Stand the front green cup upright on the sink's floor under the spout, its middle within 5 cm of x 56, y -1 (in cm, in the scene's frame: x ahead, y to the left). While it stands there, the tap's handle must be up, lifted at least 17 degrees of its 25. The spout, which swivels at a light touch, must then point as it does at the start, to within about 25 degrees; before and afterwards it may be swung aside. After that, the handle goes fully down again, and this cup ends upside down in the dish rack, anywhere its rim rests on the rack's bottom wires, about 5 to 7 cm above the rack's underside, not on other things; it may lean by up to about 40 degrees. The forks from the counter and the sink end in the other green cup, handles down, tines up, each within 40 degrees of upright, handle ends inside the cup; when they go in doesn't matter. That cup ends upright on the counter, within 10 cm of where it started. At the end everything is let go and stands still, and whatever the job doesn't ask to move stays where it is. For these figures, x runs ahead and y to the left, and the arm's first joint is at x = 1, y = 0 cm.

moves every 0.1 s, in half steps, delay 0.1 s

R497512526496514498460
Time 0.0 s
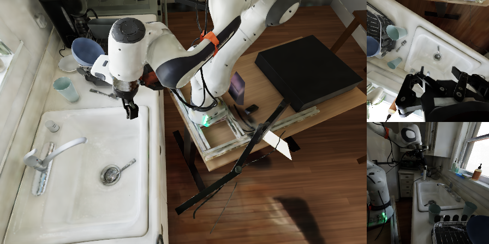C559 R447654354471595508549522416088e566589416

R494524555490526497460
R492524559490528497460
R492528571486534498464
R492530573484538500474
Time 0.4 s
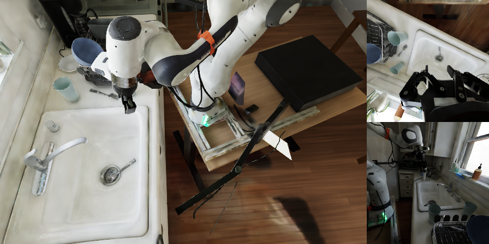C559 R446657360474596509541519411059e567589416

R494524559486532502483
R495528565484534502494
R494530569482538500500
R494526557484534502500
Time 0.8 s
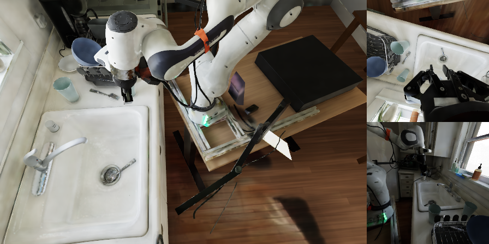C559 R445662370477597508526514405037e570591415

R493528565484536500500
R492530569484540500500
R492526557484534502500
R491528563484536502500
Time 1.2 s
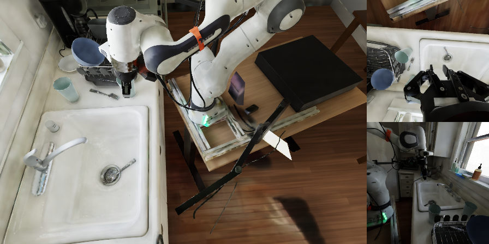C559 R444665379479598506512509401037e572592414

R491530567484538500500
R494526557486534500500
R491528563486536500500
R489530568486540500500
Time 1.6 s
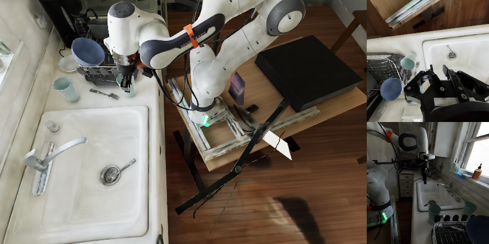C559 R443670391481598503493502400037e573592410

R490526555488534499500
R487530562488536497500
R485534568486540498500
R486530558488534497500
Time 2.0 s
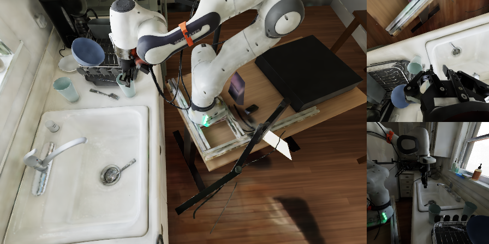C559 R442674400483598501476497403037e572592407

R485534566487538495500
R484536570487540495500
R484530558489534495500
R483532564489538495500
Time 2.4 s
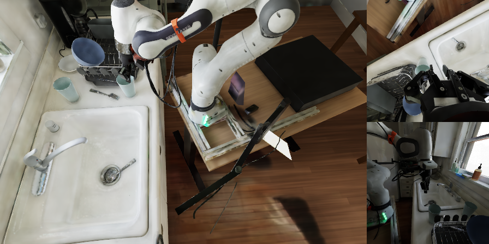C559 R441679411485599499460493409037e569589404

R482534570489542493500
R480526560491536495500
R479526567489536495500
R477524565489534495500
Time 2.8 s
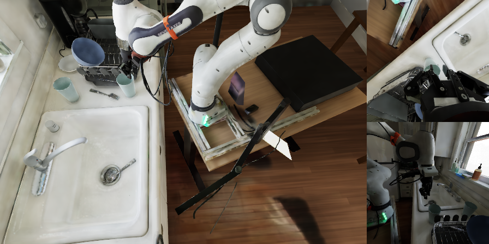C559 R441683419487599498446491416037e564586402

R477524563489534495500
R479516547493526495500
R480514540493524495500
R480510534494522497500
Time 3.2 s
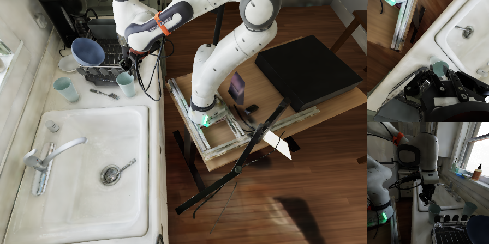C559 R440688428489599495433489426037e557583402

R482510534494520497500
R483508532496518498500
R483508528496516498500
R485506526496514498500
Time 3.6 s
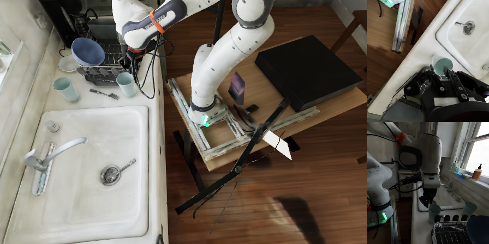C559 R439689432490599494428489432037e552581402

R485506524496514498500
R485506526496514498500
R484504522496514500500
R486502518496510500500
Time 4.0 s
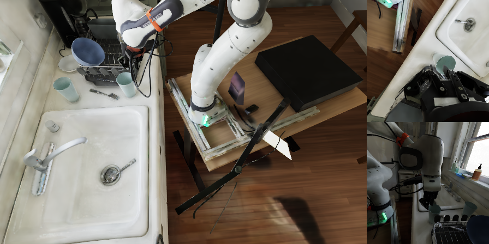C559 R439691435491599494424489435037e549580403

R487500511498508500500
R489498509498506500500
R489496507
R489496507
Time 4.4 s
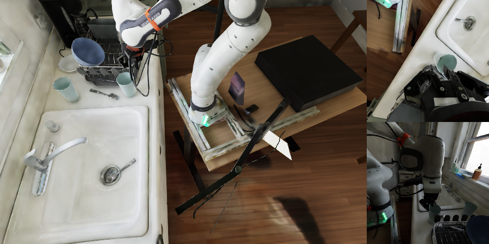C559 R438691436491599493423489437037e548580403

R490498505
R494500505
R496500502
hold
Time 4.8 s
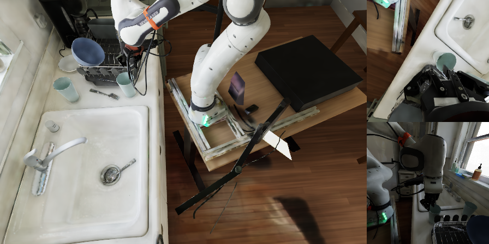C559 R437691436491599493422488438037e547579403

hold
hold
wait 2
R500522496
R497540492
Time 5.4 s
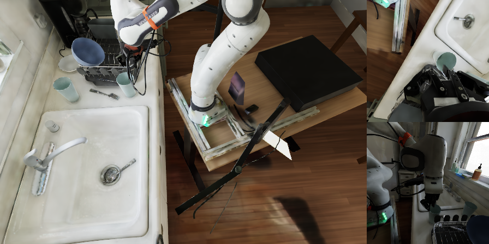C559 R437691437491599493422488439037e546579403

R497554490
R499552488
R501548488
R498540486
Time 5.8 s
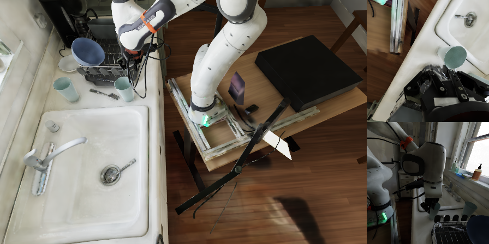C559 R436696437491599493421489440037e542578404

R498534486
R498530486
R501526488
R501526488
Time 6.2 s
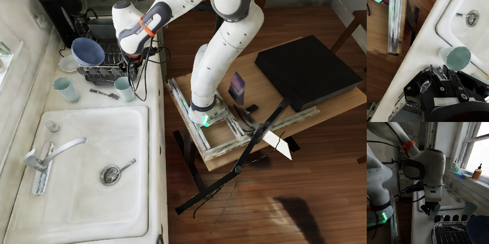C559 R436700436491599493421489440037e539578405

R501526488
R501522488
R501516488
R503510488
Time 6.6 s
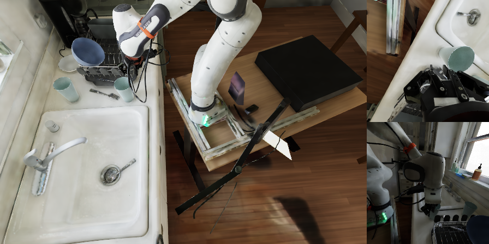C559 R435703436491599493421489440037e536577405

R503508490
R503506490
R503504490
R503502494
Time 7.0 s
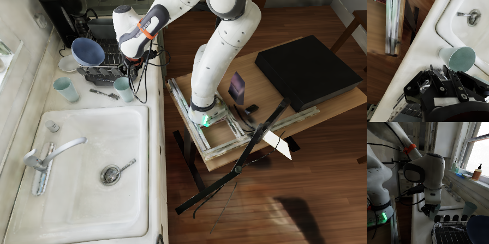C559 R435704436491599493421489440037e536577406

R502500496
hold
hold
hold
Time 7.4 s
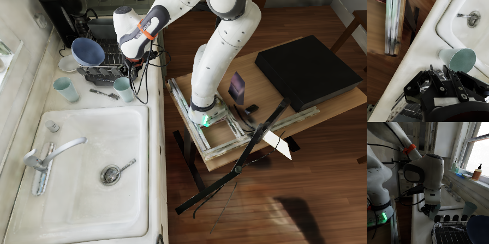C559 R436705435491599493422488439037e536577406

R500460498
R499422494
R497432472
R495452456
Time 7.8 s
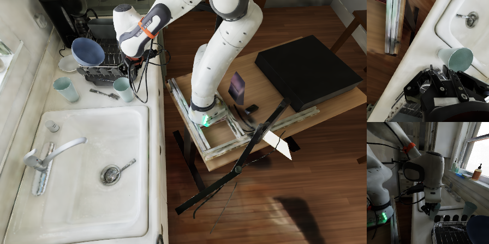C559 R435701434490599492423487438037e538578406

R498482446
R501502452501504494500
R504518467501506494500
R504524483501506494500
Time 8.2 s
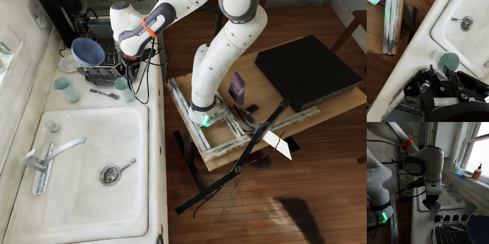C559 R434697429488599492424486436037e543578405

R501528494502508496500
R498528496502508496500
R494528499502506498500
R494528499502506498500
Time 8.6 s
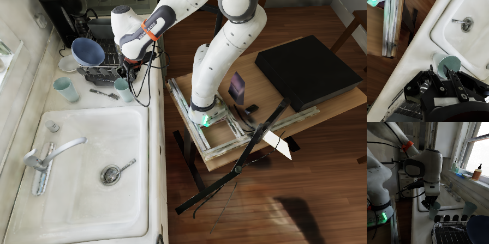C559 R435700427489599492424486437037e542578405

R492526497502506496500
R494526497502506496500
R494520499502504496500
R494514501
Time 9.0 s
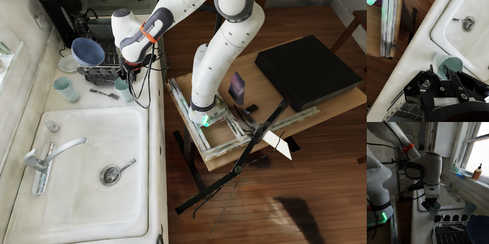C559 R434703426489599492423487437037e540578405

R496510500
R494506501
R494504501
R494504501
R494504501
R494502501
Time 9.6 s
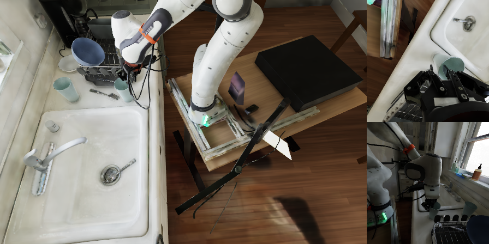C559 R434704426490599492423487437037e538577405

R494500501
R496498500
hold
hold
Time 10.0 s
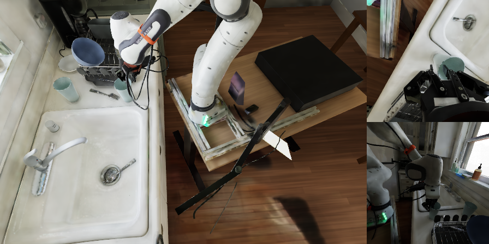C559 R433705426491599492422488438037e537577405

hold
hold
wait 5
R502500502500500500462
R502500502500500500462
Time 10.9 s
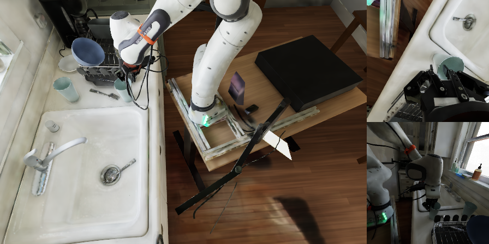C559 R433705426491599493422488438036e536577405

R502500502500500500466
R502500502500500500476
R502498502500500500486
hold
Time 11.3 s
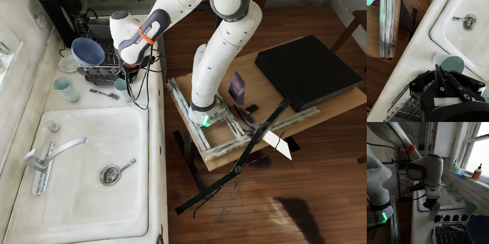C559 R433704426490599493422488439004e537577405

R501464494500498500500
R499426488500494500500
R488416463500484500496
R477416440502474502496
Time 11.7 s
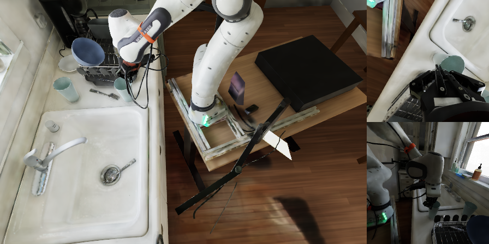C559 R433701426492599492423489437003e538578405

R474434426500470502496
R470454413500464502496
R468466409500460500496
R468474409498458500496
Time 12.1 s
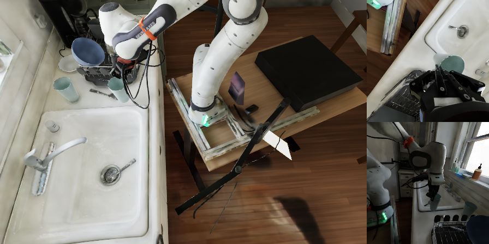C559 R430691416492599493432489428003e543578404

R461486406498460500496
R457498404496462500496
R453510401496464498496
R459514422494472499496
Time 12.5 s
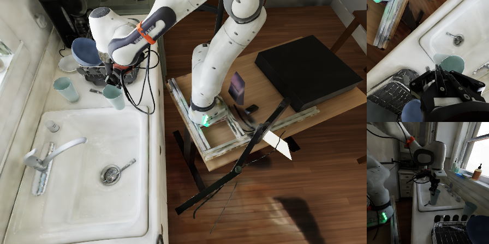C559 R427689405493599493444490418003e542578405

R454526427494476499496
R448538427494478501496
R443548422494478503496
R450544433496482502496
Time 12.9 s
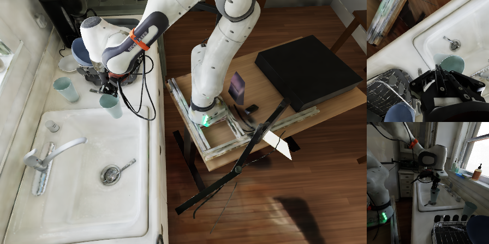C559 R423691395495600492454491412003e535577405

R448550433496486500496
R446556433496486502496
R442562428494486503496
R451552439494488503496
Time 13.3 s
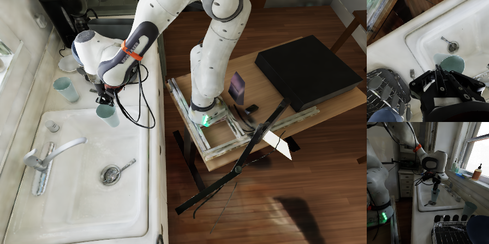C559 R417699385496600492460491409003e523576403

R451560439494490503496
R449564439494490503496
R447572435494488503496
R456558445496490502496
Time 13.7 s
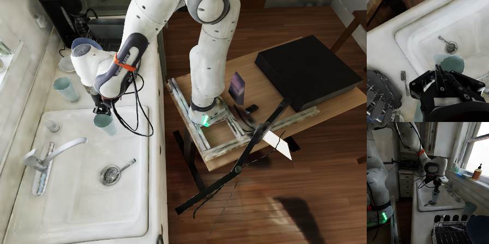C559 R413706379497600491463490408003e514577401

R456566448496490502496
R454572451496492502496
R454582449496492502496
R461566458496492502496
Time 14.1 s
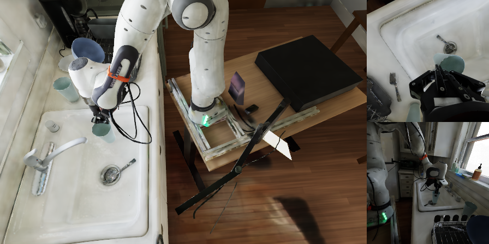C559 R409716372497600491467490406003e502580397

R462574462496494502496
R462580464494494505496
R462590464494494505496
R469570471496494504496
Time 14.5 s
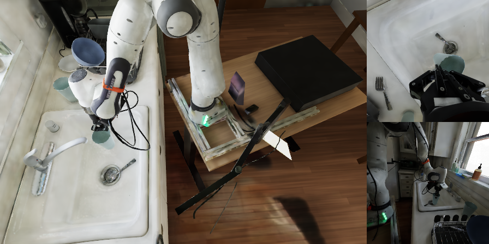C559 R405726368498600490468490406003e492584394

R469572473496494504496
R469568473496496504496
R471566473496496504496
R473562475498496504496
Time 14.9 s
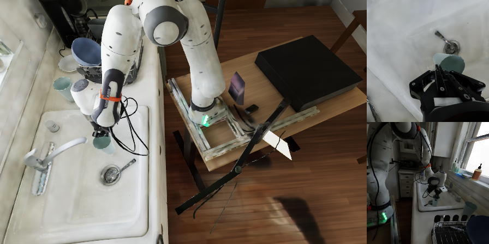C559 R403737365498599490469490405003e483589392

R476548481498496504496
R478540484498496504496
R480534486496496504496
R483530488497496506496
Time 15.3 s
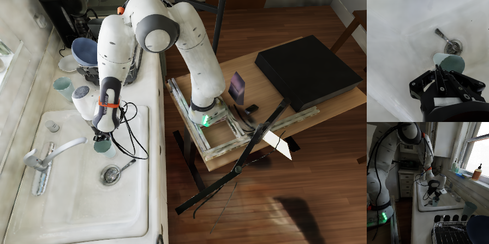C559 R402744364499599490469490405003e477593390

R485528490497496506496
R487526491496496504496
R487526491
R485524494
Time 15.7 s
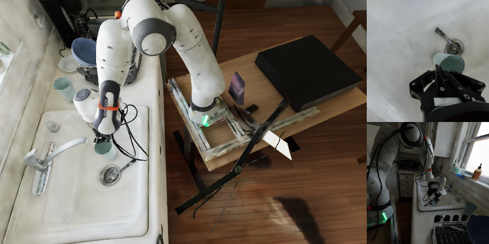C559 R401747363499599490470490405003e474595389

R485520494499498506496
R485516496499498506496
R487510495499498506496
R487506495
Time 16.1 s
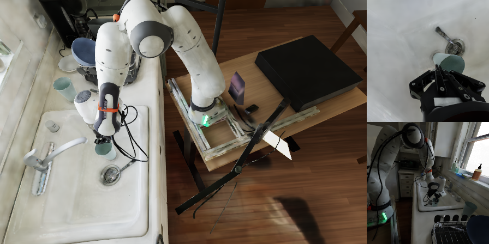C559 R401749363498599490470490405003e473597389

R487504493
R487504493
R491504495
R495504494
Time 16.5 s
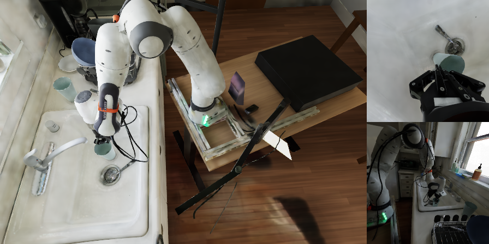C559 R400750363497599489471489405003e472597389

R498502496
hold
hold
hold
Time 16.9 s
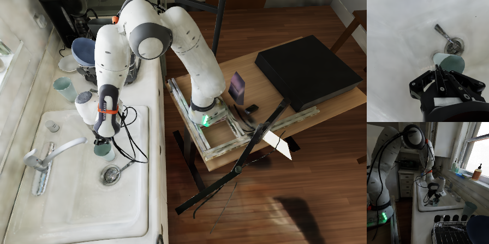C559 R400750362496599489471488405003e472598388

hold
hold
hold
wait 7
R502500500500500498540
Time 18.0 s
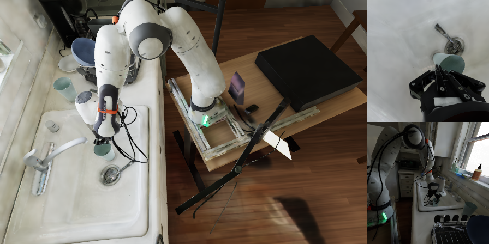C559 R399750362496599489471488405003e472598388

R502500500500500498540
R502498502500500498540
R502498502500500498534
R503460506500500498524
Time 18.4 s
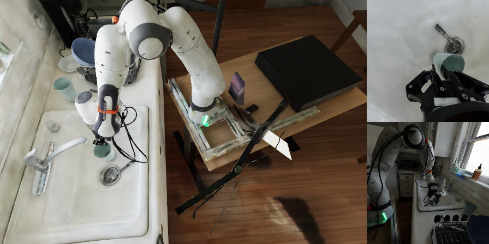C559 R399750362496599489471488405025e472598388

R505424510500500500515
R506382519500498502505
R511356527502496504500
R520342538505494508500
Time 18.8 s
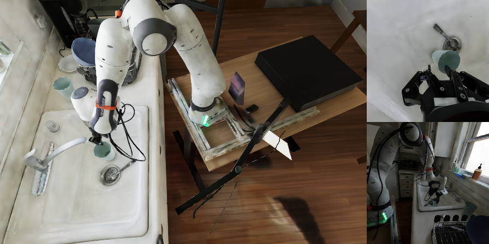C559 R398744363495599489471488405050e475595389

R529338545507492509500
R531340543507494511500
R530342535507494511500
R522346516509494513500
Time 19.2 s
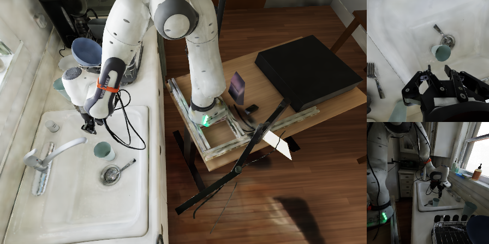C559 R396721367491599489476487404050e491584394

R514350498512494515500
R501360474512494517500
R491368455512494519500
R475380434514494521500
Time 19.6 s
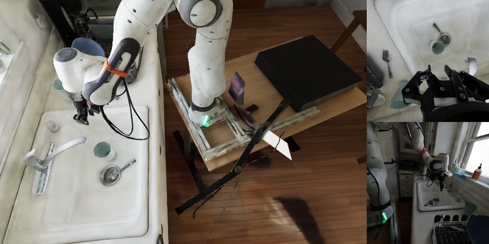C559 R396695366482598492483489402050e508578398

R463388422516494520500
R453416421518494520500
R448438425518494520500
R444456432519496522500
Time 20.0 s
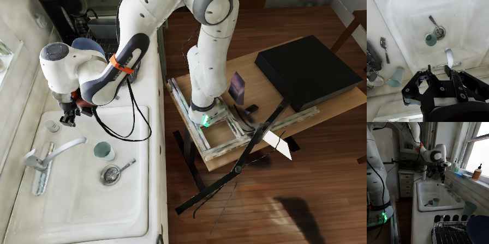C559 R391678354471596497490493401050e514577398

R455480455514498515500
R448494449514498517500
R438502444516496518500
R428502429517494524500
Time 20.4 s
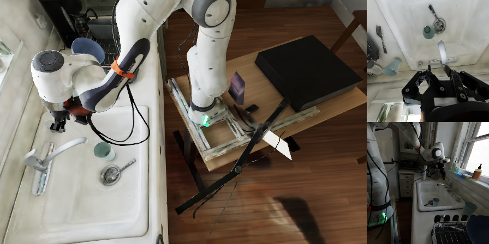C559 R386673347463593502495500400050e511578396

R421510418517492526500
R416516413517490528500
R416520415517490528500
R413530421515490527500
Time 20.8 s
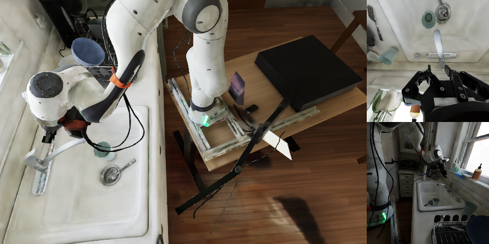C559 R378673338453588509499509400050e505580392

R416534429511492523500
R421536438508492521500
R432530451506494517500
R442530466501496512500
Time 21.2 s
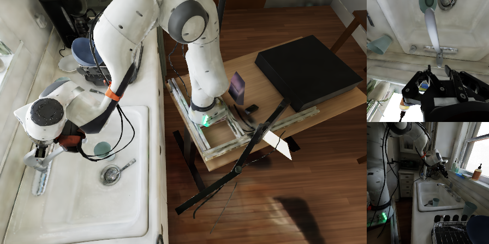C559 R368677329442581513503519402050e494584387

R451528477499498508500
R456526485499500506500
R462524488497500506500
R468524487497500506500
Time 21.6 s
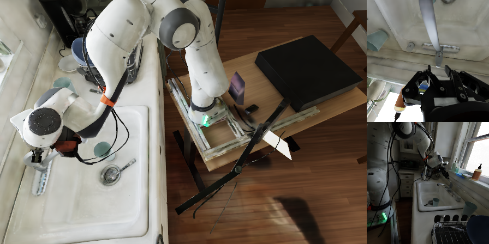C559 R363680327441579514504520402050e489587384

R470522487497500506500
R473522489497500506500
R475522489497500506500
R477518488497500506500
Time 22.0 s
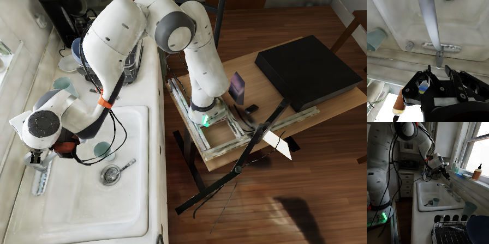C559 R360683327440579514504521402050e486589383

R481514488496500504500
R484510486
R487508487496500504500
R489506487
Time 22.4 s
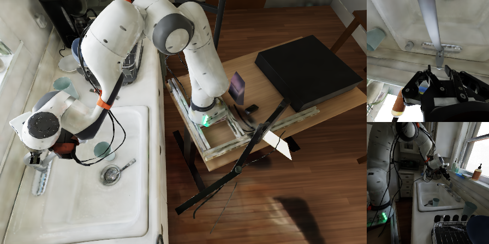C559 R359684327440579514504521402050e485589383

R489508489
R491508489
R493506493
R496502496
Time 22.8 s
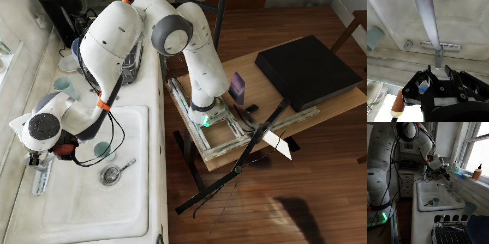C559 R358685326439578513504520402050e484590383

hold
hold
hold
hold
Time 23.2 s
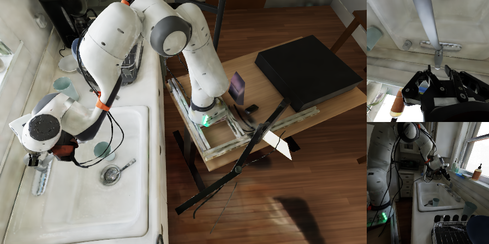C559 R357685325438578513503519402050e484591382

hold
hold
R502500502500500500460
R502500502500500500460
R502500502500500500460
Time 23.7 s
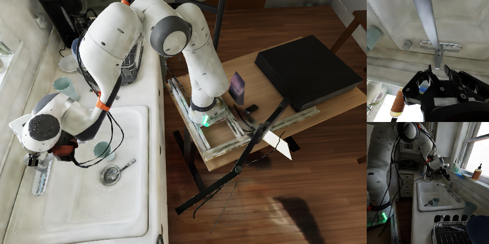C559 R357685325438578513503519402046e484591382

R502498502500500500464
R502498502500500500474
R502498504500500500479
R484490500503500492479
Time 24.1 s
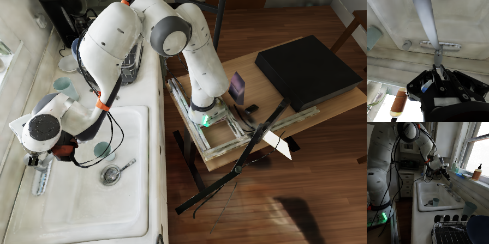C559 R357685325438578513503519402020e483591382

R468482498504500481479
R449476494505500473490
R435474491507500469490
R428476490507500471490
R424478490505498475490
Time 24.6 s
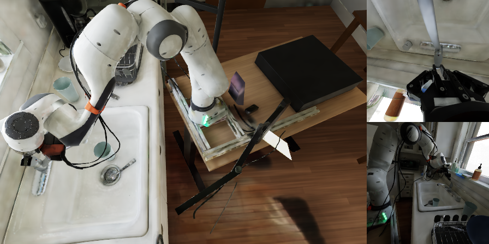C559 R354683324447584515505521402021e480593381

R437484491502498482490
R439490493501498488490
R445494494499498492490
R455496495499498494490
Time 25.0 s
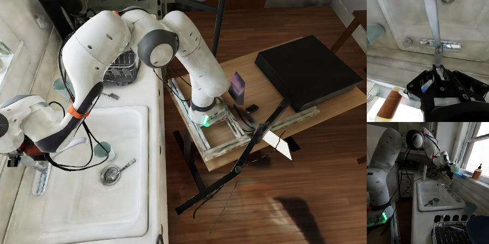C559 R348681323453587517507523403020e474598379

R464500498
R470500499
R482502500
R488502501
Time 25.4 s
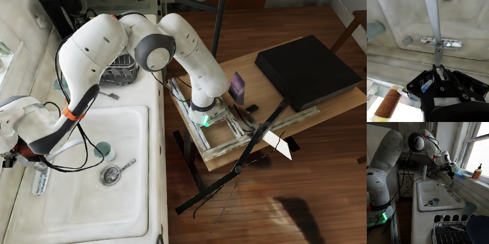C559 R345680323454587518506523403020e472601378

R494502503
R498504504
R505504506
R507504505
R507504505
R507504505
R507504505
R507504505
R507504505
R507504505
R507504505
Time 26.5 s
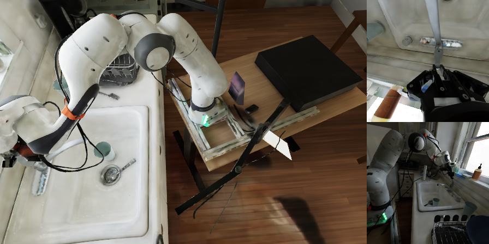C559 R345680323454587517507523403020e472601378

R507504505
R507504505
R507504505
R505504506
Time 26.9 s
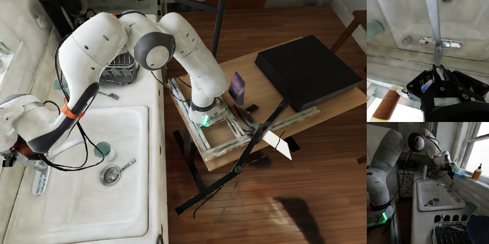C559 R345680323454588516508521403020e472601379

R505504506
R505504506
R503504506
R503504506
R502504504
R502504504
R500504504
R500504504
R500504504
R500504504
R500502504
R519506508501502508490
R538510512498502516490
R552516514497502525490
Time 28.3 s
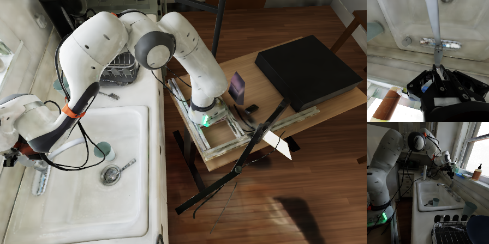C559 R346680323454587515508521403020e473599379

R562522515495502529490
R568528517495504529490
R568530517495504525490
R554528514496504519490
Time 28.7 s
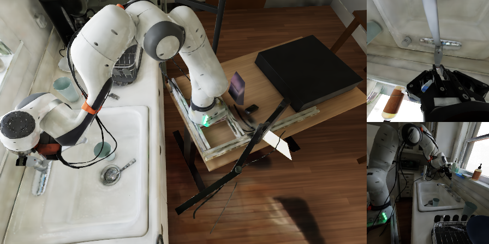C559 R351682324444582513507521402020e479594381

R543526511497504510490
R531520509497504506490
R523516506496504504490
R525518505496506502490
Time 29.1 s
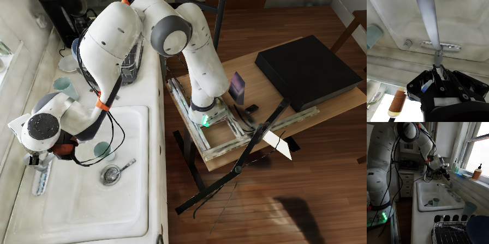C559 R357685325439578513506521402020e484590382

R525518503496506502490
R525518503496506502490
R514510502496506500490
R504504500498508500490
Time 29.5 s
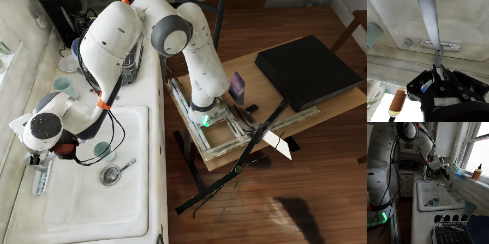C559 R357685326438577512507521402020e484590383

R504504500498508500490
R504504500498508500490
R504504500498508500490
R504504500498508500490
R504504500498508500490
R504504500498508500490
R504504500498508500490
R504504500498508500490
R504504500498508500490
R504504500498508500490
R504504500498508500490
R504504500498508500490
R504504500498508500490
R504504500498508500540
R504502500498508500540
R504502500498508500540
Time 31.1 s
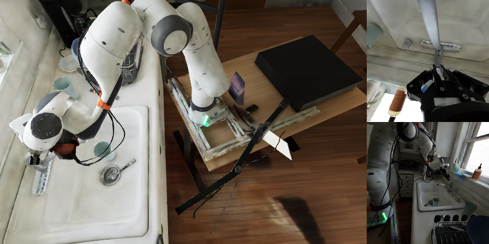C559 R358685326438578513506521402025e484590383

R499492488494504503540
R523450469496500502540
R552414460502496500538
R558418463517488494529
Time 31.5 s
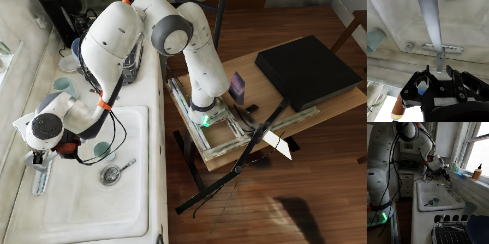C559 R360686328440578515503521402063e485589383

R557436472531480487520
R544462479540474481510
R528484481544470477500
R516496478544470477500
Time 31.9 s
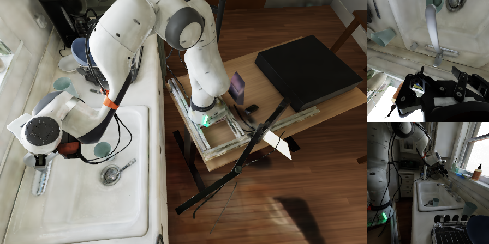C559 R369677325443579523511535407088e492586383

R507500473544470475500
R504512467541470473500
R504524463541468471500
R504540461539468470500
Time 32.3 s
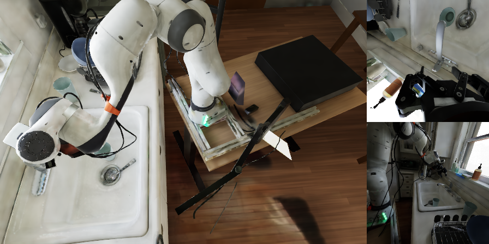C559 R374676326449579533525551418088e492587381

R504552461539470468500
R506564461536470466500
R506574461536472464500
R508582461534472462500
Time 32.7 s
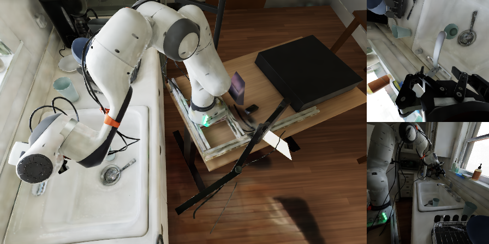C559 R380684324457579545546562436088e487591375

R508586461534472462500
R508588461534472460500
R508588461532474460500
R506592465532474460500
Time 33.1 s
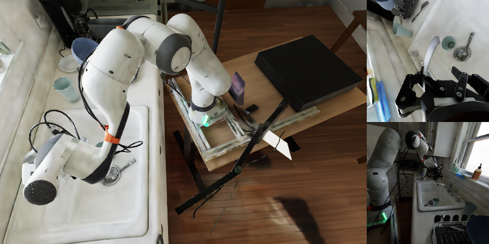C559 R385696323466576555565561455088e481598368

R507594469530474461500
R497570472521482472500
R494570481519484472500
R495572489519482470500
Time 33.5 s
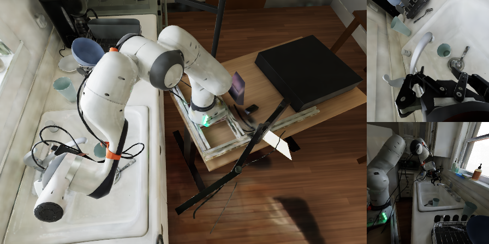C559 R390709322473572564579554472088e476607362

R491564489515484472500
R494574497515484470500
R494580503515484470500
R494578503513486470500
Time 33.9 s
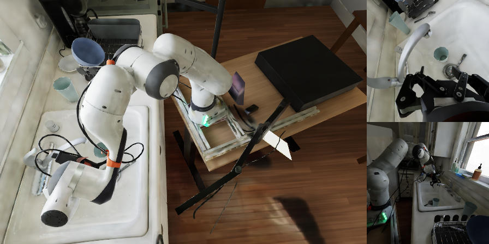C559 R393718325479568570588545483088e473613358

R493584509513486470500
R492586515513488468500
R490588521513488468500
R489592525512488466500
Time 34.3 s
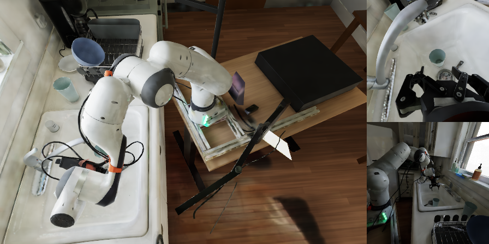C559 R396728329484565574594534491088e470619356

R489594527512488466500
R489590525511488469500
R485570514508492477500
R485560508506492479500
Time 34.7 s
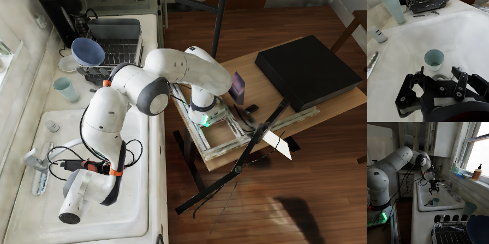C559 R398739335490561579598518498088e466627355

R482552504504492481500
R480548502502492484500
R480544502502494486500
R478540500501494488500
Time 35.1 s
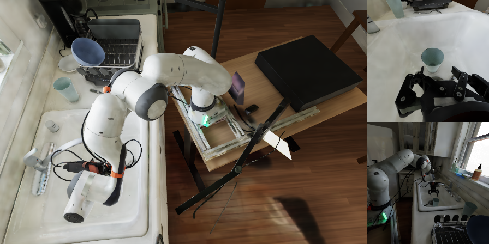C559 R400746339493558581600509502088e465632354

R478536498501496490500
R477534496499496492500
R477532496499496492500
R479532496499496492500
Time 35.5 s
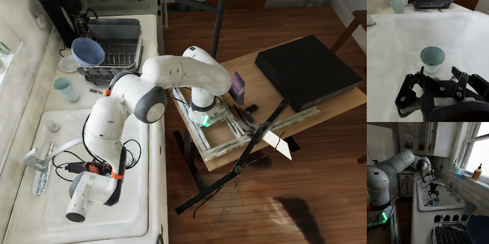C559 R400750341495556583600503504088e464636353

R479532496499496494500
R477528494
R477522492
R475518491
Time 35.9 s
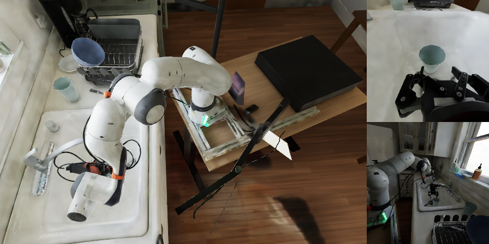C559 R401753342496555583600500504088e463638353

R475514489
R475514489
R475514489
R477514490
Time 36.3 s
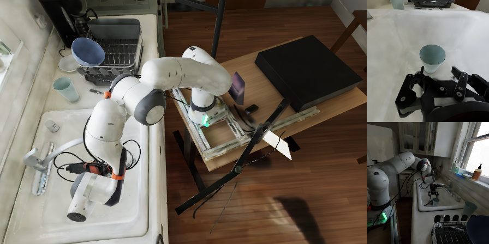C559 R400753341496555583600500505088e463638353

R483512494
R489508495
R495502494
R499500494
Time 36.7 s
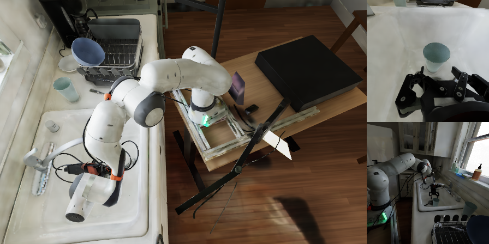C559 R397755341495556583600500505088e462641353

R504496496
R504496500
R504496502
R502496504
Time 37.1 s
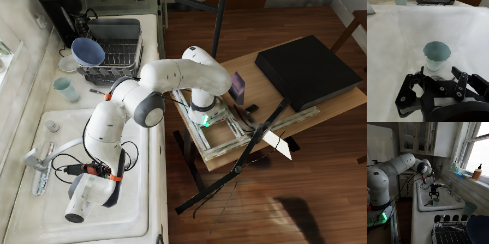C559 R397755340495556582600500506088e462642353

R502496504
R502496504
R502496502
R502498502
R502498502
R498514522
R496526539
R493536549
R493536543
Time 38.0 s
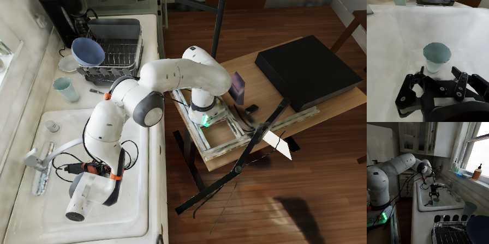C559 R397756343496555583600499505088e462642354

R492536537
R493532529
R495528525
R494526521
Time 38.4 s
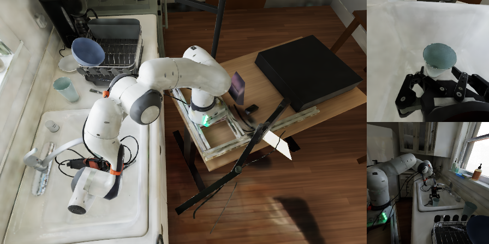C559 R397760349497555583600498505088e460642356

R494524519
R494522517
R494522517499500506500
R494522517499500506500
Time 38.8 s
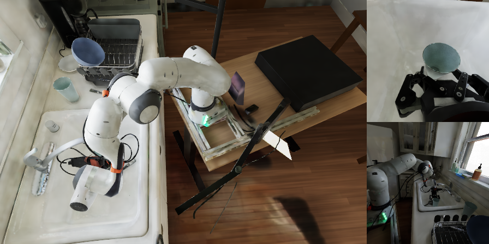C559 R397761351497555583600497506088e459642357

R494522515497500506500
R495520509497500506500
R494516505497500506500
R494514503497500506500
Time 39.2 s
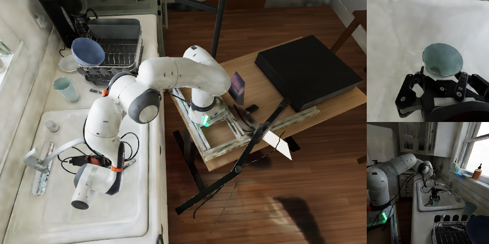C559 R397763353497555584600497506088e459642357

R494512501497500506500
R494512501497502506500
R496510502499502506500
R498506502
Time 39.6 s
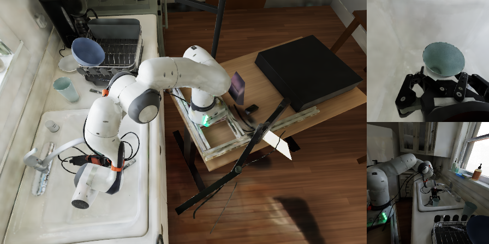C559 R396764354496556583600498506088e459642357

R500504500
hold
R502500496
R502500496
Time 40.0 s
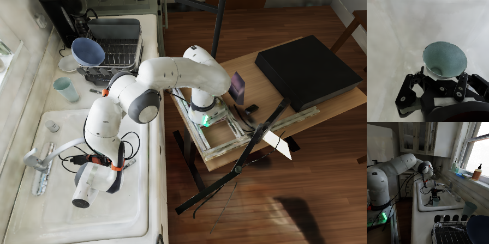C559 R396764354496556583600500505088e459642357

hold
hold
hold
hold
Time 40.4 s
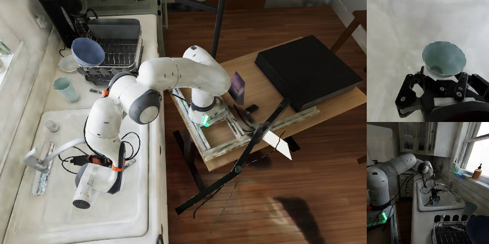C559 R396764354495556583600500506088e459642357

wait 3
R502500500500500498460
R500500500500500498460
R500500500500500498460
R500500500500500498460
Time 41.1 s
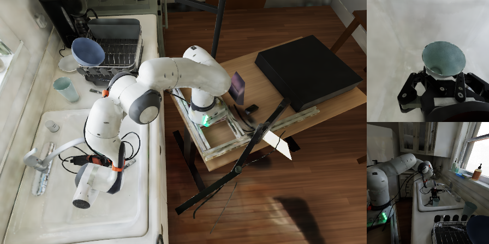C559 R396764354495556583600500506075e459642357

R500500500500500498460
R500500500500500498460
R515464494498500500490
R533430490496500500490
R561396473488500503490
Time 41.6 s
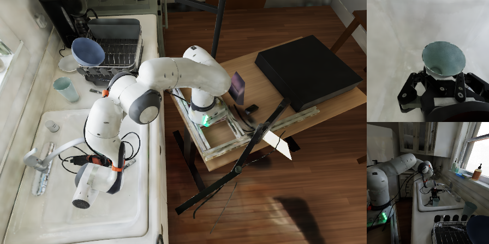C559 R396764353496556583600500505075e460640357

R586368460483500506490
R575386472485500508490
R584382475481500510490
R592386478479500510490
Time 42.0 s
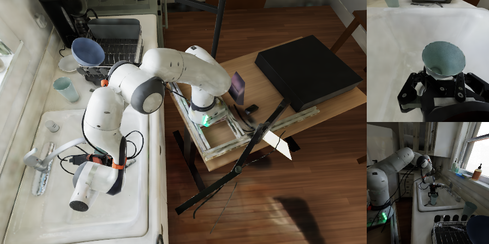C559 R404750346496561579600501504075e464627359

R603378481469502513490
R607364484462502516490
R595362506454504517490
R586364529450506520490
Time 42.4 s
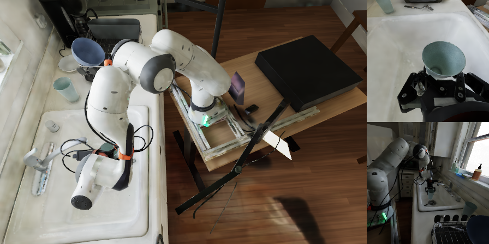C559 R414738339495570571600505503075e471611363

R568380555448508520490
R558396570448508520490
R553410577448508518490
R551418577447506516490
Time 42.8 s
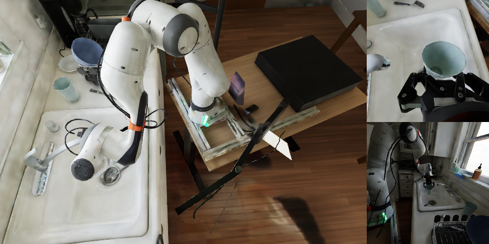C559 R422720340491588547599513493075e490589379

R551424583449504516490
R552430591449504516490
R554444605453504515490
R555456613457504515490
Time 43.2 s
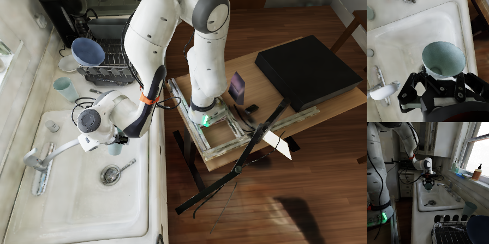C559 R425710348489597522598515483075e510579392

R552468607463502514490
R552482605469500511490
R553494601471500509490
R555500597473500507490
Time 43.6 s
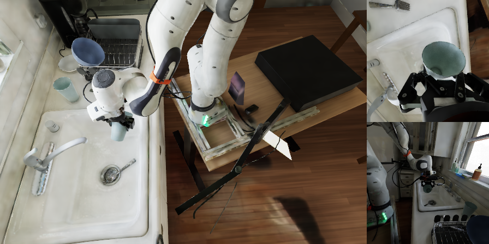C559 R429705361486599505596515477075e527576400

R548502573479498506490
R546504571479498506490
R546508571479496506490
R547510579477498507490
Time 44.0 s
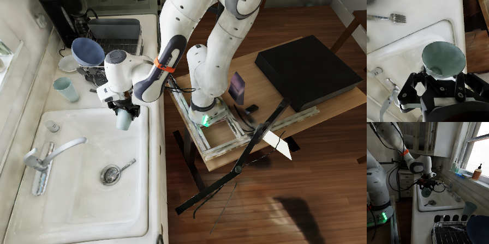C559 R434706376485598492595512472075e537578408

R541510564481496506490
R543510564481498506490
R541510566481498506490
R543512578479498506490
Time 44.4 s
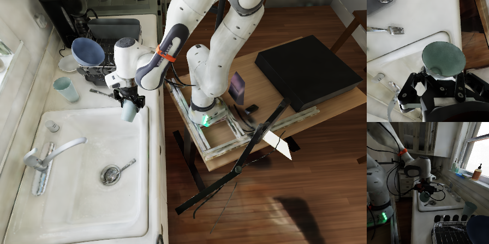C559 R438707387484597482595510469075e544580415

R537508564481498506490
R539508566480498504490
R543510566478498504490
R546512573476498503490
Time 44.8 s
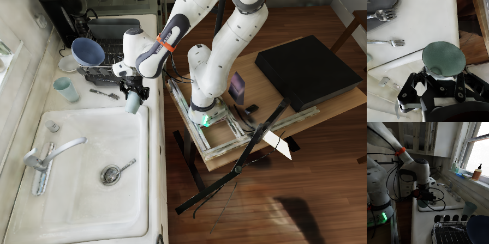C559 R441709399482595473594508466075e549582419

R541510558480496502490
R541508558480496502490
R537506560480496502490
R536506570478498502490
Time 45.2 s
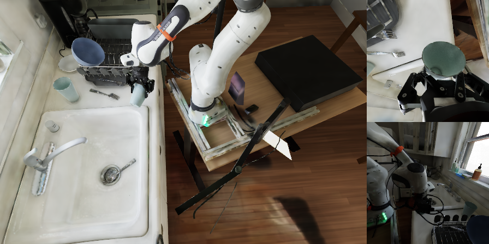C559 R446711410482591464593504463075e553584421

R529504559482498502490
R526518553484496502490
R525532542486496502490
R524540538488494499490
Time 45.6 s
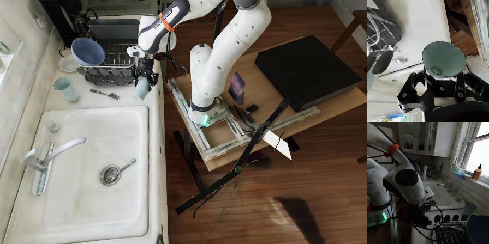C559 R449712421479587456592503460075e554585424

R519540528492494497490
R514538515496492496490
R508536501498490498490
R506534495500490498490
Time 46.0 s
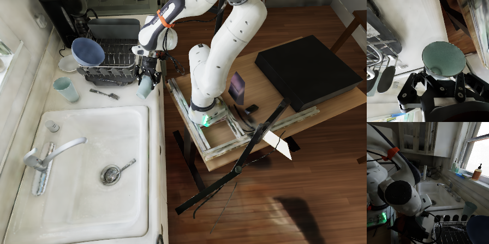C559 R451717426478585452591501459075e550584427

R503532494500492500490
R501530494502494500490
R502528496502494502490
R504528496502494502490
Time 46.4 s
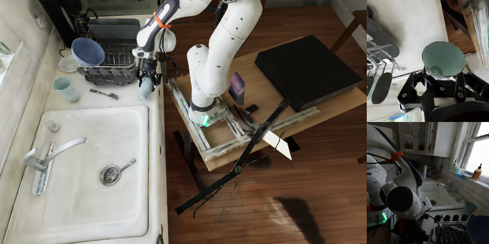C559 R451720426479584451592499460075e544583428

R503524494502494502490e466492500
R503518494502494502490e474494497
R503512494502494500490
R503510494504494500490
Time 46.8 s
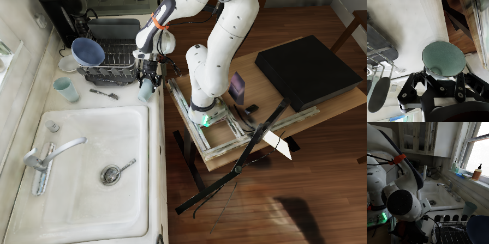C559 R451723426479584450592499460075e541583429

R503506494502494502490
R503506492502494502490
R501504492502494502490
R501504492
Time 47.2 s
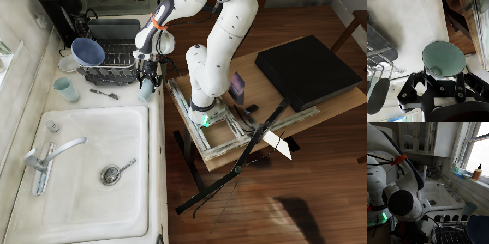C559 R451723426480585451592499461075e540582429

R503504494
R504502496
R504502496
hold
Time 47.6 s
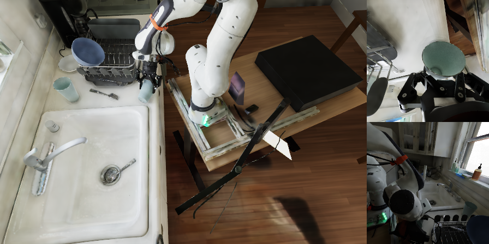C559 R452724425481585451593500463075e539582429

hold
hold
R500498502498502500514
R500498502498502500513
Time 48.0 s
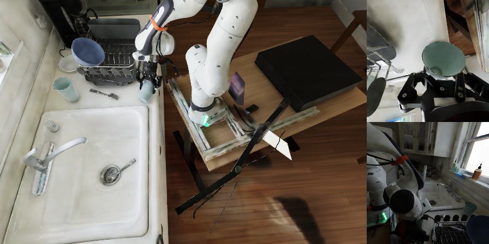C559 R452724425481585451593500463075e539582429

R500498502500502500513
R500498502500500500507
R500498502513500494500
R500500502529500489500
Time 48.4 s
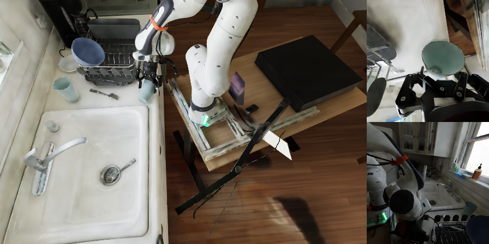C559 R452724425480585451593500463088e539582428

R502504502542500481500
R506508499550502476500
R510512499552502476500
R510512503552504476500
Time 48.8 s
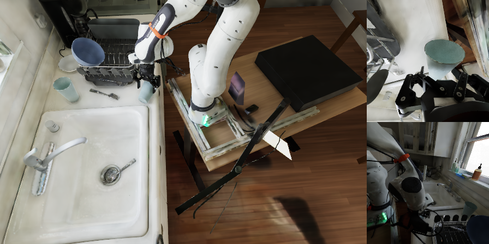C559 R451723425487594468593501464088e538580421

R509512507552504476500
R507510509552506478500
R505510510552506478500
R503508510552506480500
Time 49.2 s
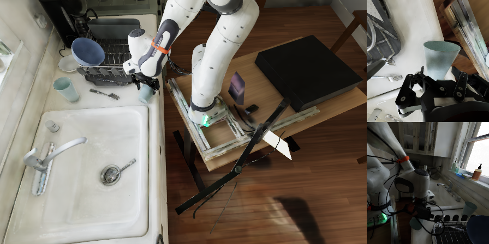C559 R452724425497600493594500465088e534577411

R503508510552504480500
R501506512554506478500
R498502514554506478500
R492500515556506478500
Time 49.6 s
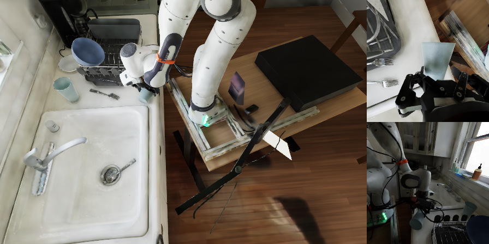C559 R453725424505599515594500465088e529577405

R488498517556506478500
R486498516556506480500
R484500516556506480500
R483500512556504482500
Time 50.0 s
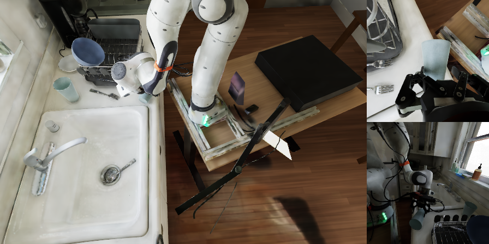C559 R454725425516590539594499465088e521576401

R481502508556504482500
R481502506558502482500
R478502504543502489500
R476502505530502495500
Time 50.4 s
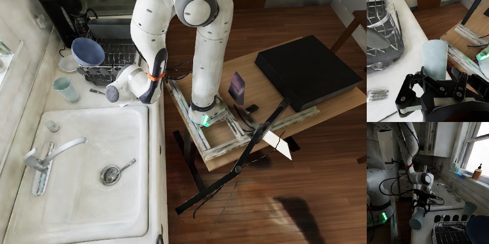C559 R455725426526576560593497464088e507578400

R477498509518502500500
R479492514515502504500
R481488514513502505500
R483486514513502507500
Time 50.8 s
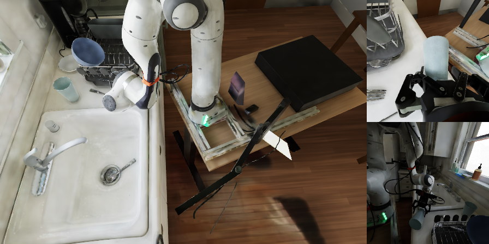C559 R454727425529570566593496464088e498581399

R487490509511502505500
R492494505506500503500
hold
hold
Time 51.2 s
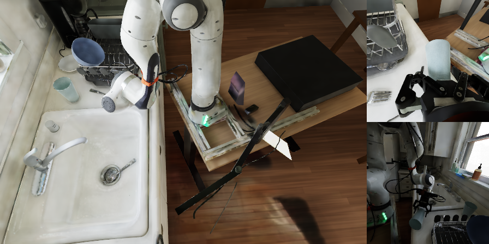C559 R452725426527567569593500463088e498581399

hold
hold
hold
hold
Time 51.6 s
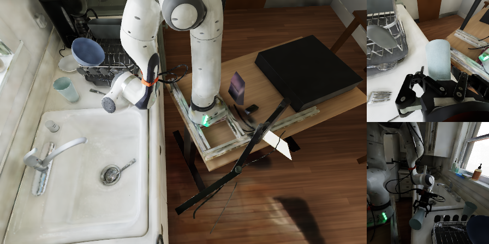C559 R452725426527567569593500463088e497581399

hold
hold
R500500498498500500460
R500500498498500500460
R500500498498500500460
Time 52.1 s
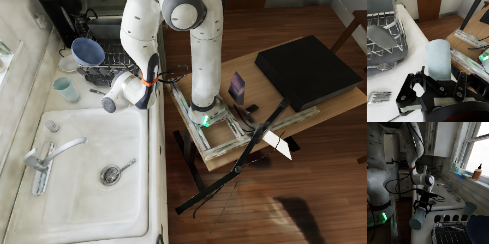C559 R452725426528567569593500463084e497581399

R500500498498500500460
R500500498498500500460
R500500498498500500460
R500468500500502502460
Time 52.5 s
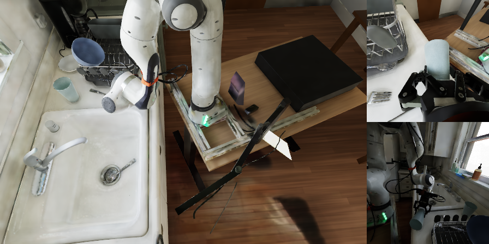C559 R452725426528567569593500463070e498581399

R498434502
R496406515504512516490
R495384527509520525490
R496382537510526535490
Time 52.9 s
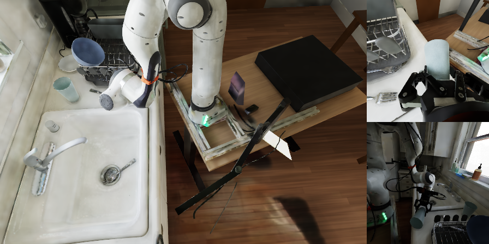C559 R450719427527567569592504460070e503580399

R502388540512530539490
R509398541513534543490
R511404543515536543490
R511412545515536545490
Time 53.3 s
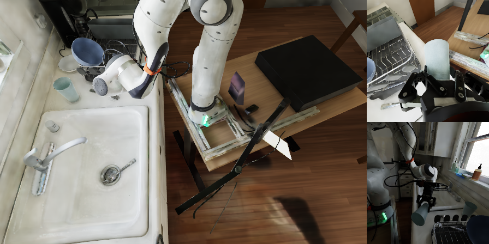C559 R447705432524567570585521451070e517577399

R507418547515538545490
R504426552513536545490
R498432557515536545490
R493438563515536545490
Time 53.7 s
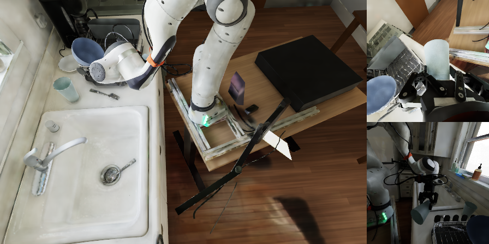C559 R445692439521569570566543438070e529577399

R487444564515536545490
R481450564515536545490
R475454565513534547490
R471458566513534547490
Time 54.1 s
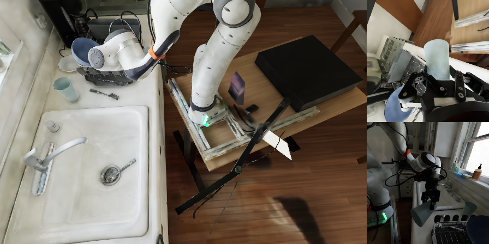C559 R444684448518568571543559432070e534577399

R469460566511534547490
R467462568511534547490
R464464572511534547490
R460470579511534547490
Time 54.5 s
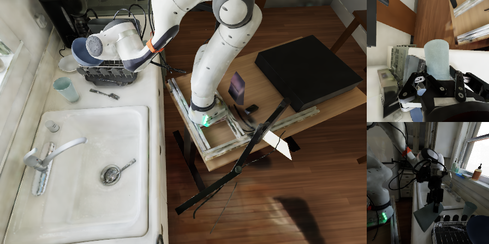C559 R440679455516568571520569430070e535577399

R457474583511534545490
R454484590511534543490
R448492592509532543490
R456500573507524531490
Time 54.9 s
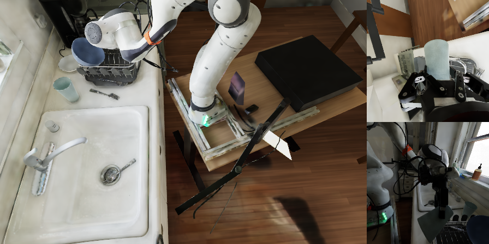C559 R435674468511568573488574433070e533577399

R456506573505524530490
R452506578505524530490
R454506572505522528490
R453508582505522530490
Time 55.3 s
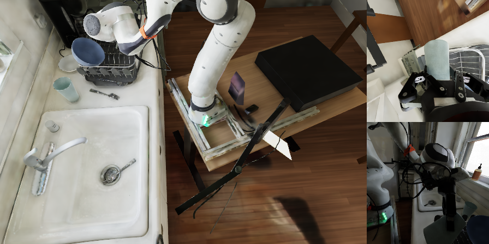C559 R430673478509568573468571438070e527576402

R449510586506524534490
R456510575505520530490
R454512577505524532490
R452516578506526536490
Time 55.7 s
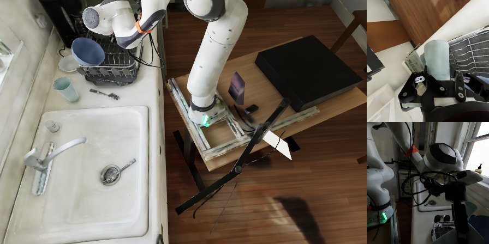C559 R424674489507568573451566444070e521577405

R450520578505530542490
R450524578505532544490
R455530569503532544490
R460534561503532544490
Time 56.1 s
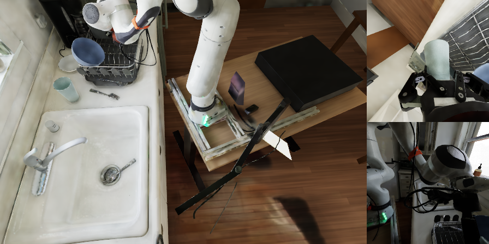C559 R419675498504567574431555454070e514577409

R463536552503532546490
R467538546503532546490
R471538543503532546490
R470540541503532546490
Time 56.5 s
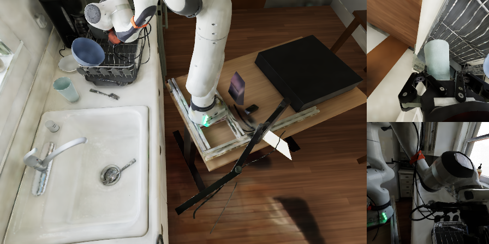C559 R415680505502567574413538468070e508579413

R472540541503532546490
R472540541501532546490
R472550539501530544490
R474556537501526542490
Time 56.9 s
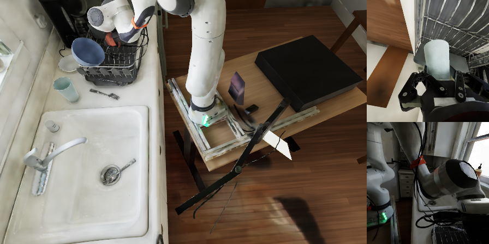C559 R413685510499566575403517483070e503581416

R477548531501518530490
R482548522500512520490
R486544516499506512490
R487540511501504508490
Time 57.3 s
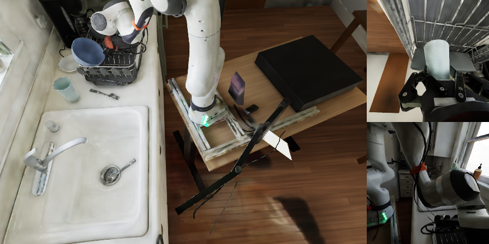C559 R411691513497565576400503493070e498583419

R489534509
R491532509
R491528507
R491528507
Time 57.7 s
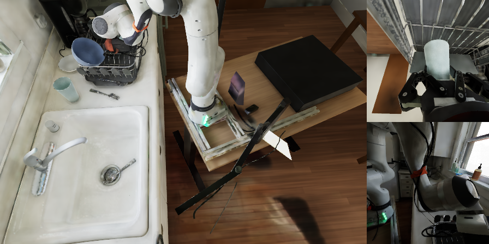C559 R411696513497565576400502495070e495584420

R491526507
R490528505
R490522505
R490518505e494508515
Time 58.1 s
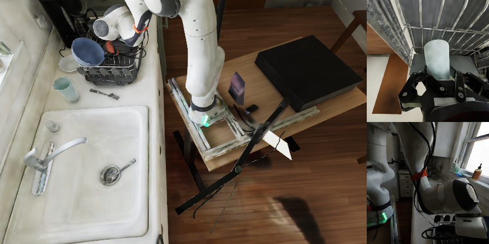C559 R411698514497565576400501495070e494585421

R490512505
R490508505
R492506505
R494506505
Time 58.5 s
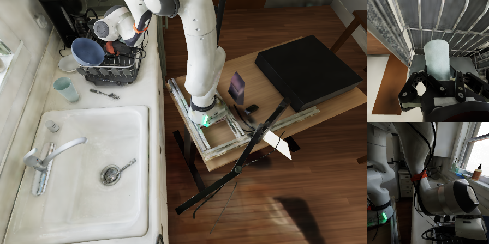C559 R410699514497565576400501495070e493585422

R494508503
R496506502
R496504500
R498502500
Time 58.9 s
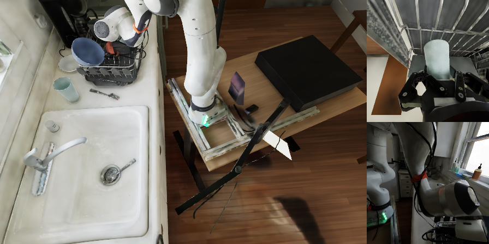C559 R410700514496565576400501495070e493586423

hold
hold
hold
R502498500498500500517
R502498500498500500517
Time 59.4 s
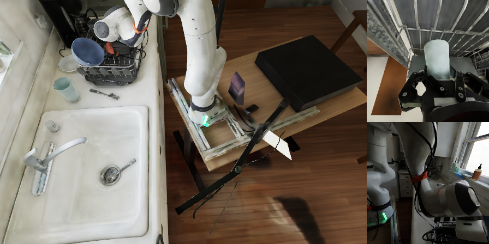C559 R409700514496565576400500495070e493586423

R502498500498500500517
R502498498500500500511
R504474467
R505448437
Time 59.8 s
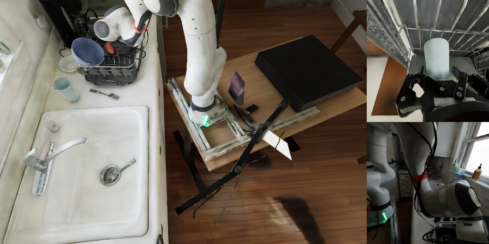C559 R409700515496565576400500495087e493586423

R508436413
R521432397500500496500
R531438394499500492500
R537452393499498490500
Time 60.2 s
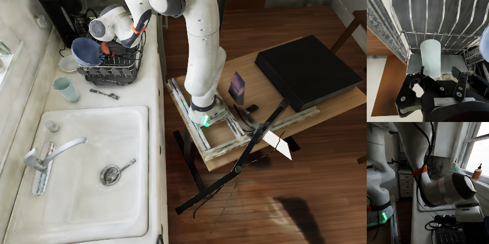C559 R406694507493565576400497494087e497583419

R539464393497498490500
R540472391497498490500
R539480413499500490500
R537482413499498488500
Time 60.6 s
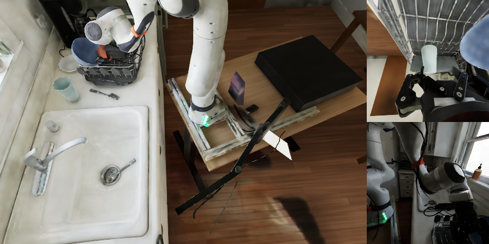C559 R407688491492566575400498492087e505579412

R537484411497498488500
R533484402497496488500
R533484418497496488500
R533486414496492486500
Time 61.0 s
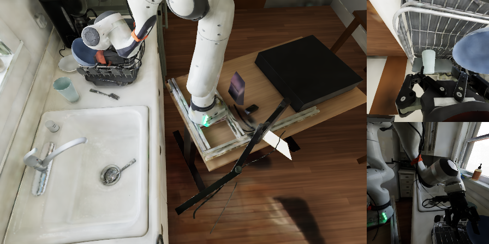C559 R407686480492567574400499490087e509578408

R535488412494490485500
R533492402492486483500
R533492418494488485500
R533496416490482481500
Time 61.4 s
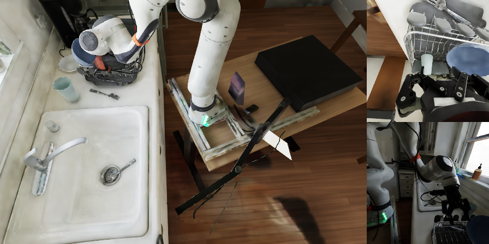C559 R408685467490570571401502485087e514577405

R533502414488476479500
R531504418487474477500
R528510410483468478500
R526514405479464476500
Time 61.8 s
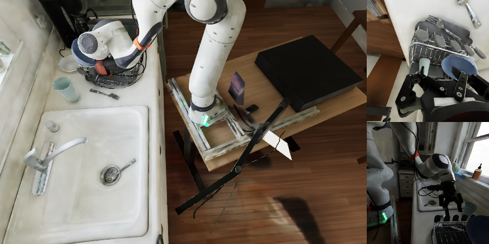C559 R409685454488574566404509473087e519577402

R524514425484470480500
R524514423482466480500
R521518417479462478500
R521526413477456476500
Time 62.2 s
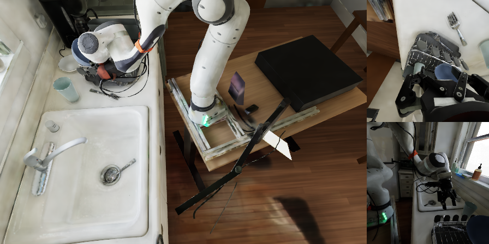C559 R409687443485581557411514457087e522576401

R521528413477452476500
R520532423476450479500
R519536434476448481500
R518538446476446483500
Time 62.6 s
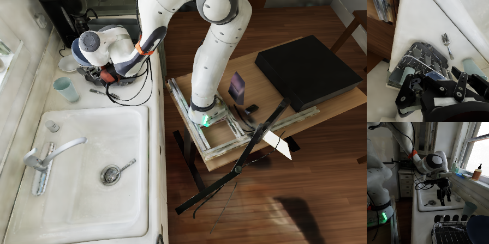C559 R409690431482588544425516436087e524576402

R517542456478446484500
R516544460478446484500
R514548462478446486500
R511548471481456488500
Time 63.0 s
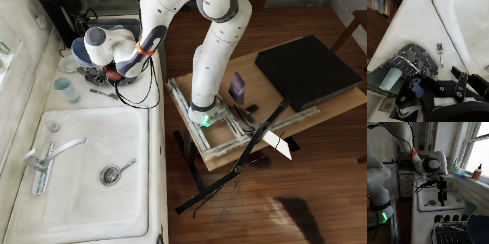C559 R409695425478593530445513418087e525576404

R508548477485468490500
R506546483489476491500
R504542485493482493500
R504538485493486495500
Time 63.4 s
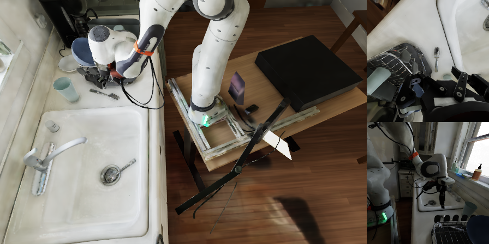C559 R409700423477595521459510409087e522576406

R506536485493488495500
R507534487493488495500
R507532487493488495500
R509526489493492495500
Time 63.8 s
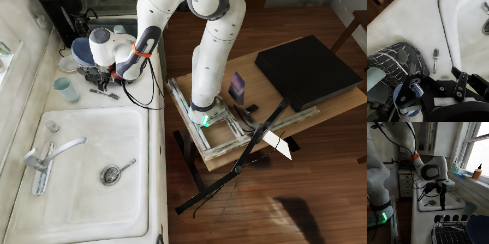C559 R408703422477595518463509408087e519577406

R509520489496494496500
R509516491496496496500
R509512491496496496500
R511512491498496496500
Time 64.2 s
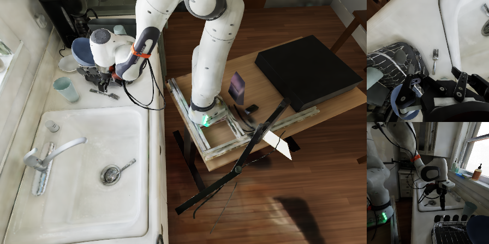C559 R408705422477596517465508407087e517577406

R511512491498496496500
R509510491
R508508495
R504504498
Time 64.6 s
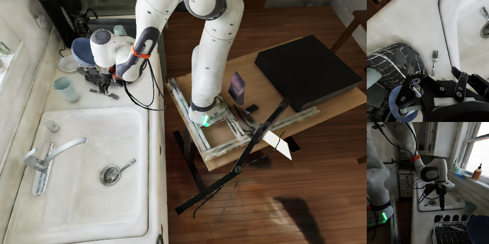C559 R408706421478596516466508406087e517577406

hold
hold
hold
R498528502494502503460
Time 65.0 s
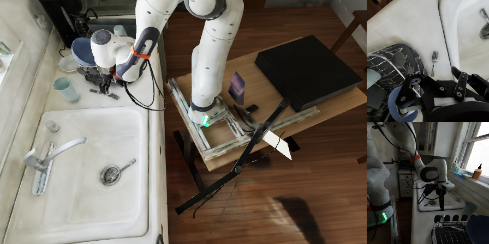C559 R409707421478596515467507406087e517577406

R497558506490502503460
R497576508488502503460
R493586511492500503470
R489578507494500503480
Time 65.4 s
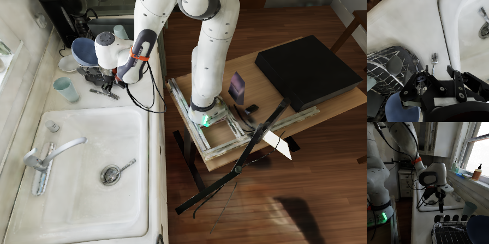C559 R409711421477597511466503406063e513577407

R485568506496500500490
R486548502
R484538502
R480528502
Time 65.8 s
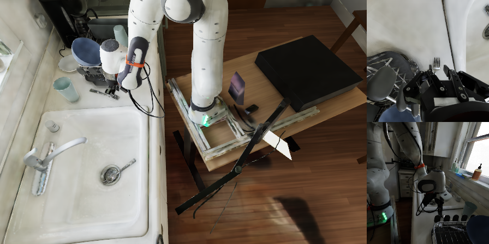C559 R409722423476597508466500406043e502580406

R480524500
R480522500
R480522498
R481522496
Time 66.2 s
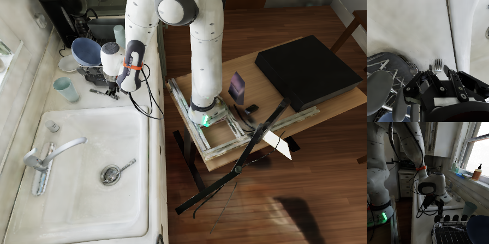C559 R408726423476597508465500406043e497581406

R481522496
R482518498
R484512500
R486506500
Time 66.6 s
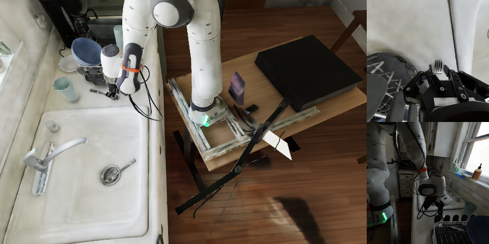C559 R407729423476597509466500406043e494582405

R488502499
R488500499
R490500501
R494500501
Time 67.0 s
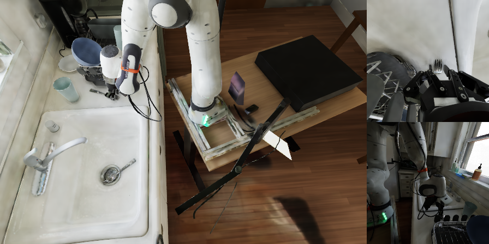C559 R406730423476597509466500406043e493583405

hold
hold
hold
hold
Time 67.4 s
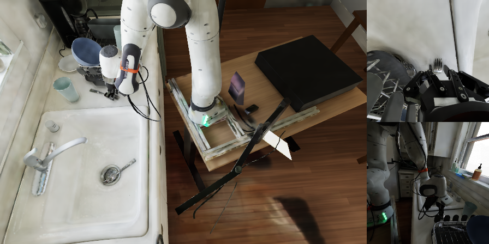C559 R405730423476597508466500406043e493583405

hold
R500500500500500500460
R500500500500500500460
R500498500500500500460
R500498500500500500470
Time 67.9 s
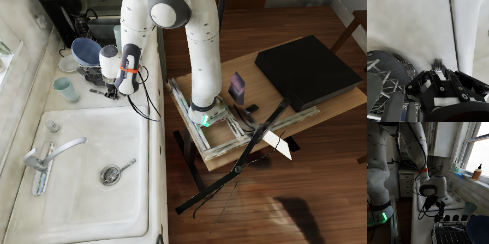C559 R405730423476597508466500406027e492583405

R500498500500500500474
R500498500500500500475
R504468498502500500475
R508438497
R509408493508488499490
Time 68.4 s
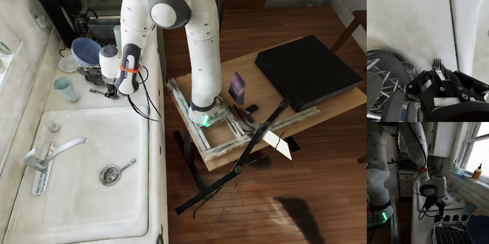C559 R405729423476597509467500406025e494583405

R513388487514480496490
R512388483519470494490
R512398483523466493490
R510410483527464493490
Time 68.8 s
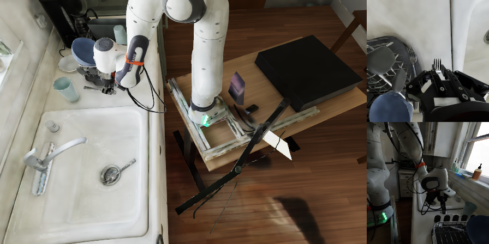C559 R404718422475596512477506403025e503579406

R508420483529462491490
R506424483529460491490
R502424486529456491490
R499424490531454491490
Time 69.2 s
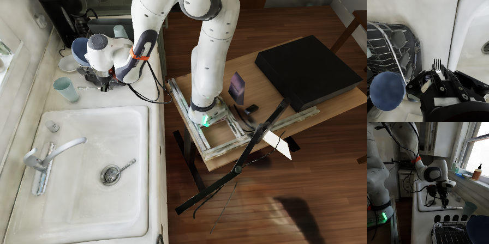C559 R404705419475595520500521402025e514577406

R497422494531454491490
R490424497533456488490
R484424502533456488490
R473428507533456486490
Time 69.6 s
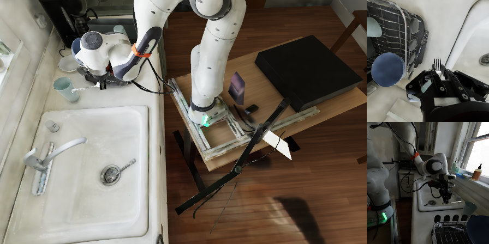C559 R402695418474592528524534409025e520577406

R463430512532456484490
R452432517534458482490
R442434522534458480490
R432438526536458480490
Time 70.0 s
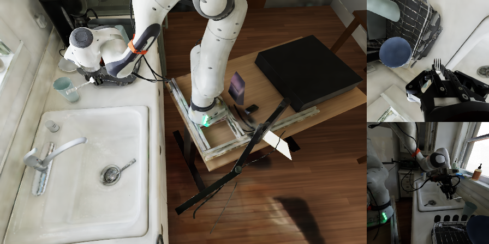C559 R397686419472590535545544422025e520577405

R425444528536460478490
R421448529536460478490
R419448529536460478490
R417446529538460478490
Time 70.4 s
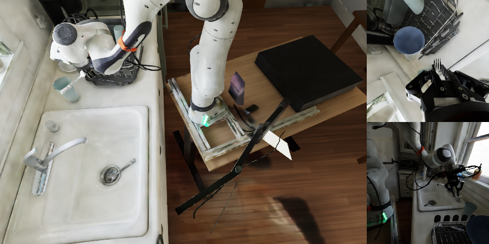C559 R387677422472586542565549442025e515577404

R417444529538462478490
R417444529538462478490
R417444529536462478490
R419448529536462476490
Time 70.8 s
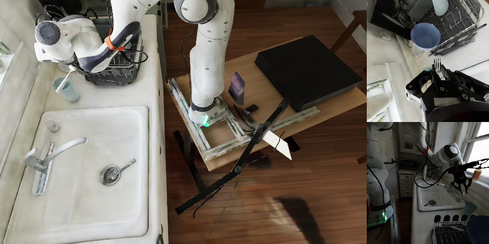C559 R376670426471582550580549465025e507578403

R423450529538464476490
R424454526537466474490
R426458526537466474490
R428464524537468472490
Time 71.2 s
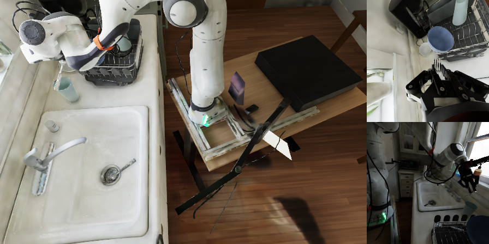C559 R366664429470577556590543490025e500580401

R430468524537468472490
R432472522539468470490
R434474521539470470490
R438474521537472472490
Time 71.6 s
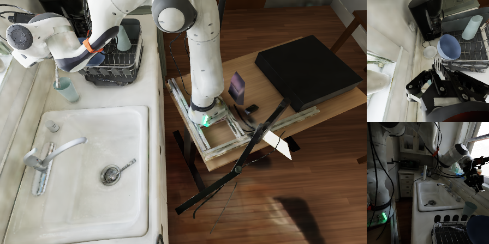C559 R357661432470572563595529513025e492583400

R444474518532476476490
R452476517528480479490
R465476514521488486490
R471478513519490490490
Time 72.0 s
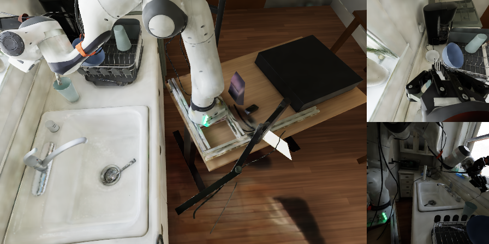C559 R350660433470567567595514529025e486586399

R475478511517492492490
R477478511517492492490
R477478511517492490490
R475478511517492490490
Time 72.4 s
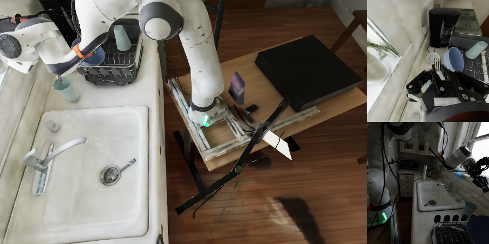C559 R348659434469565569593508535025e484588398

R477478511517492492490
R483480510513496494490
R489482509510500499490
R493482507508502499490
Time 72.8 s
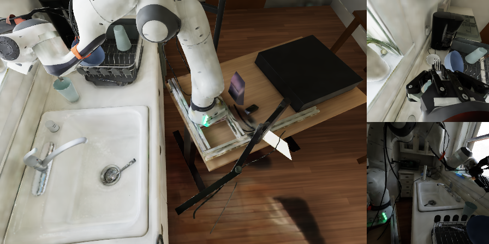C559 R345658435468563571592501540025e482589398

R495480507508502501490
R495482507508502501490
R495482507506502501490
R496486504
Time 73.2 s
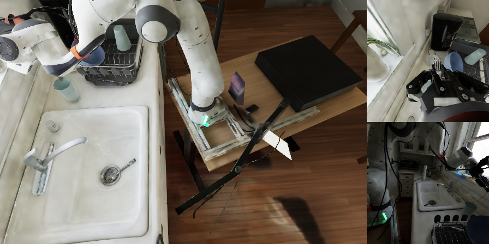C559 R345657435469562572592500540025e481589398

R496490502
R498496500
hold
hold
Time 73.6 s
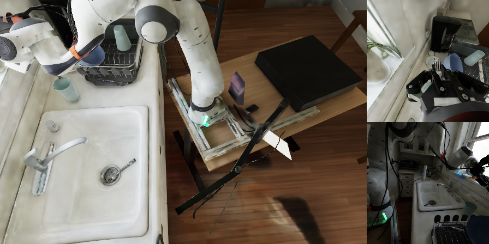C559 R344656436469561573592500539025e481590398

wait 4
R504528496
R505558491
R507580487502500500490
R509600487
R506606485
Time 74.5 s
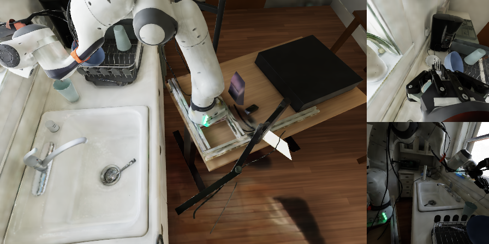C559 R344662435470560574592498539025e479591397

R507598487
R505592489496498502490
R505582489494498503490
R505572489494496505490
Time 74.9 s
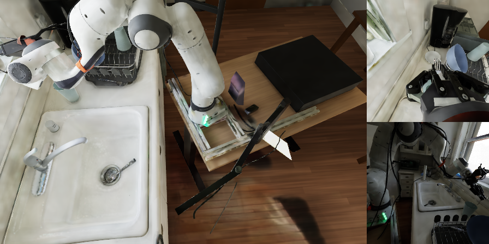C559 R345675434471559575592496538025e475594396

R505562491494496505490
R505542493494496505490
R505536493494498503490
R506532495494498503490
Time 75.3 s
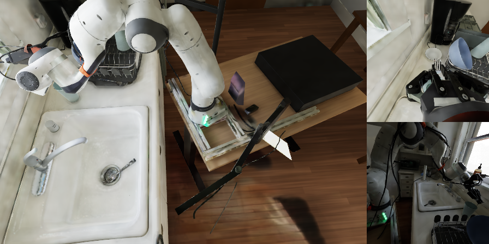C559 R345684433471559575592497539025e472596395

R505532493494498503490
R503532494494498503490
R503532494494498503490
R503532494494498503490
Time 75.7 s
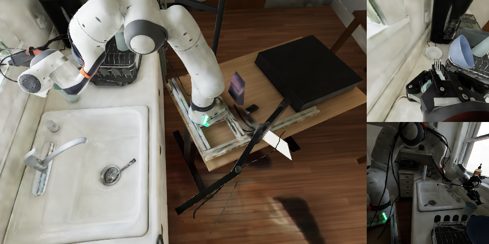C559 R345688433471559575592497538025e471597395

R503530494494496505490
R503526494496496504490
R506520495496496502490
R506516495494498503490
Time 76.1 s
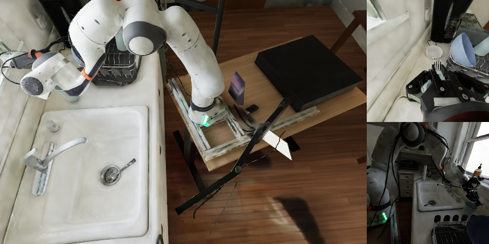C559 R345690433471559575592497539025e470598395

R506512495494498503490
R506510495494498503490
R506510495494498503490
R506508497
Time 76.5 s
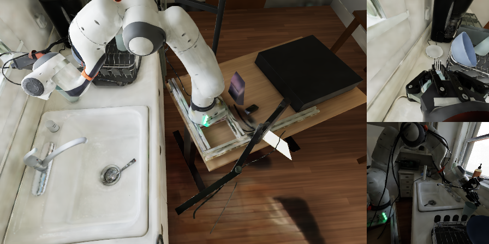C559 R345691432470559575592497539025e470598395

R506504499
R506500501
R504496504
R504494502
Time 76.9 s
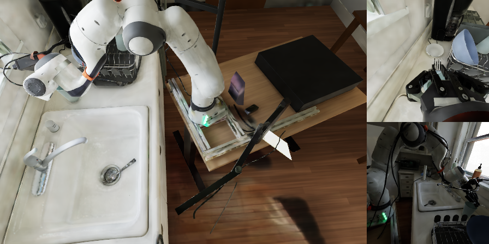C559 R345693432469560574592499539025e470598395

R504494502
R504496500
hold
hold
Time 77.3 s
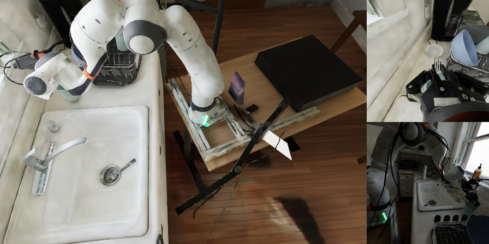C559 R346692432469560573592499539025e471597395

hold
hold
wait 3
R498500500500500500524
R498500500500500500524
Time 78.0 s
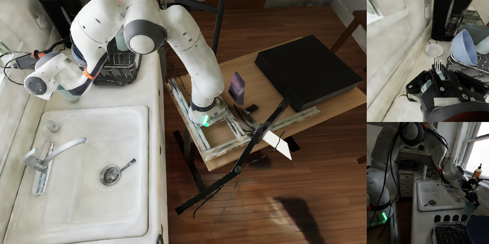C559 R346692432469561573592499540025e471597395

R498500500500500500524
R498500500500500500516
R508476477500500500507
R515450456
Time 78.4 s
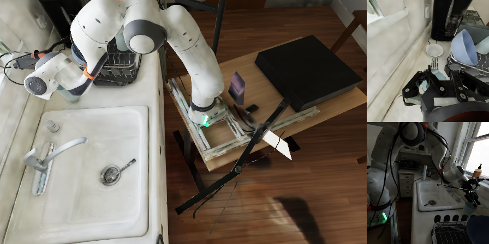C559 R346692432469561573592499540049e471597395

R530432428
R547422412
R562444405500506496500
R570468406498508496500
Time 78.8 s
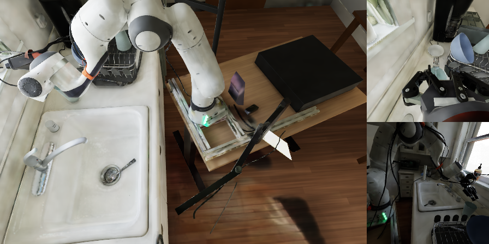C559 R347683422467560573591501541049e475594394

R571488412497508494500
R559500437498508496500
R558504437498508496500
R559504435498510496500
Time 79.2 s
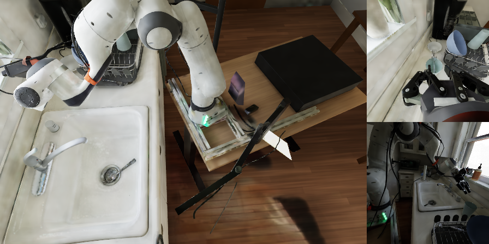C559 R354680409467561572591501540049e480591391

R562502425496510496500
R555500436498510496500
R557498433498510498500
R559498431498510498500
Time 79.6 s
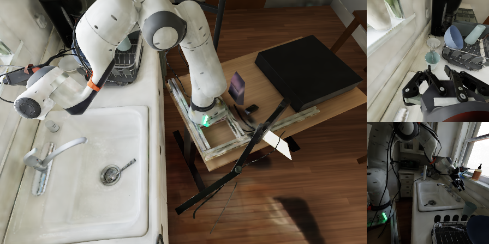C559 R359680399468562572592502539049e482590389

R562498423496510496500
R553498436498510496500
R555498434498510496500
R555498432498510498500
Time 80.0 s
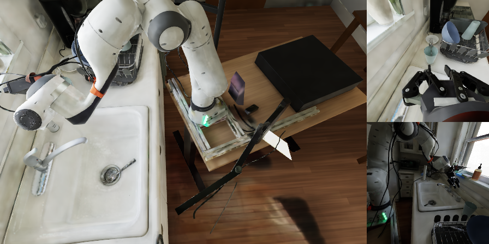C559 R365679388470562572593502537049e484589387

R558500423496510498500
R551498436498508496500
R551498432498508496500
R553496430498510496500
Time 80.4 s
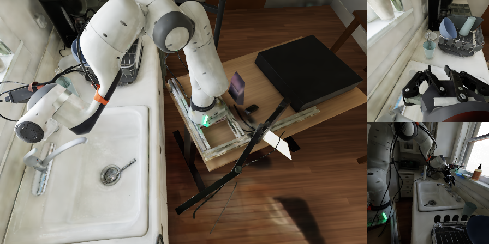C559 R372679377470563572593503536049e486589384

R556496421498510496500
R547496432498510496500
R544498429498510496500
R546500427498510496500
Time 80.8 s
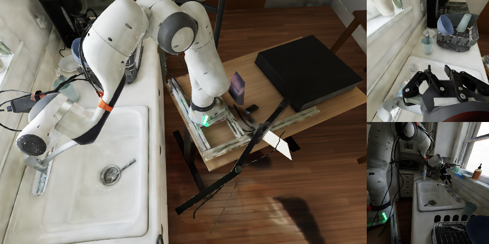C559 R378679366471564571594504534049e487589382

R549500418498512496500
R541504429498510496500
R540510423498512496500
R540516421498514496500
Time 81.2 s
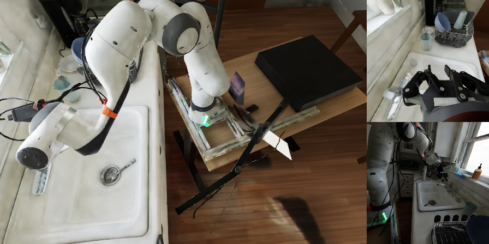C559 R384677357472565571594505533049e488589379

R543520413496516496500
R536520426497514494500
R536526424495516494500
R538532421495518494500e478538446
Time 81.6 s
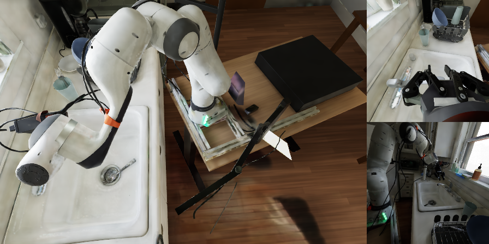C559 R389678346473566570595507530049e488590376

R541538413493520495500e477544440
R534534426496518496500
R532540424496518496500
R532546426496522496500
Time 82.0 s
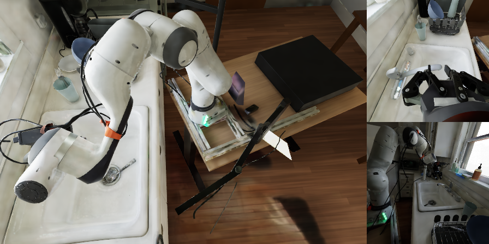C559 R394682336477569569597508524049e486594371

R533554420494524497500
R529546432496522496500
R529552430496522496500
R528556428494526497500
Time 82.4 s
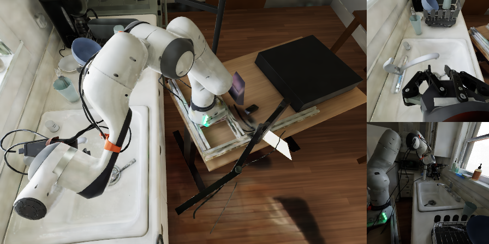C559 R399688325482572567598510516049e483599365

R532564422492528497500
R527554433493524495500
R529560432493524495500
R531564432494526497500
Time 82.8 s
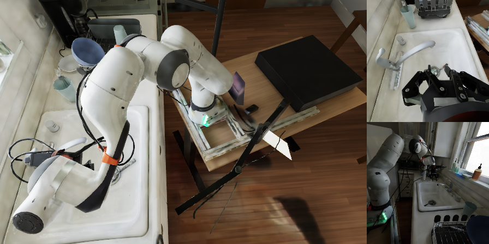C559 R402695317487575565599511506049e480604360

R534572426492530497500
R529562436496526496500
R528570445493530495500
R525580453493534495500
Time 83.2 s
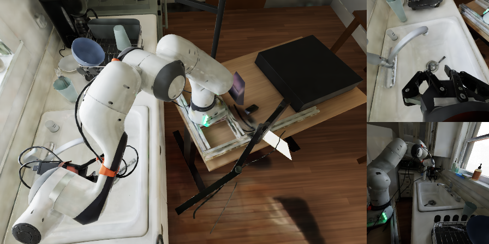C559 R405704309494578562599512495049e477611355

R525586457491536495500
R519596476491540495500
R513602491491544495500
R506594497489540495500
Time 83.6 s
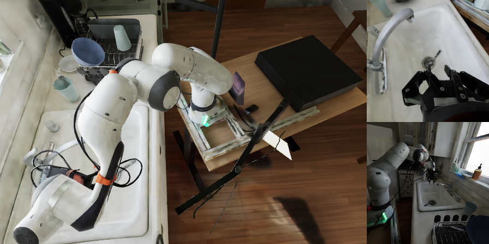C559 R408714304503581559597511479049e474619352

R499592512489540495500
R496590523491540495500
R497586530492538497500
R498590536492538497500
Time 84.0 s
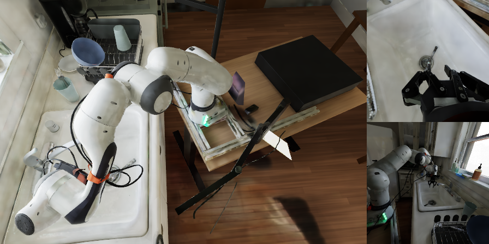C559 R407727307516583553591509460049e469624354

R502592540491540495500
R505590542493540495500
R505590544493540495500
R505590544493540495500
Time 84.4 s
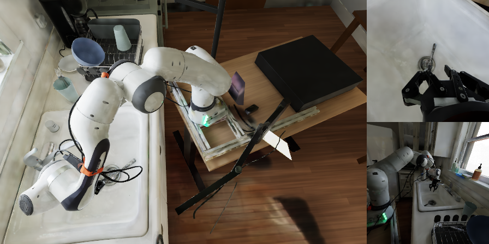C559 R405740315527585545581505441049e463628358

R505586542494536497500
R507564529496528496500
R512556521498522496500
R517550512498516496500
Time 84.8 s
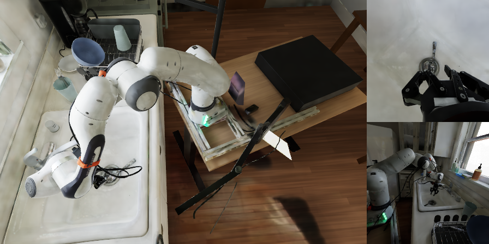C559 R404750322534586538571503430049e459630362

R519548510498514498500
R519544510498512498500
R517540510500510498500
R515534510500510496500
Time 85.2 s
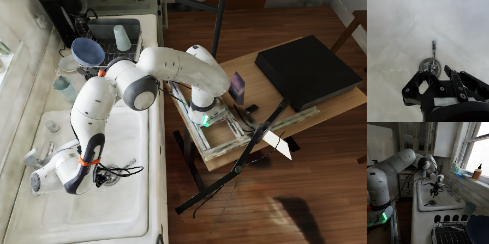C559 R405756324536587534566502425049e458631364

R513530507500508496500
R513530507500508496500
R513530507500508498500
R513530507500508498500
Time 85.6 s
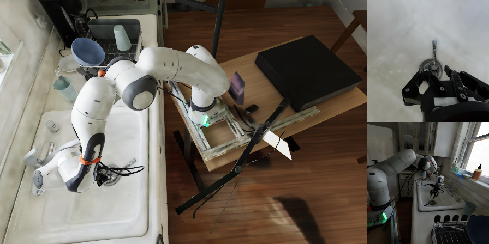C559 R405759326538587532564501423049e457632365

R512526503500506498500
R512520501
R512516499
R512514499
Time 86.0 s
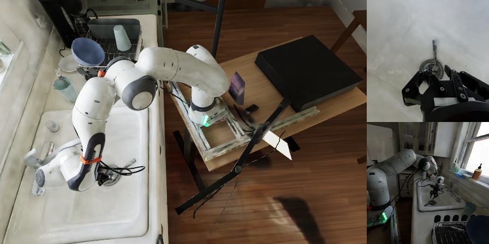C559 R405761327538587532563501422049e457633365

R510512499
R510512499
R508510499
R506508497
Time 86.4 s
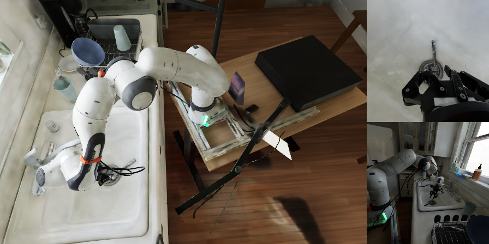C559 R406762327539587531562500421049e457633365

R504506498
hold
hold
hold
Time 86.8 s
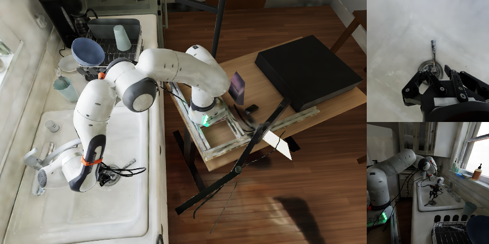C559 R407763326540586531561500421049e457634364

R496498500
R496498500
hold
hold
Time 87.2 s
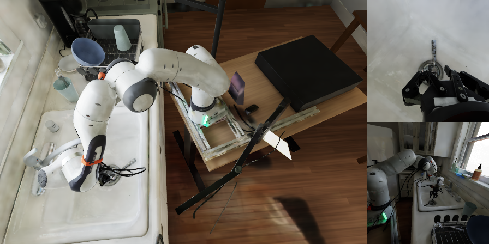C559 R407763327539586531561501421049e457634364

hold
hold
hold
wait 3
R509526507500498498474
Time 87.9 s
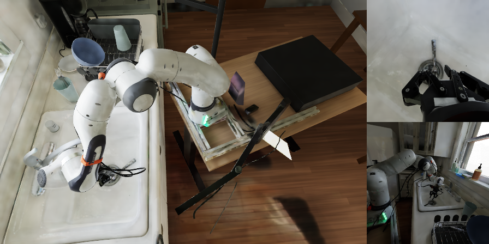C559 R407763326539587531561501421049e457634364

R513548511498498498474
R516564514498496498478
R513556513498498498488
R514550517
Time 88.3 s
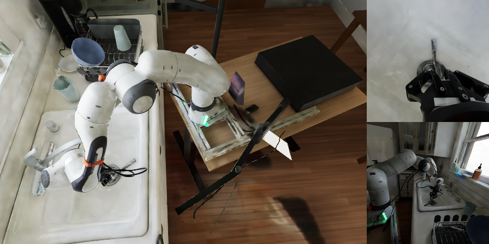C559 R408767327540586531561500421025e456635364

R512538515
R510532515
R512528515
R512524515
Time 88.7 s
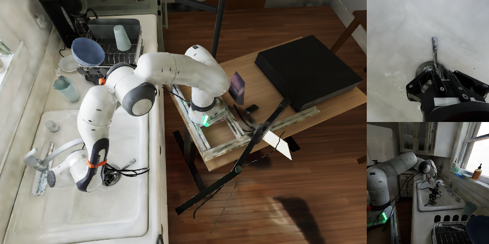C559 R410774328540586531561499421023e455639364

R509520513
R509518513
R509518513
R509520513
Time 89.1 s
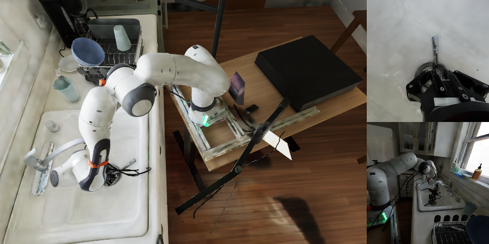C559 R411776329541586531561499421023e455640364

R509518513
R507512511
R505508510
R503504510
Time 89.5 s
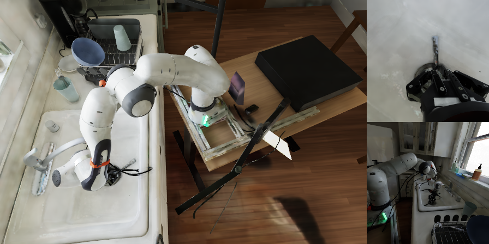C559 R412778330541586530561499421023e455640364

R503504508
R503504508
R503502508
R503500508
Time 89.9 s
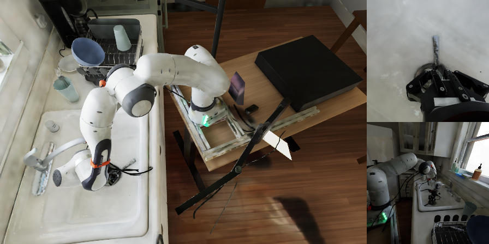C559 R412779330541586530561499421023e455640364

R501498506
R501498506
R500498504
R502498504
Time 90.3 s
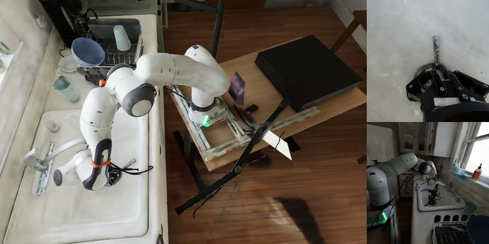C559 R412779330540586531562499421023e455640364

hold
hold
hold
hold
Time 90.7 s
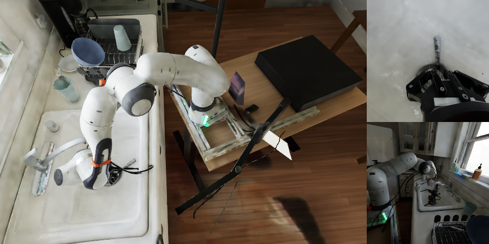C559 R412779331540586531562499422023e455640364

R500498496
R500498496
R500502496
R500506496
R500506496
R500506496
R500506496
R500506496
R500506496
R500506496
R500506496
R500506496
R500506496
R500506496
R500506496
R500506496
R500506496
R500506496500500500476
R500506496500500500476
R498506498500500502480
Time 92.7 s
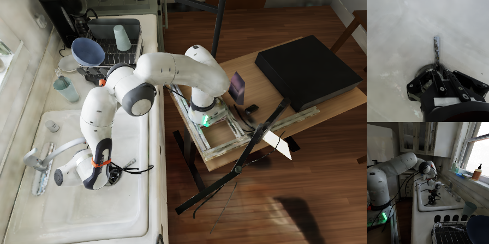C559 R412779330540586531562499422015e455640364

R493506507502500502490
R493506507502500502491
R493504507502500502491
R491490513502500502491
R490474519
R488478523
R485480528
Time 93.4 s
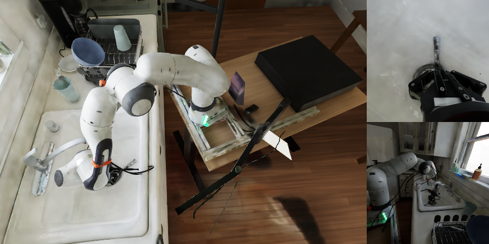C559 R413779330540586530562499422008e455640364

R485484528
R487486528
R487490526
R490490523
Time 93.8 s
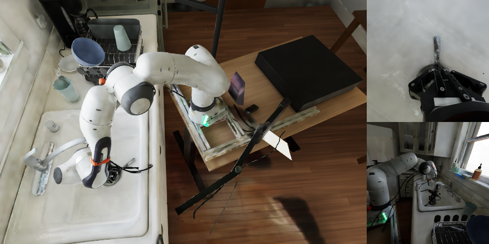C559 R411779332540586530561499421008e454640365

R492490519
R494490517
R494490517
R494490517
R494490517
R494490517
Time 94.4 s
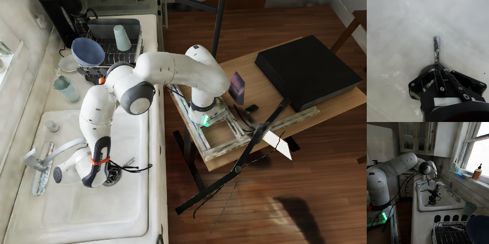C559 R411779333540586530561499421008e454640366

R495488513
R501488508
R504488502
R506490497
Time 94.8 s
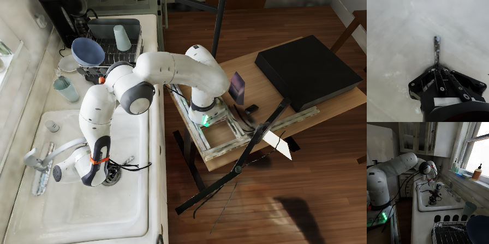C559 R410779335540586531562500422008e454639366

R506490497
R504492498
R502494498
hold
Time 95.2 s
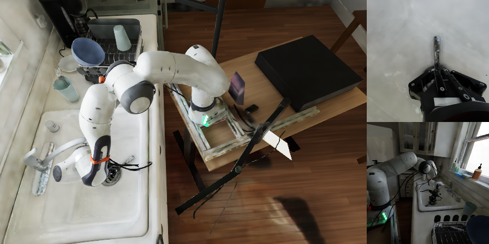C559 R410778335539586531563500422008e455638366

hold
hold
hold
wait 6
R500502498500502500535
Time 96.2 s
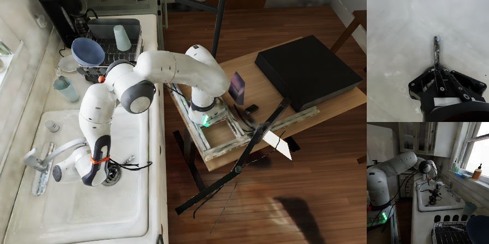C559 R410777335539586532563500422008e455638366

R500502498500502500535
R484486482497502512534
R466470466495502525525
R462472462495500527515
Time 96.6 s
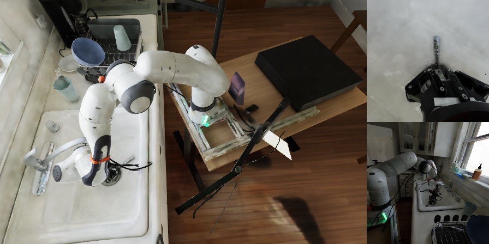C559 R409777334537588530563500422033e455637366

R466476467498500522505
R474486481502500516500
R479498488501500512500
R479504494501500510500
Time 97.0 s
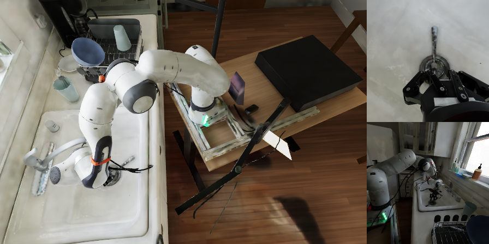C559 R403775327528592527562504422043e457635364

R479504496501500508500
R479506494503500508500
R479506492503500508500
R477508488503500508500
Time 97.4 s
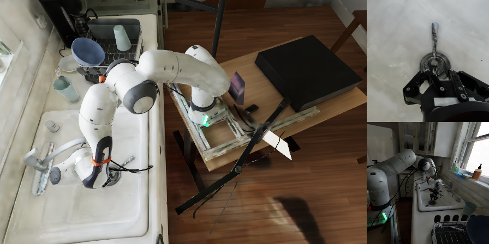C559 R402775326525593527562506422043e457635363

R481508492503500508500
R483508496503500506500
R486510500
R488510499
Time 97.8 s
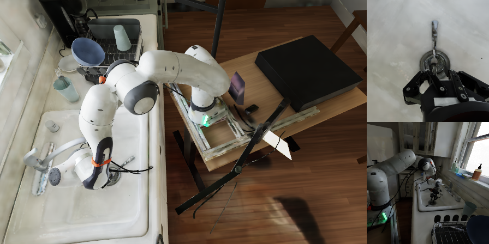C559 R400774325523594526562507422043e457635363

R488510501
R490510499
R492510499
R494508499
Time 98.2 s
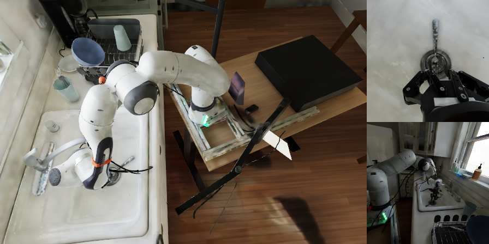C559 R399775325522594527562508422043e457635363

R496504498
hold
hold
R502496500
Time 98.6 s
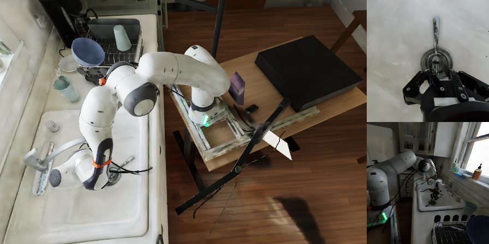C559 R399776325521594528562509422043e457637362

R504496500
R504498500
R504498502
R504498502
R504498502
R504498502
R511512507
R513522513
R518530518
R514530517
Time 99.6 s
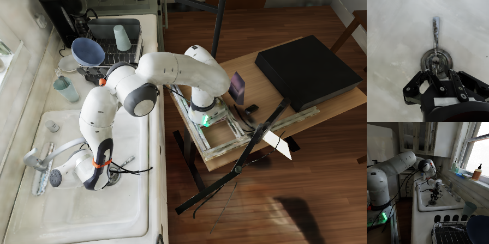C559 R399777325522593528562509422043e457637362

R510528515
R503526512
R501524512
R499524512
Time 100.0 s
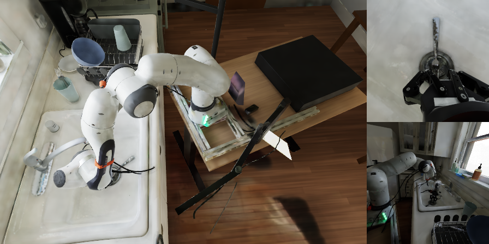C559 R402781327523593529562509422043e456639362

R499524512
R499524512
R497520510
R497514508
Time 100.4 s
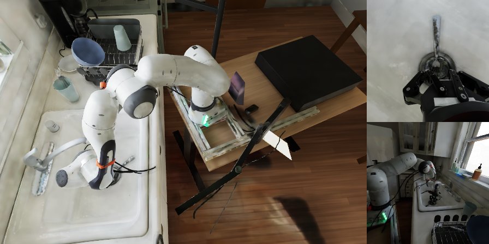C559 R402783328523593529562509422043e456640362

R495508507
R495506507
R495506507
R495506507
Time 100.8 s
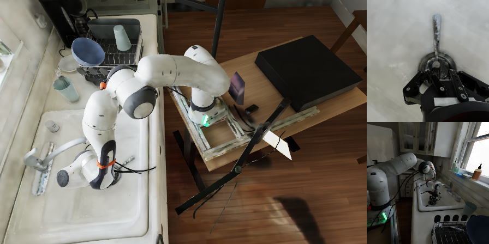C559 R402784328523593529562509422043e456640362

R497504506
R499502506
hold
hold
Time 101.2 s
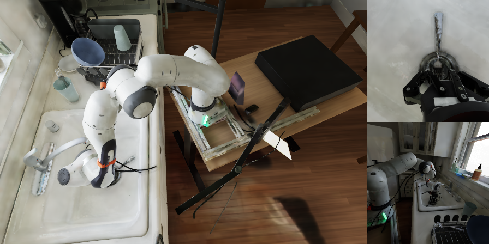C559 R402785329522594528562509422043e456640363

R500496500
R500494500
R500494500
R500494500
R500494500
R502496500
hold
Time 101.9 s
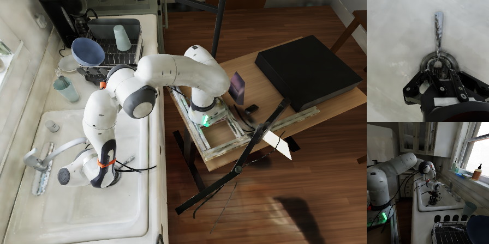C559 R401785329522594527562509422043e456640363

hold
hold
hold
hold
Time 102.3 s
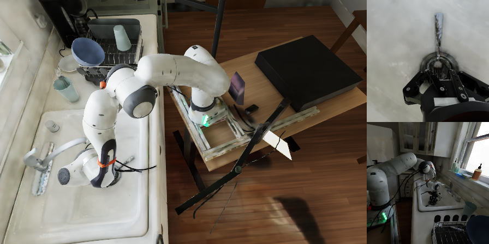C559 R402785329522594527562509422043e456640363

hold
R500500498500500498460
R500500498500500498460
R500498498500500498460
R500498498500500498470
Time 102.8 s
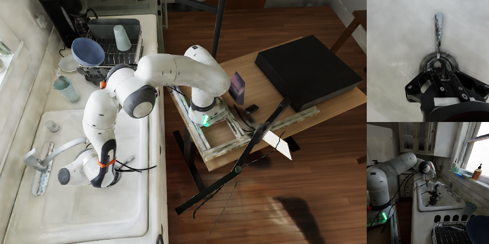C559 R402785329522594527562509422028e456640363

R500498498500500498474
R500498500500500498474
R497468494502500500474
R493436489
R491400477505508510490
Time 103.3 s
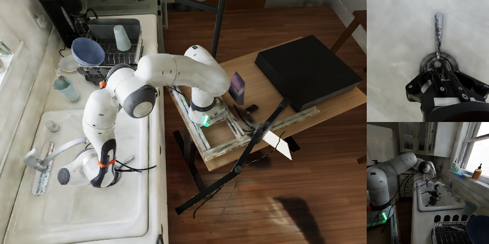C559 R402783329522594528562509422026e456639363

R494374466510514517490
R504366459517522526490
R512364460524526534490
R514370464526528539490
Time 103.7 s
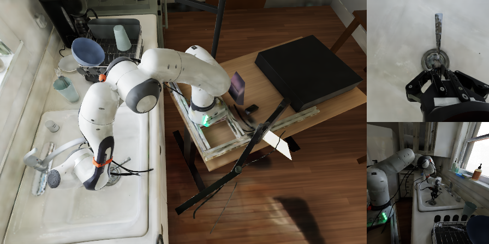C559 R399767322516594530555516418026e461629361

R515374468529530543490
R513378470529530543490
R509378471527532543490
R503380472527532543490
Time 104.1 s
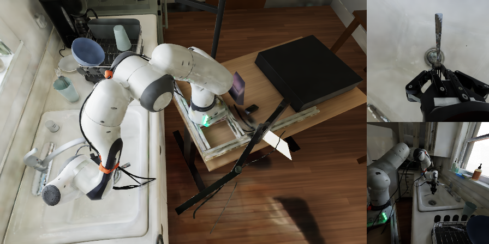C559 R400747315503591541538537415026e471619355

R499380472525532546490
R492376481525532546490
R489372487523530548490
R483364508521530548490
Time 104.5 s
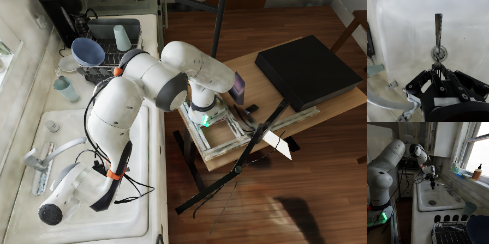C559 R402728311491585553515553417026e480613351

R479358526519528548490
R476358553515524547490
R476360571513522545490
R478368589511518543490
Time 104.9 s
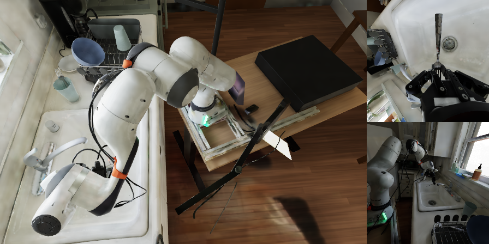C559 R398707314480575563490562422026e487607351

R485372600511518541490
R488378606508516539490
R490382608506514540490
R484390612505512542490
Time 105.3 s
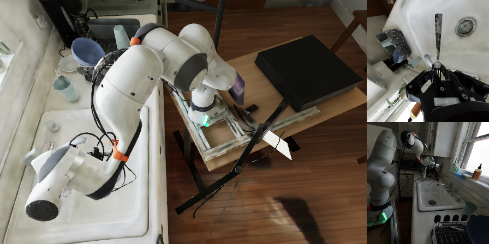C559 R393686328471566569469562428026e493597358

R481398619505510544490
R480420611503508542490
R481442599500506538490
R481458585500502534490
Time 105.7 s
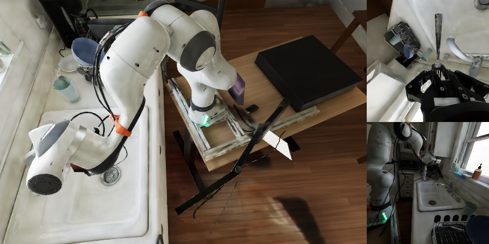C559 R388670345463556574451556433026e498589368

R484476556497498525490
R480484555497498525490
R472484557495496527490
R463482568495496531490
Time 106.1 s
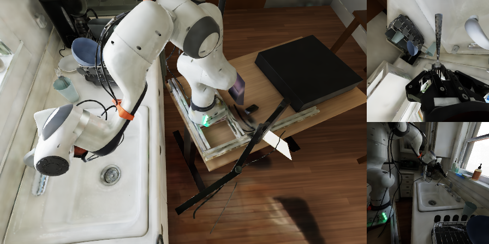C559 R386664356458550576443550435026e501585375

R470488556497496525490
R468490560495496525490
R467488562495496527490
R461486571495496531490
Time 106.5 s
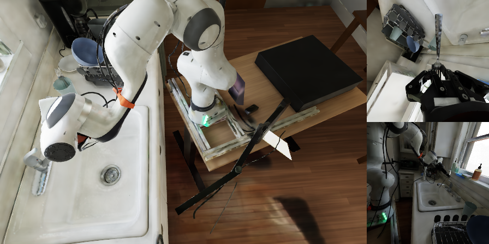C559 R380660367452542577434541437026e502583380

R468490558495496525490
R468490560495496525490
R464488560495496527490
R459484567495496529490
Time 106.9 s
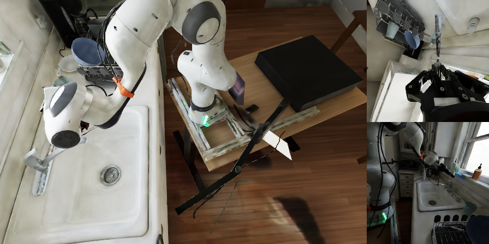C559 R376656378447534578428531438026e503581385

R466490554494496523490
R466490558494496523490
R464488560495494527490
R461486565495494529490
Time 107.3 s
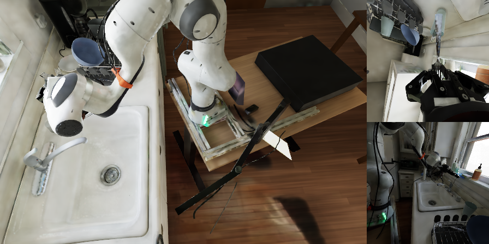C559 R371653388445528578424522439026e503581388

R466492556496494523490
R469494550496496519490
R472496539496496517490
R473496531496494517490
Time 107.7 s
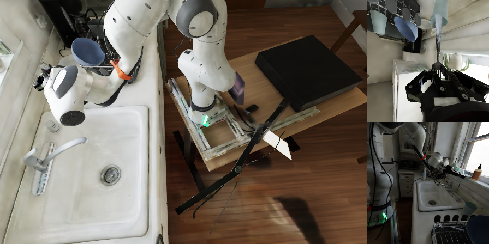C559 R366649399442519579421510439026e502580390

R475498525498494514490
R476502521497494510490
R480504516497494508490
R479506512497494506490
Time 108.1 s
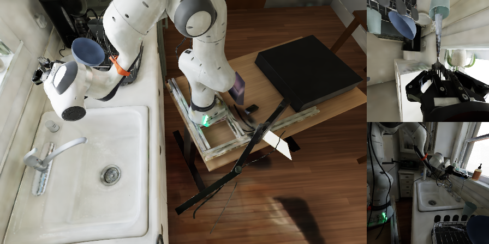C559 R364647404441515579420504440026e502580391

R481506510498494504490
R481506510498494504490
R481508510498494504490
R483510506498494504490
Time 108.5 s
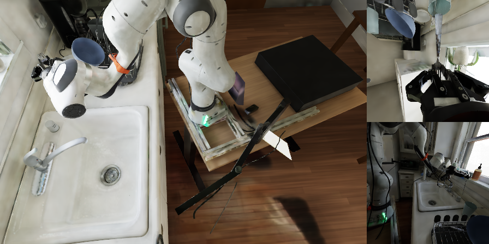C559 R363646407440513579420501440026e502580392

R484512502498494502490
R485512496498494500490
R485514494498494498490
R485514494498494498490
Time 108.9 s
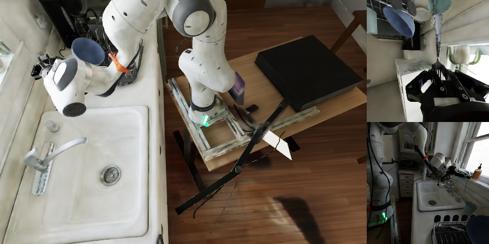C559 R363646409440512579420499440026e502580392

R485514494498494498490
R487510495
R492508497
R494504499
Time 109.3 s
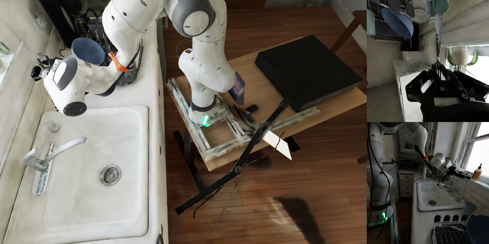C559 R361647408439513578421499438026e501580392

R496502498
hold
hold
R498496500
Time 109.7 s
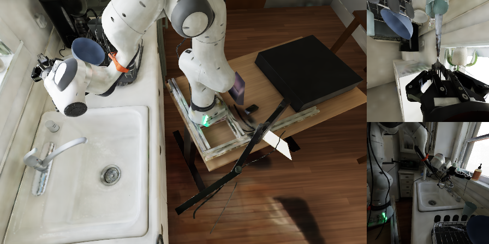C559 R361648408438513577422499438026e501581392

R498496500
R498496500
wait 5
R482516520
R466530538
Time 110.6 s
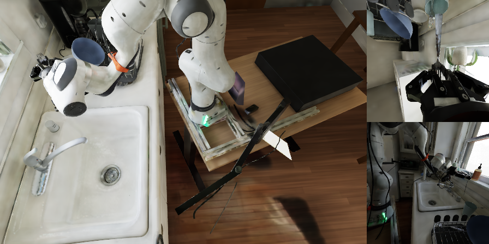C559 R361647408438513577422499438026e500581391

R454540553502500502490
R448554556
R447566550
R454566537
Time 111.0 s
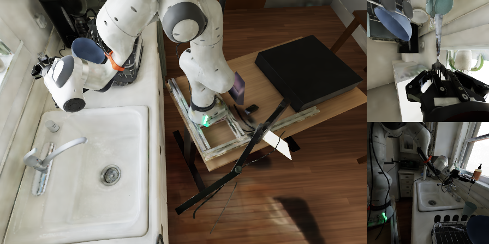C559 R355653416438513577422499438026e496583389

R468576518
R484582500
R493584489502500502490
R498584484
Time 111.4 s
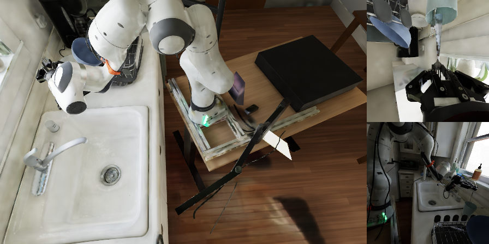C559 R352663420438513578422499438026e489587384

R500578482
R500568484
R501556488
R499536492
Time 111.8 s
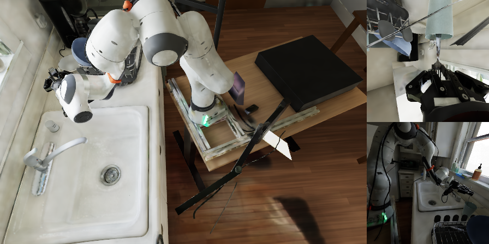C559 R352677418438512578422500438026e484592378

R499526494
R501522494
R501520494
R503522494
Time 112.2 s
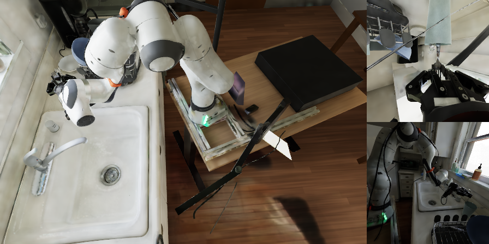C559 R352682418438512578422500438026e481594376

R503520494
R503520494
R503520494
R502516496
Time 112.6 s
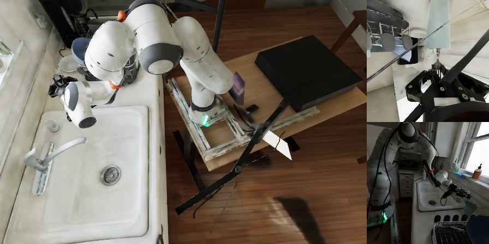C559 R352685417438512577422500437026e480595375

R502510496
R502504498
hold
hold
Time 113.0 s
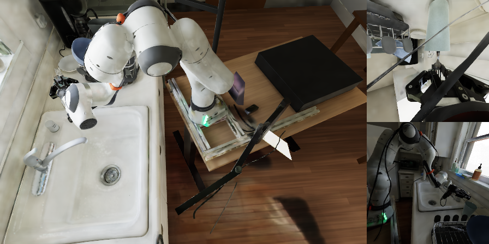C559 R352686417438512577422500437026e479596374

hold
R504498498
R504498500
R504496502
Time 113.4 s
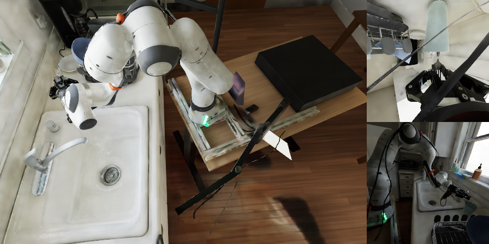C559 R352687416438512577422499437026e479596375

R504496502
R504498502
R504498502
R504500500
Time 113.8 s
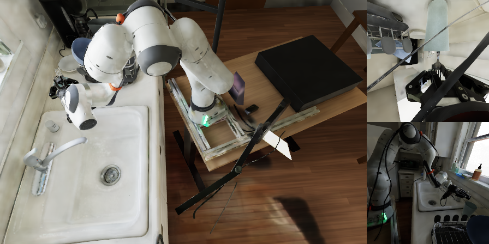C559 R352686417438511578422499438026e479596375

hold
R502500500500500500521
R502498500500500500521
R502498500500500500521
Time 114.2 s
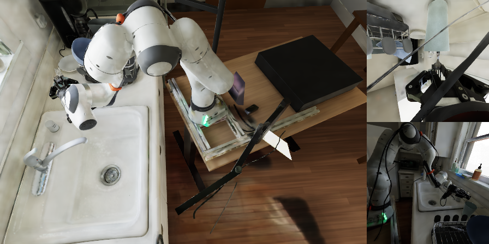C559 R352686417438512578422499438026e479596375

R502498500500500500513
R520490478
R537480456
R539482453
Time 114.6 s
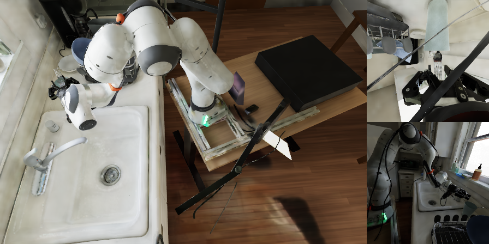C559 R353686416438511578421499438047e479596375

R552466442
R562450439
R564416441
R564390443501500494500
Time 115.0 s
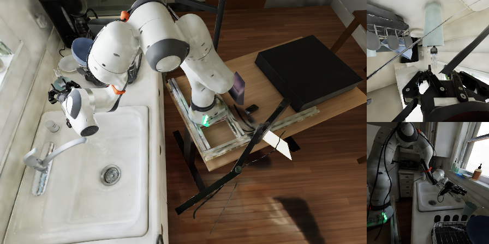C559 R358681407438510578421497438047e485592375

R550412462501498492500
R536446484499498492500
R524482501501498492500
R517502506503500492500
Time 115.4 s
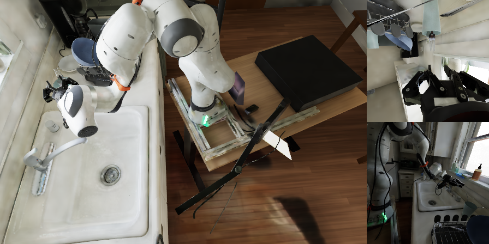C559 R363668400438510578422496438047e493586380

R511510505503500494500
R508508501503500494500
R504504500
R502502500
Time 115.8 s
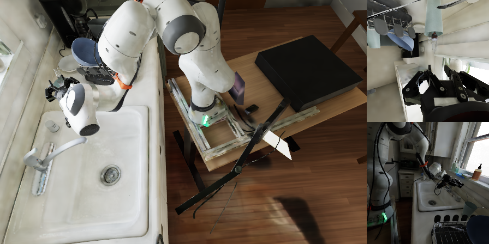C559 R365668401438511578421498438047e494585382

hold
hold
hold
hold
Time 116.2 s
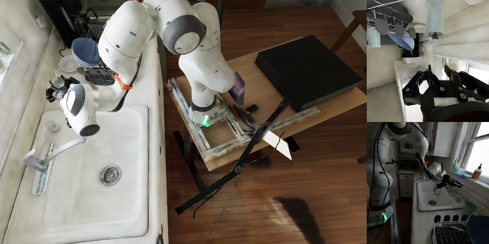C559 R365668401438512578422499438047e494585381

hold
hold
hold
hold
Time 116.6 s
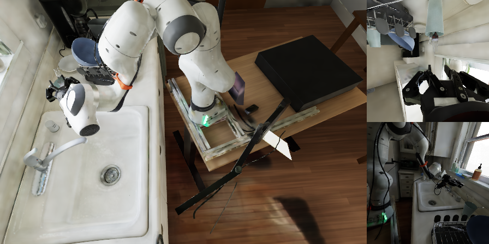C559 R365668401439512578421499438047e494585381

hold
hold
hold
hold
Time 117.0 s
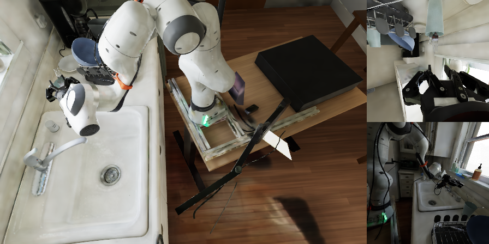C559 R365668401439512578421499438047e494585381

hold
hold
hold
hold
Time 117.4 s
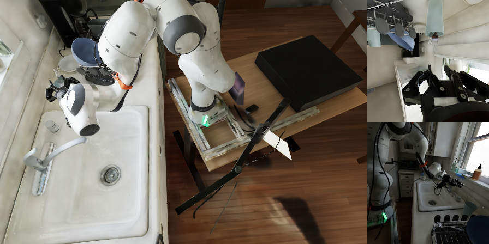C559 R365668401439512578421499438047e494585381

done
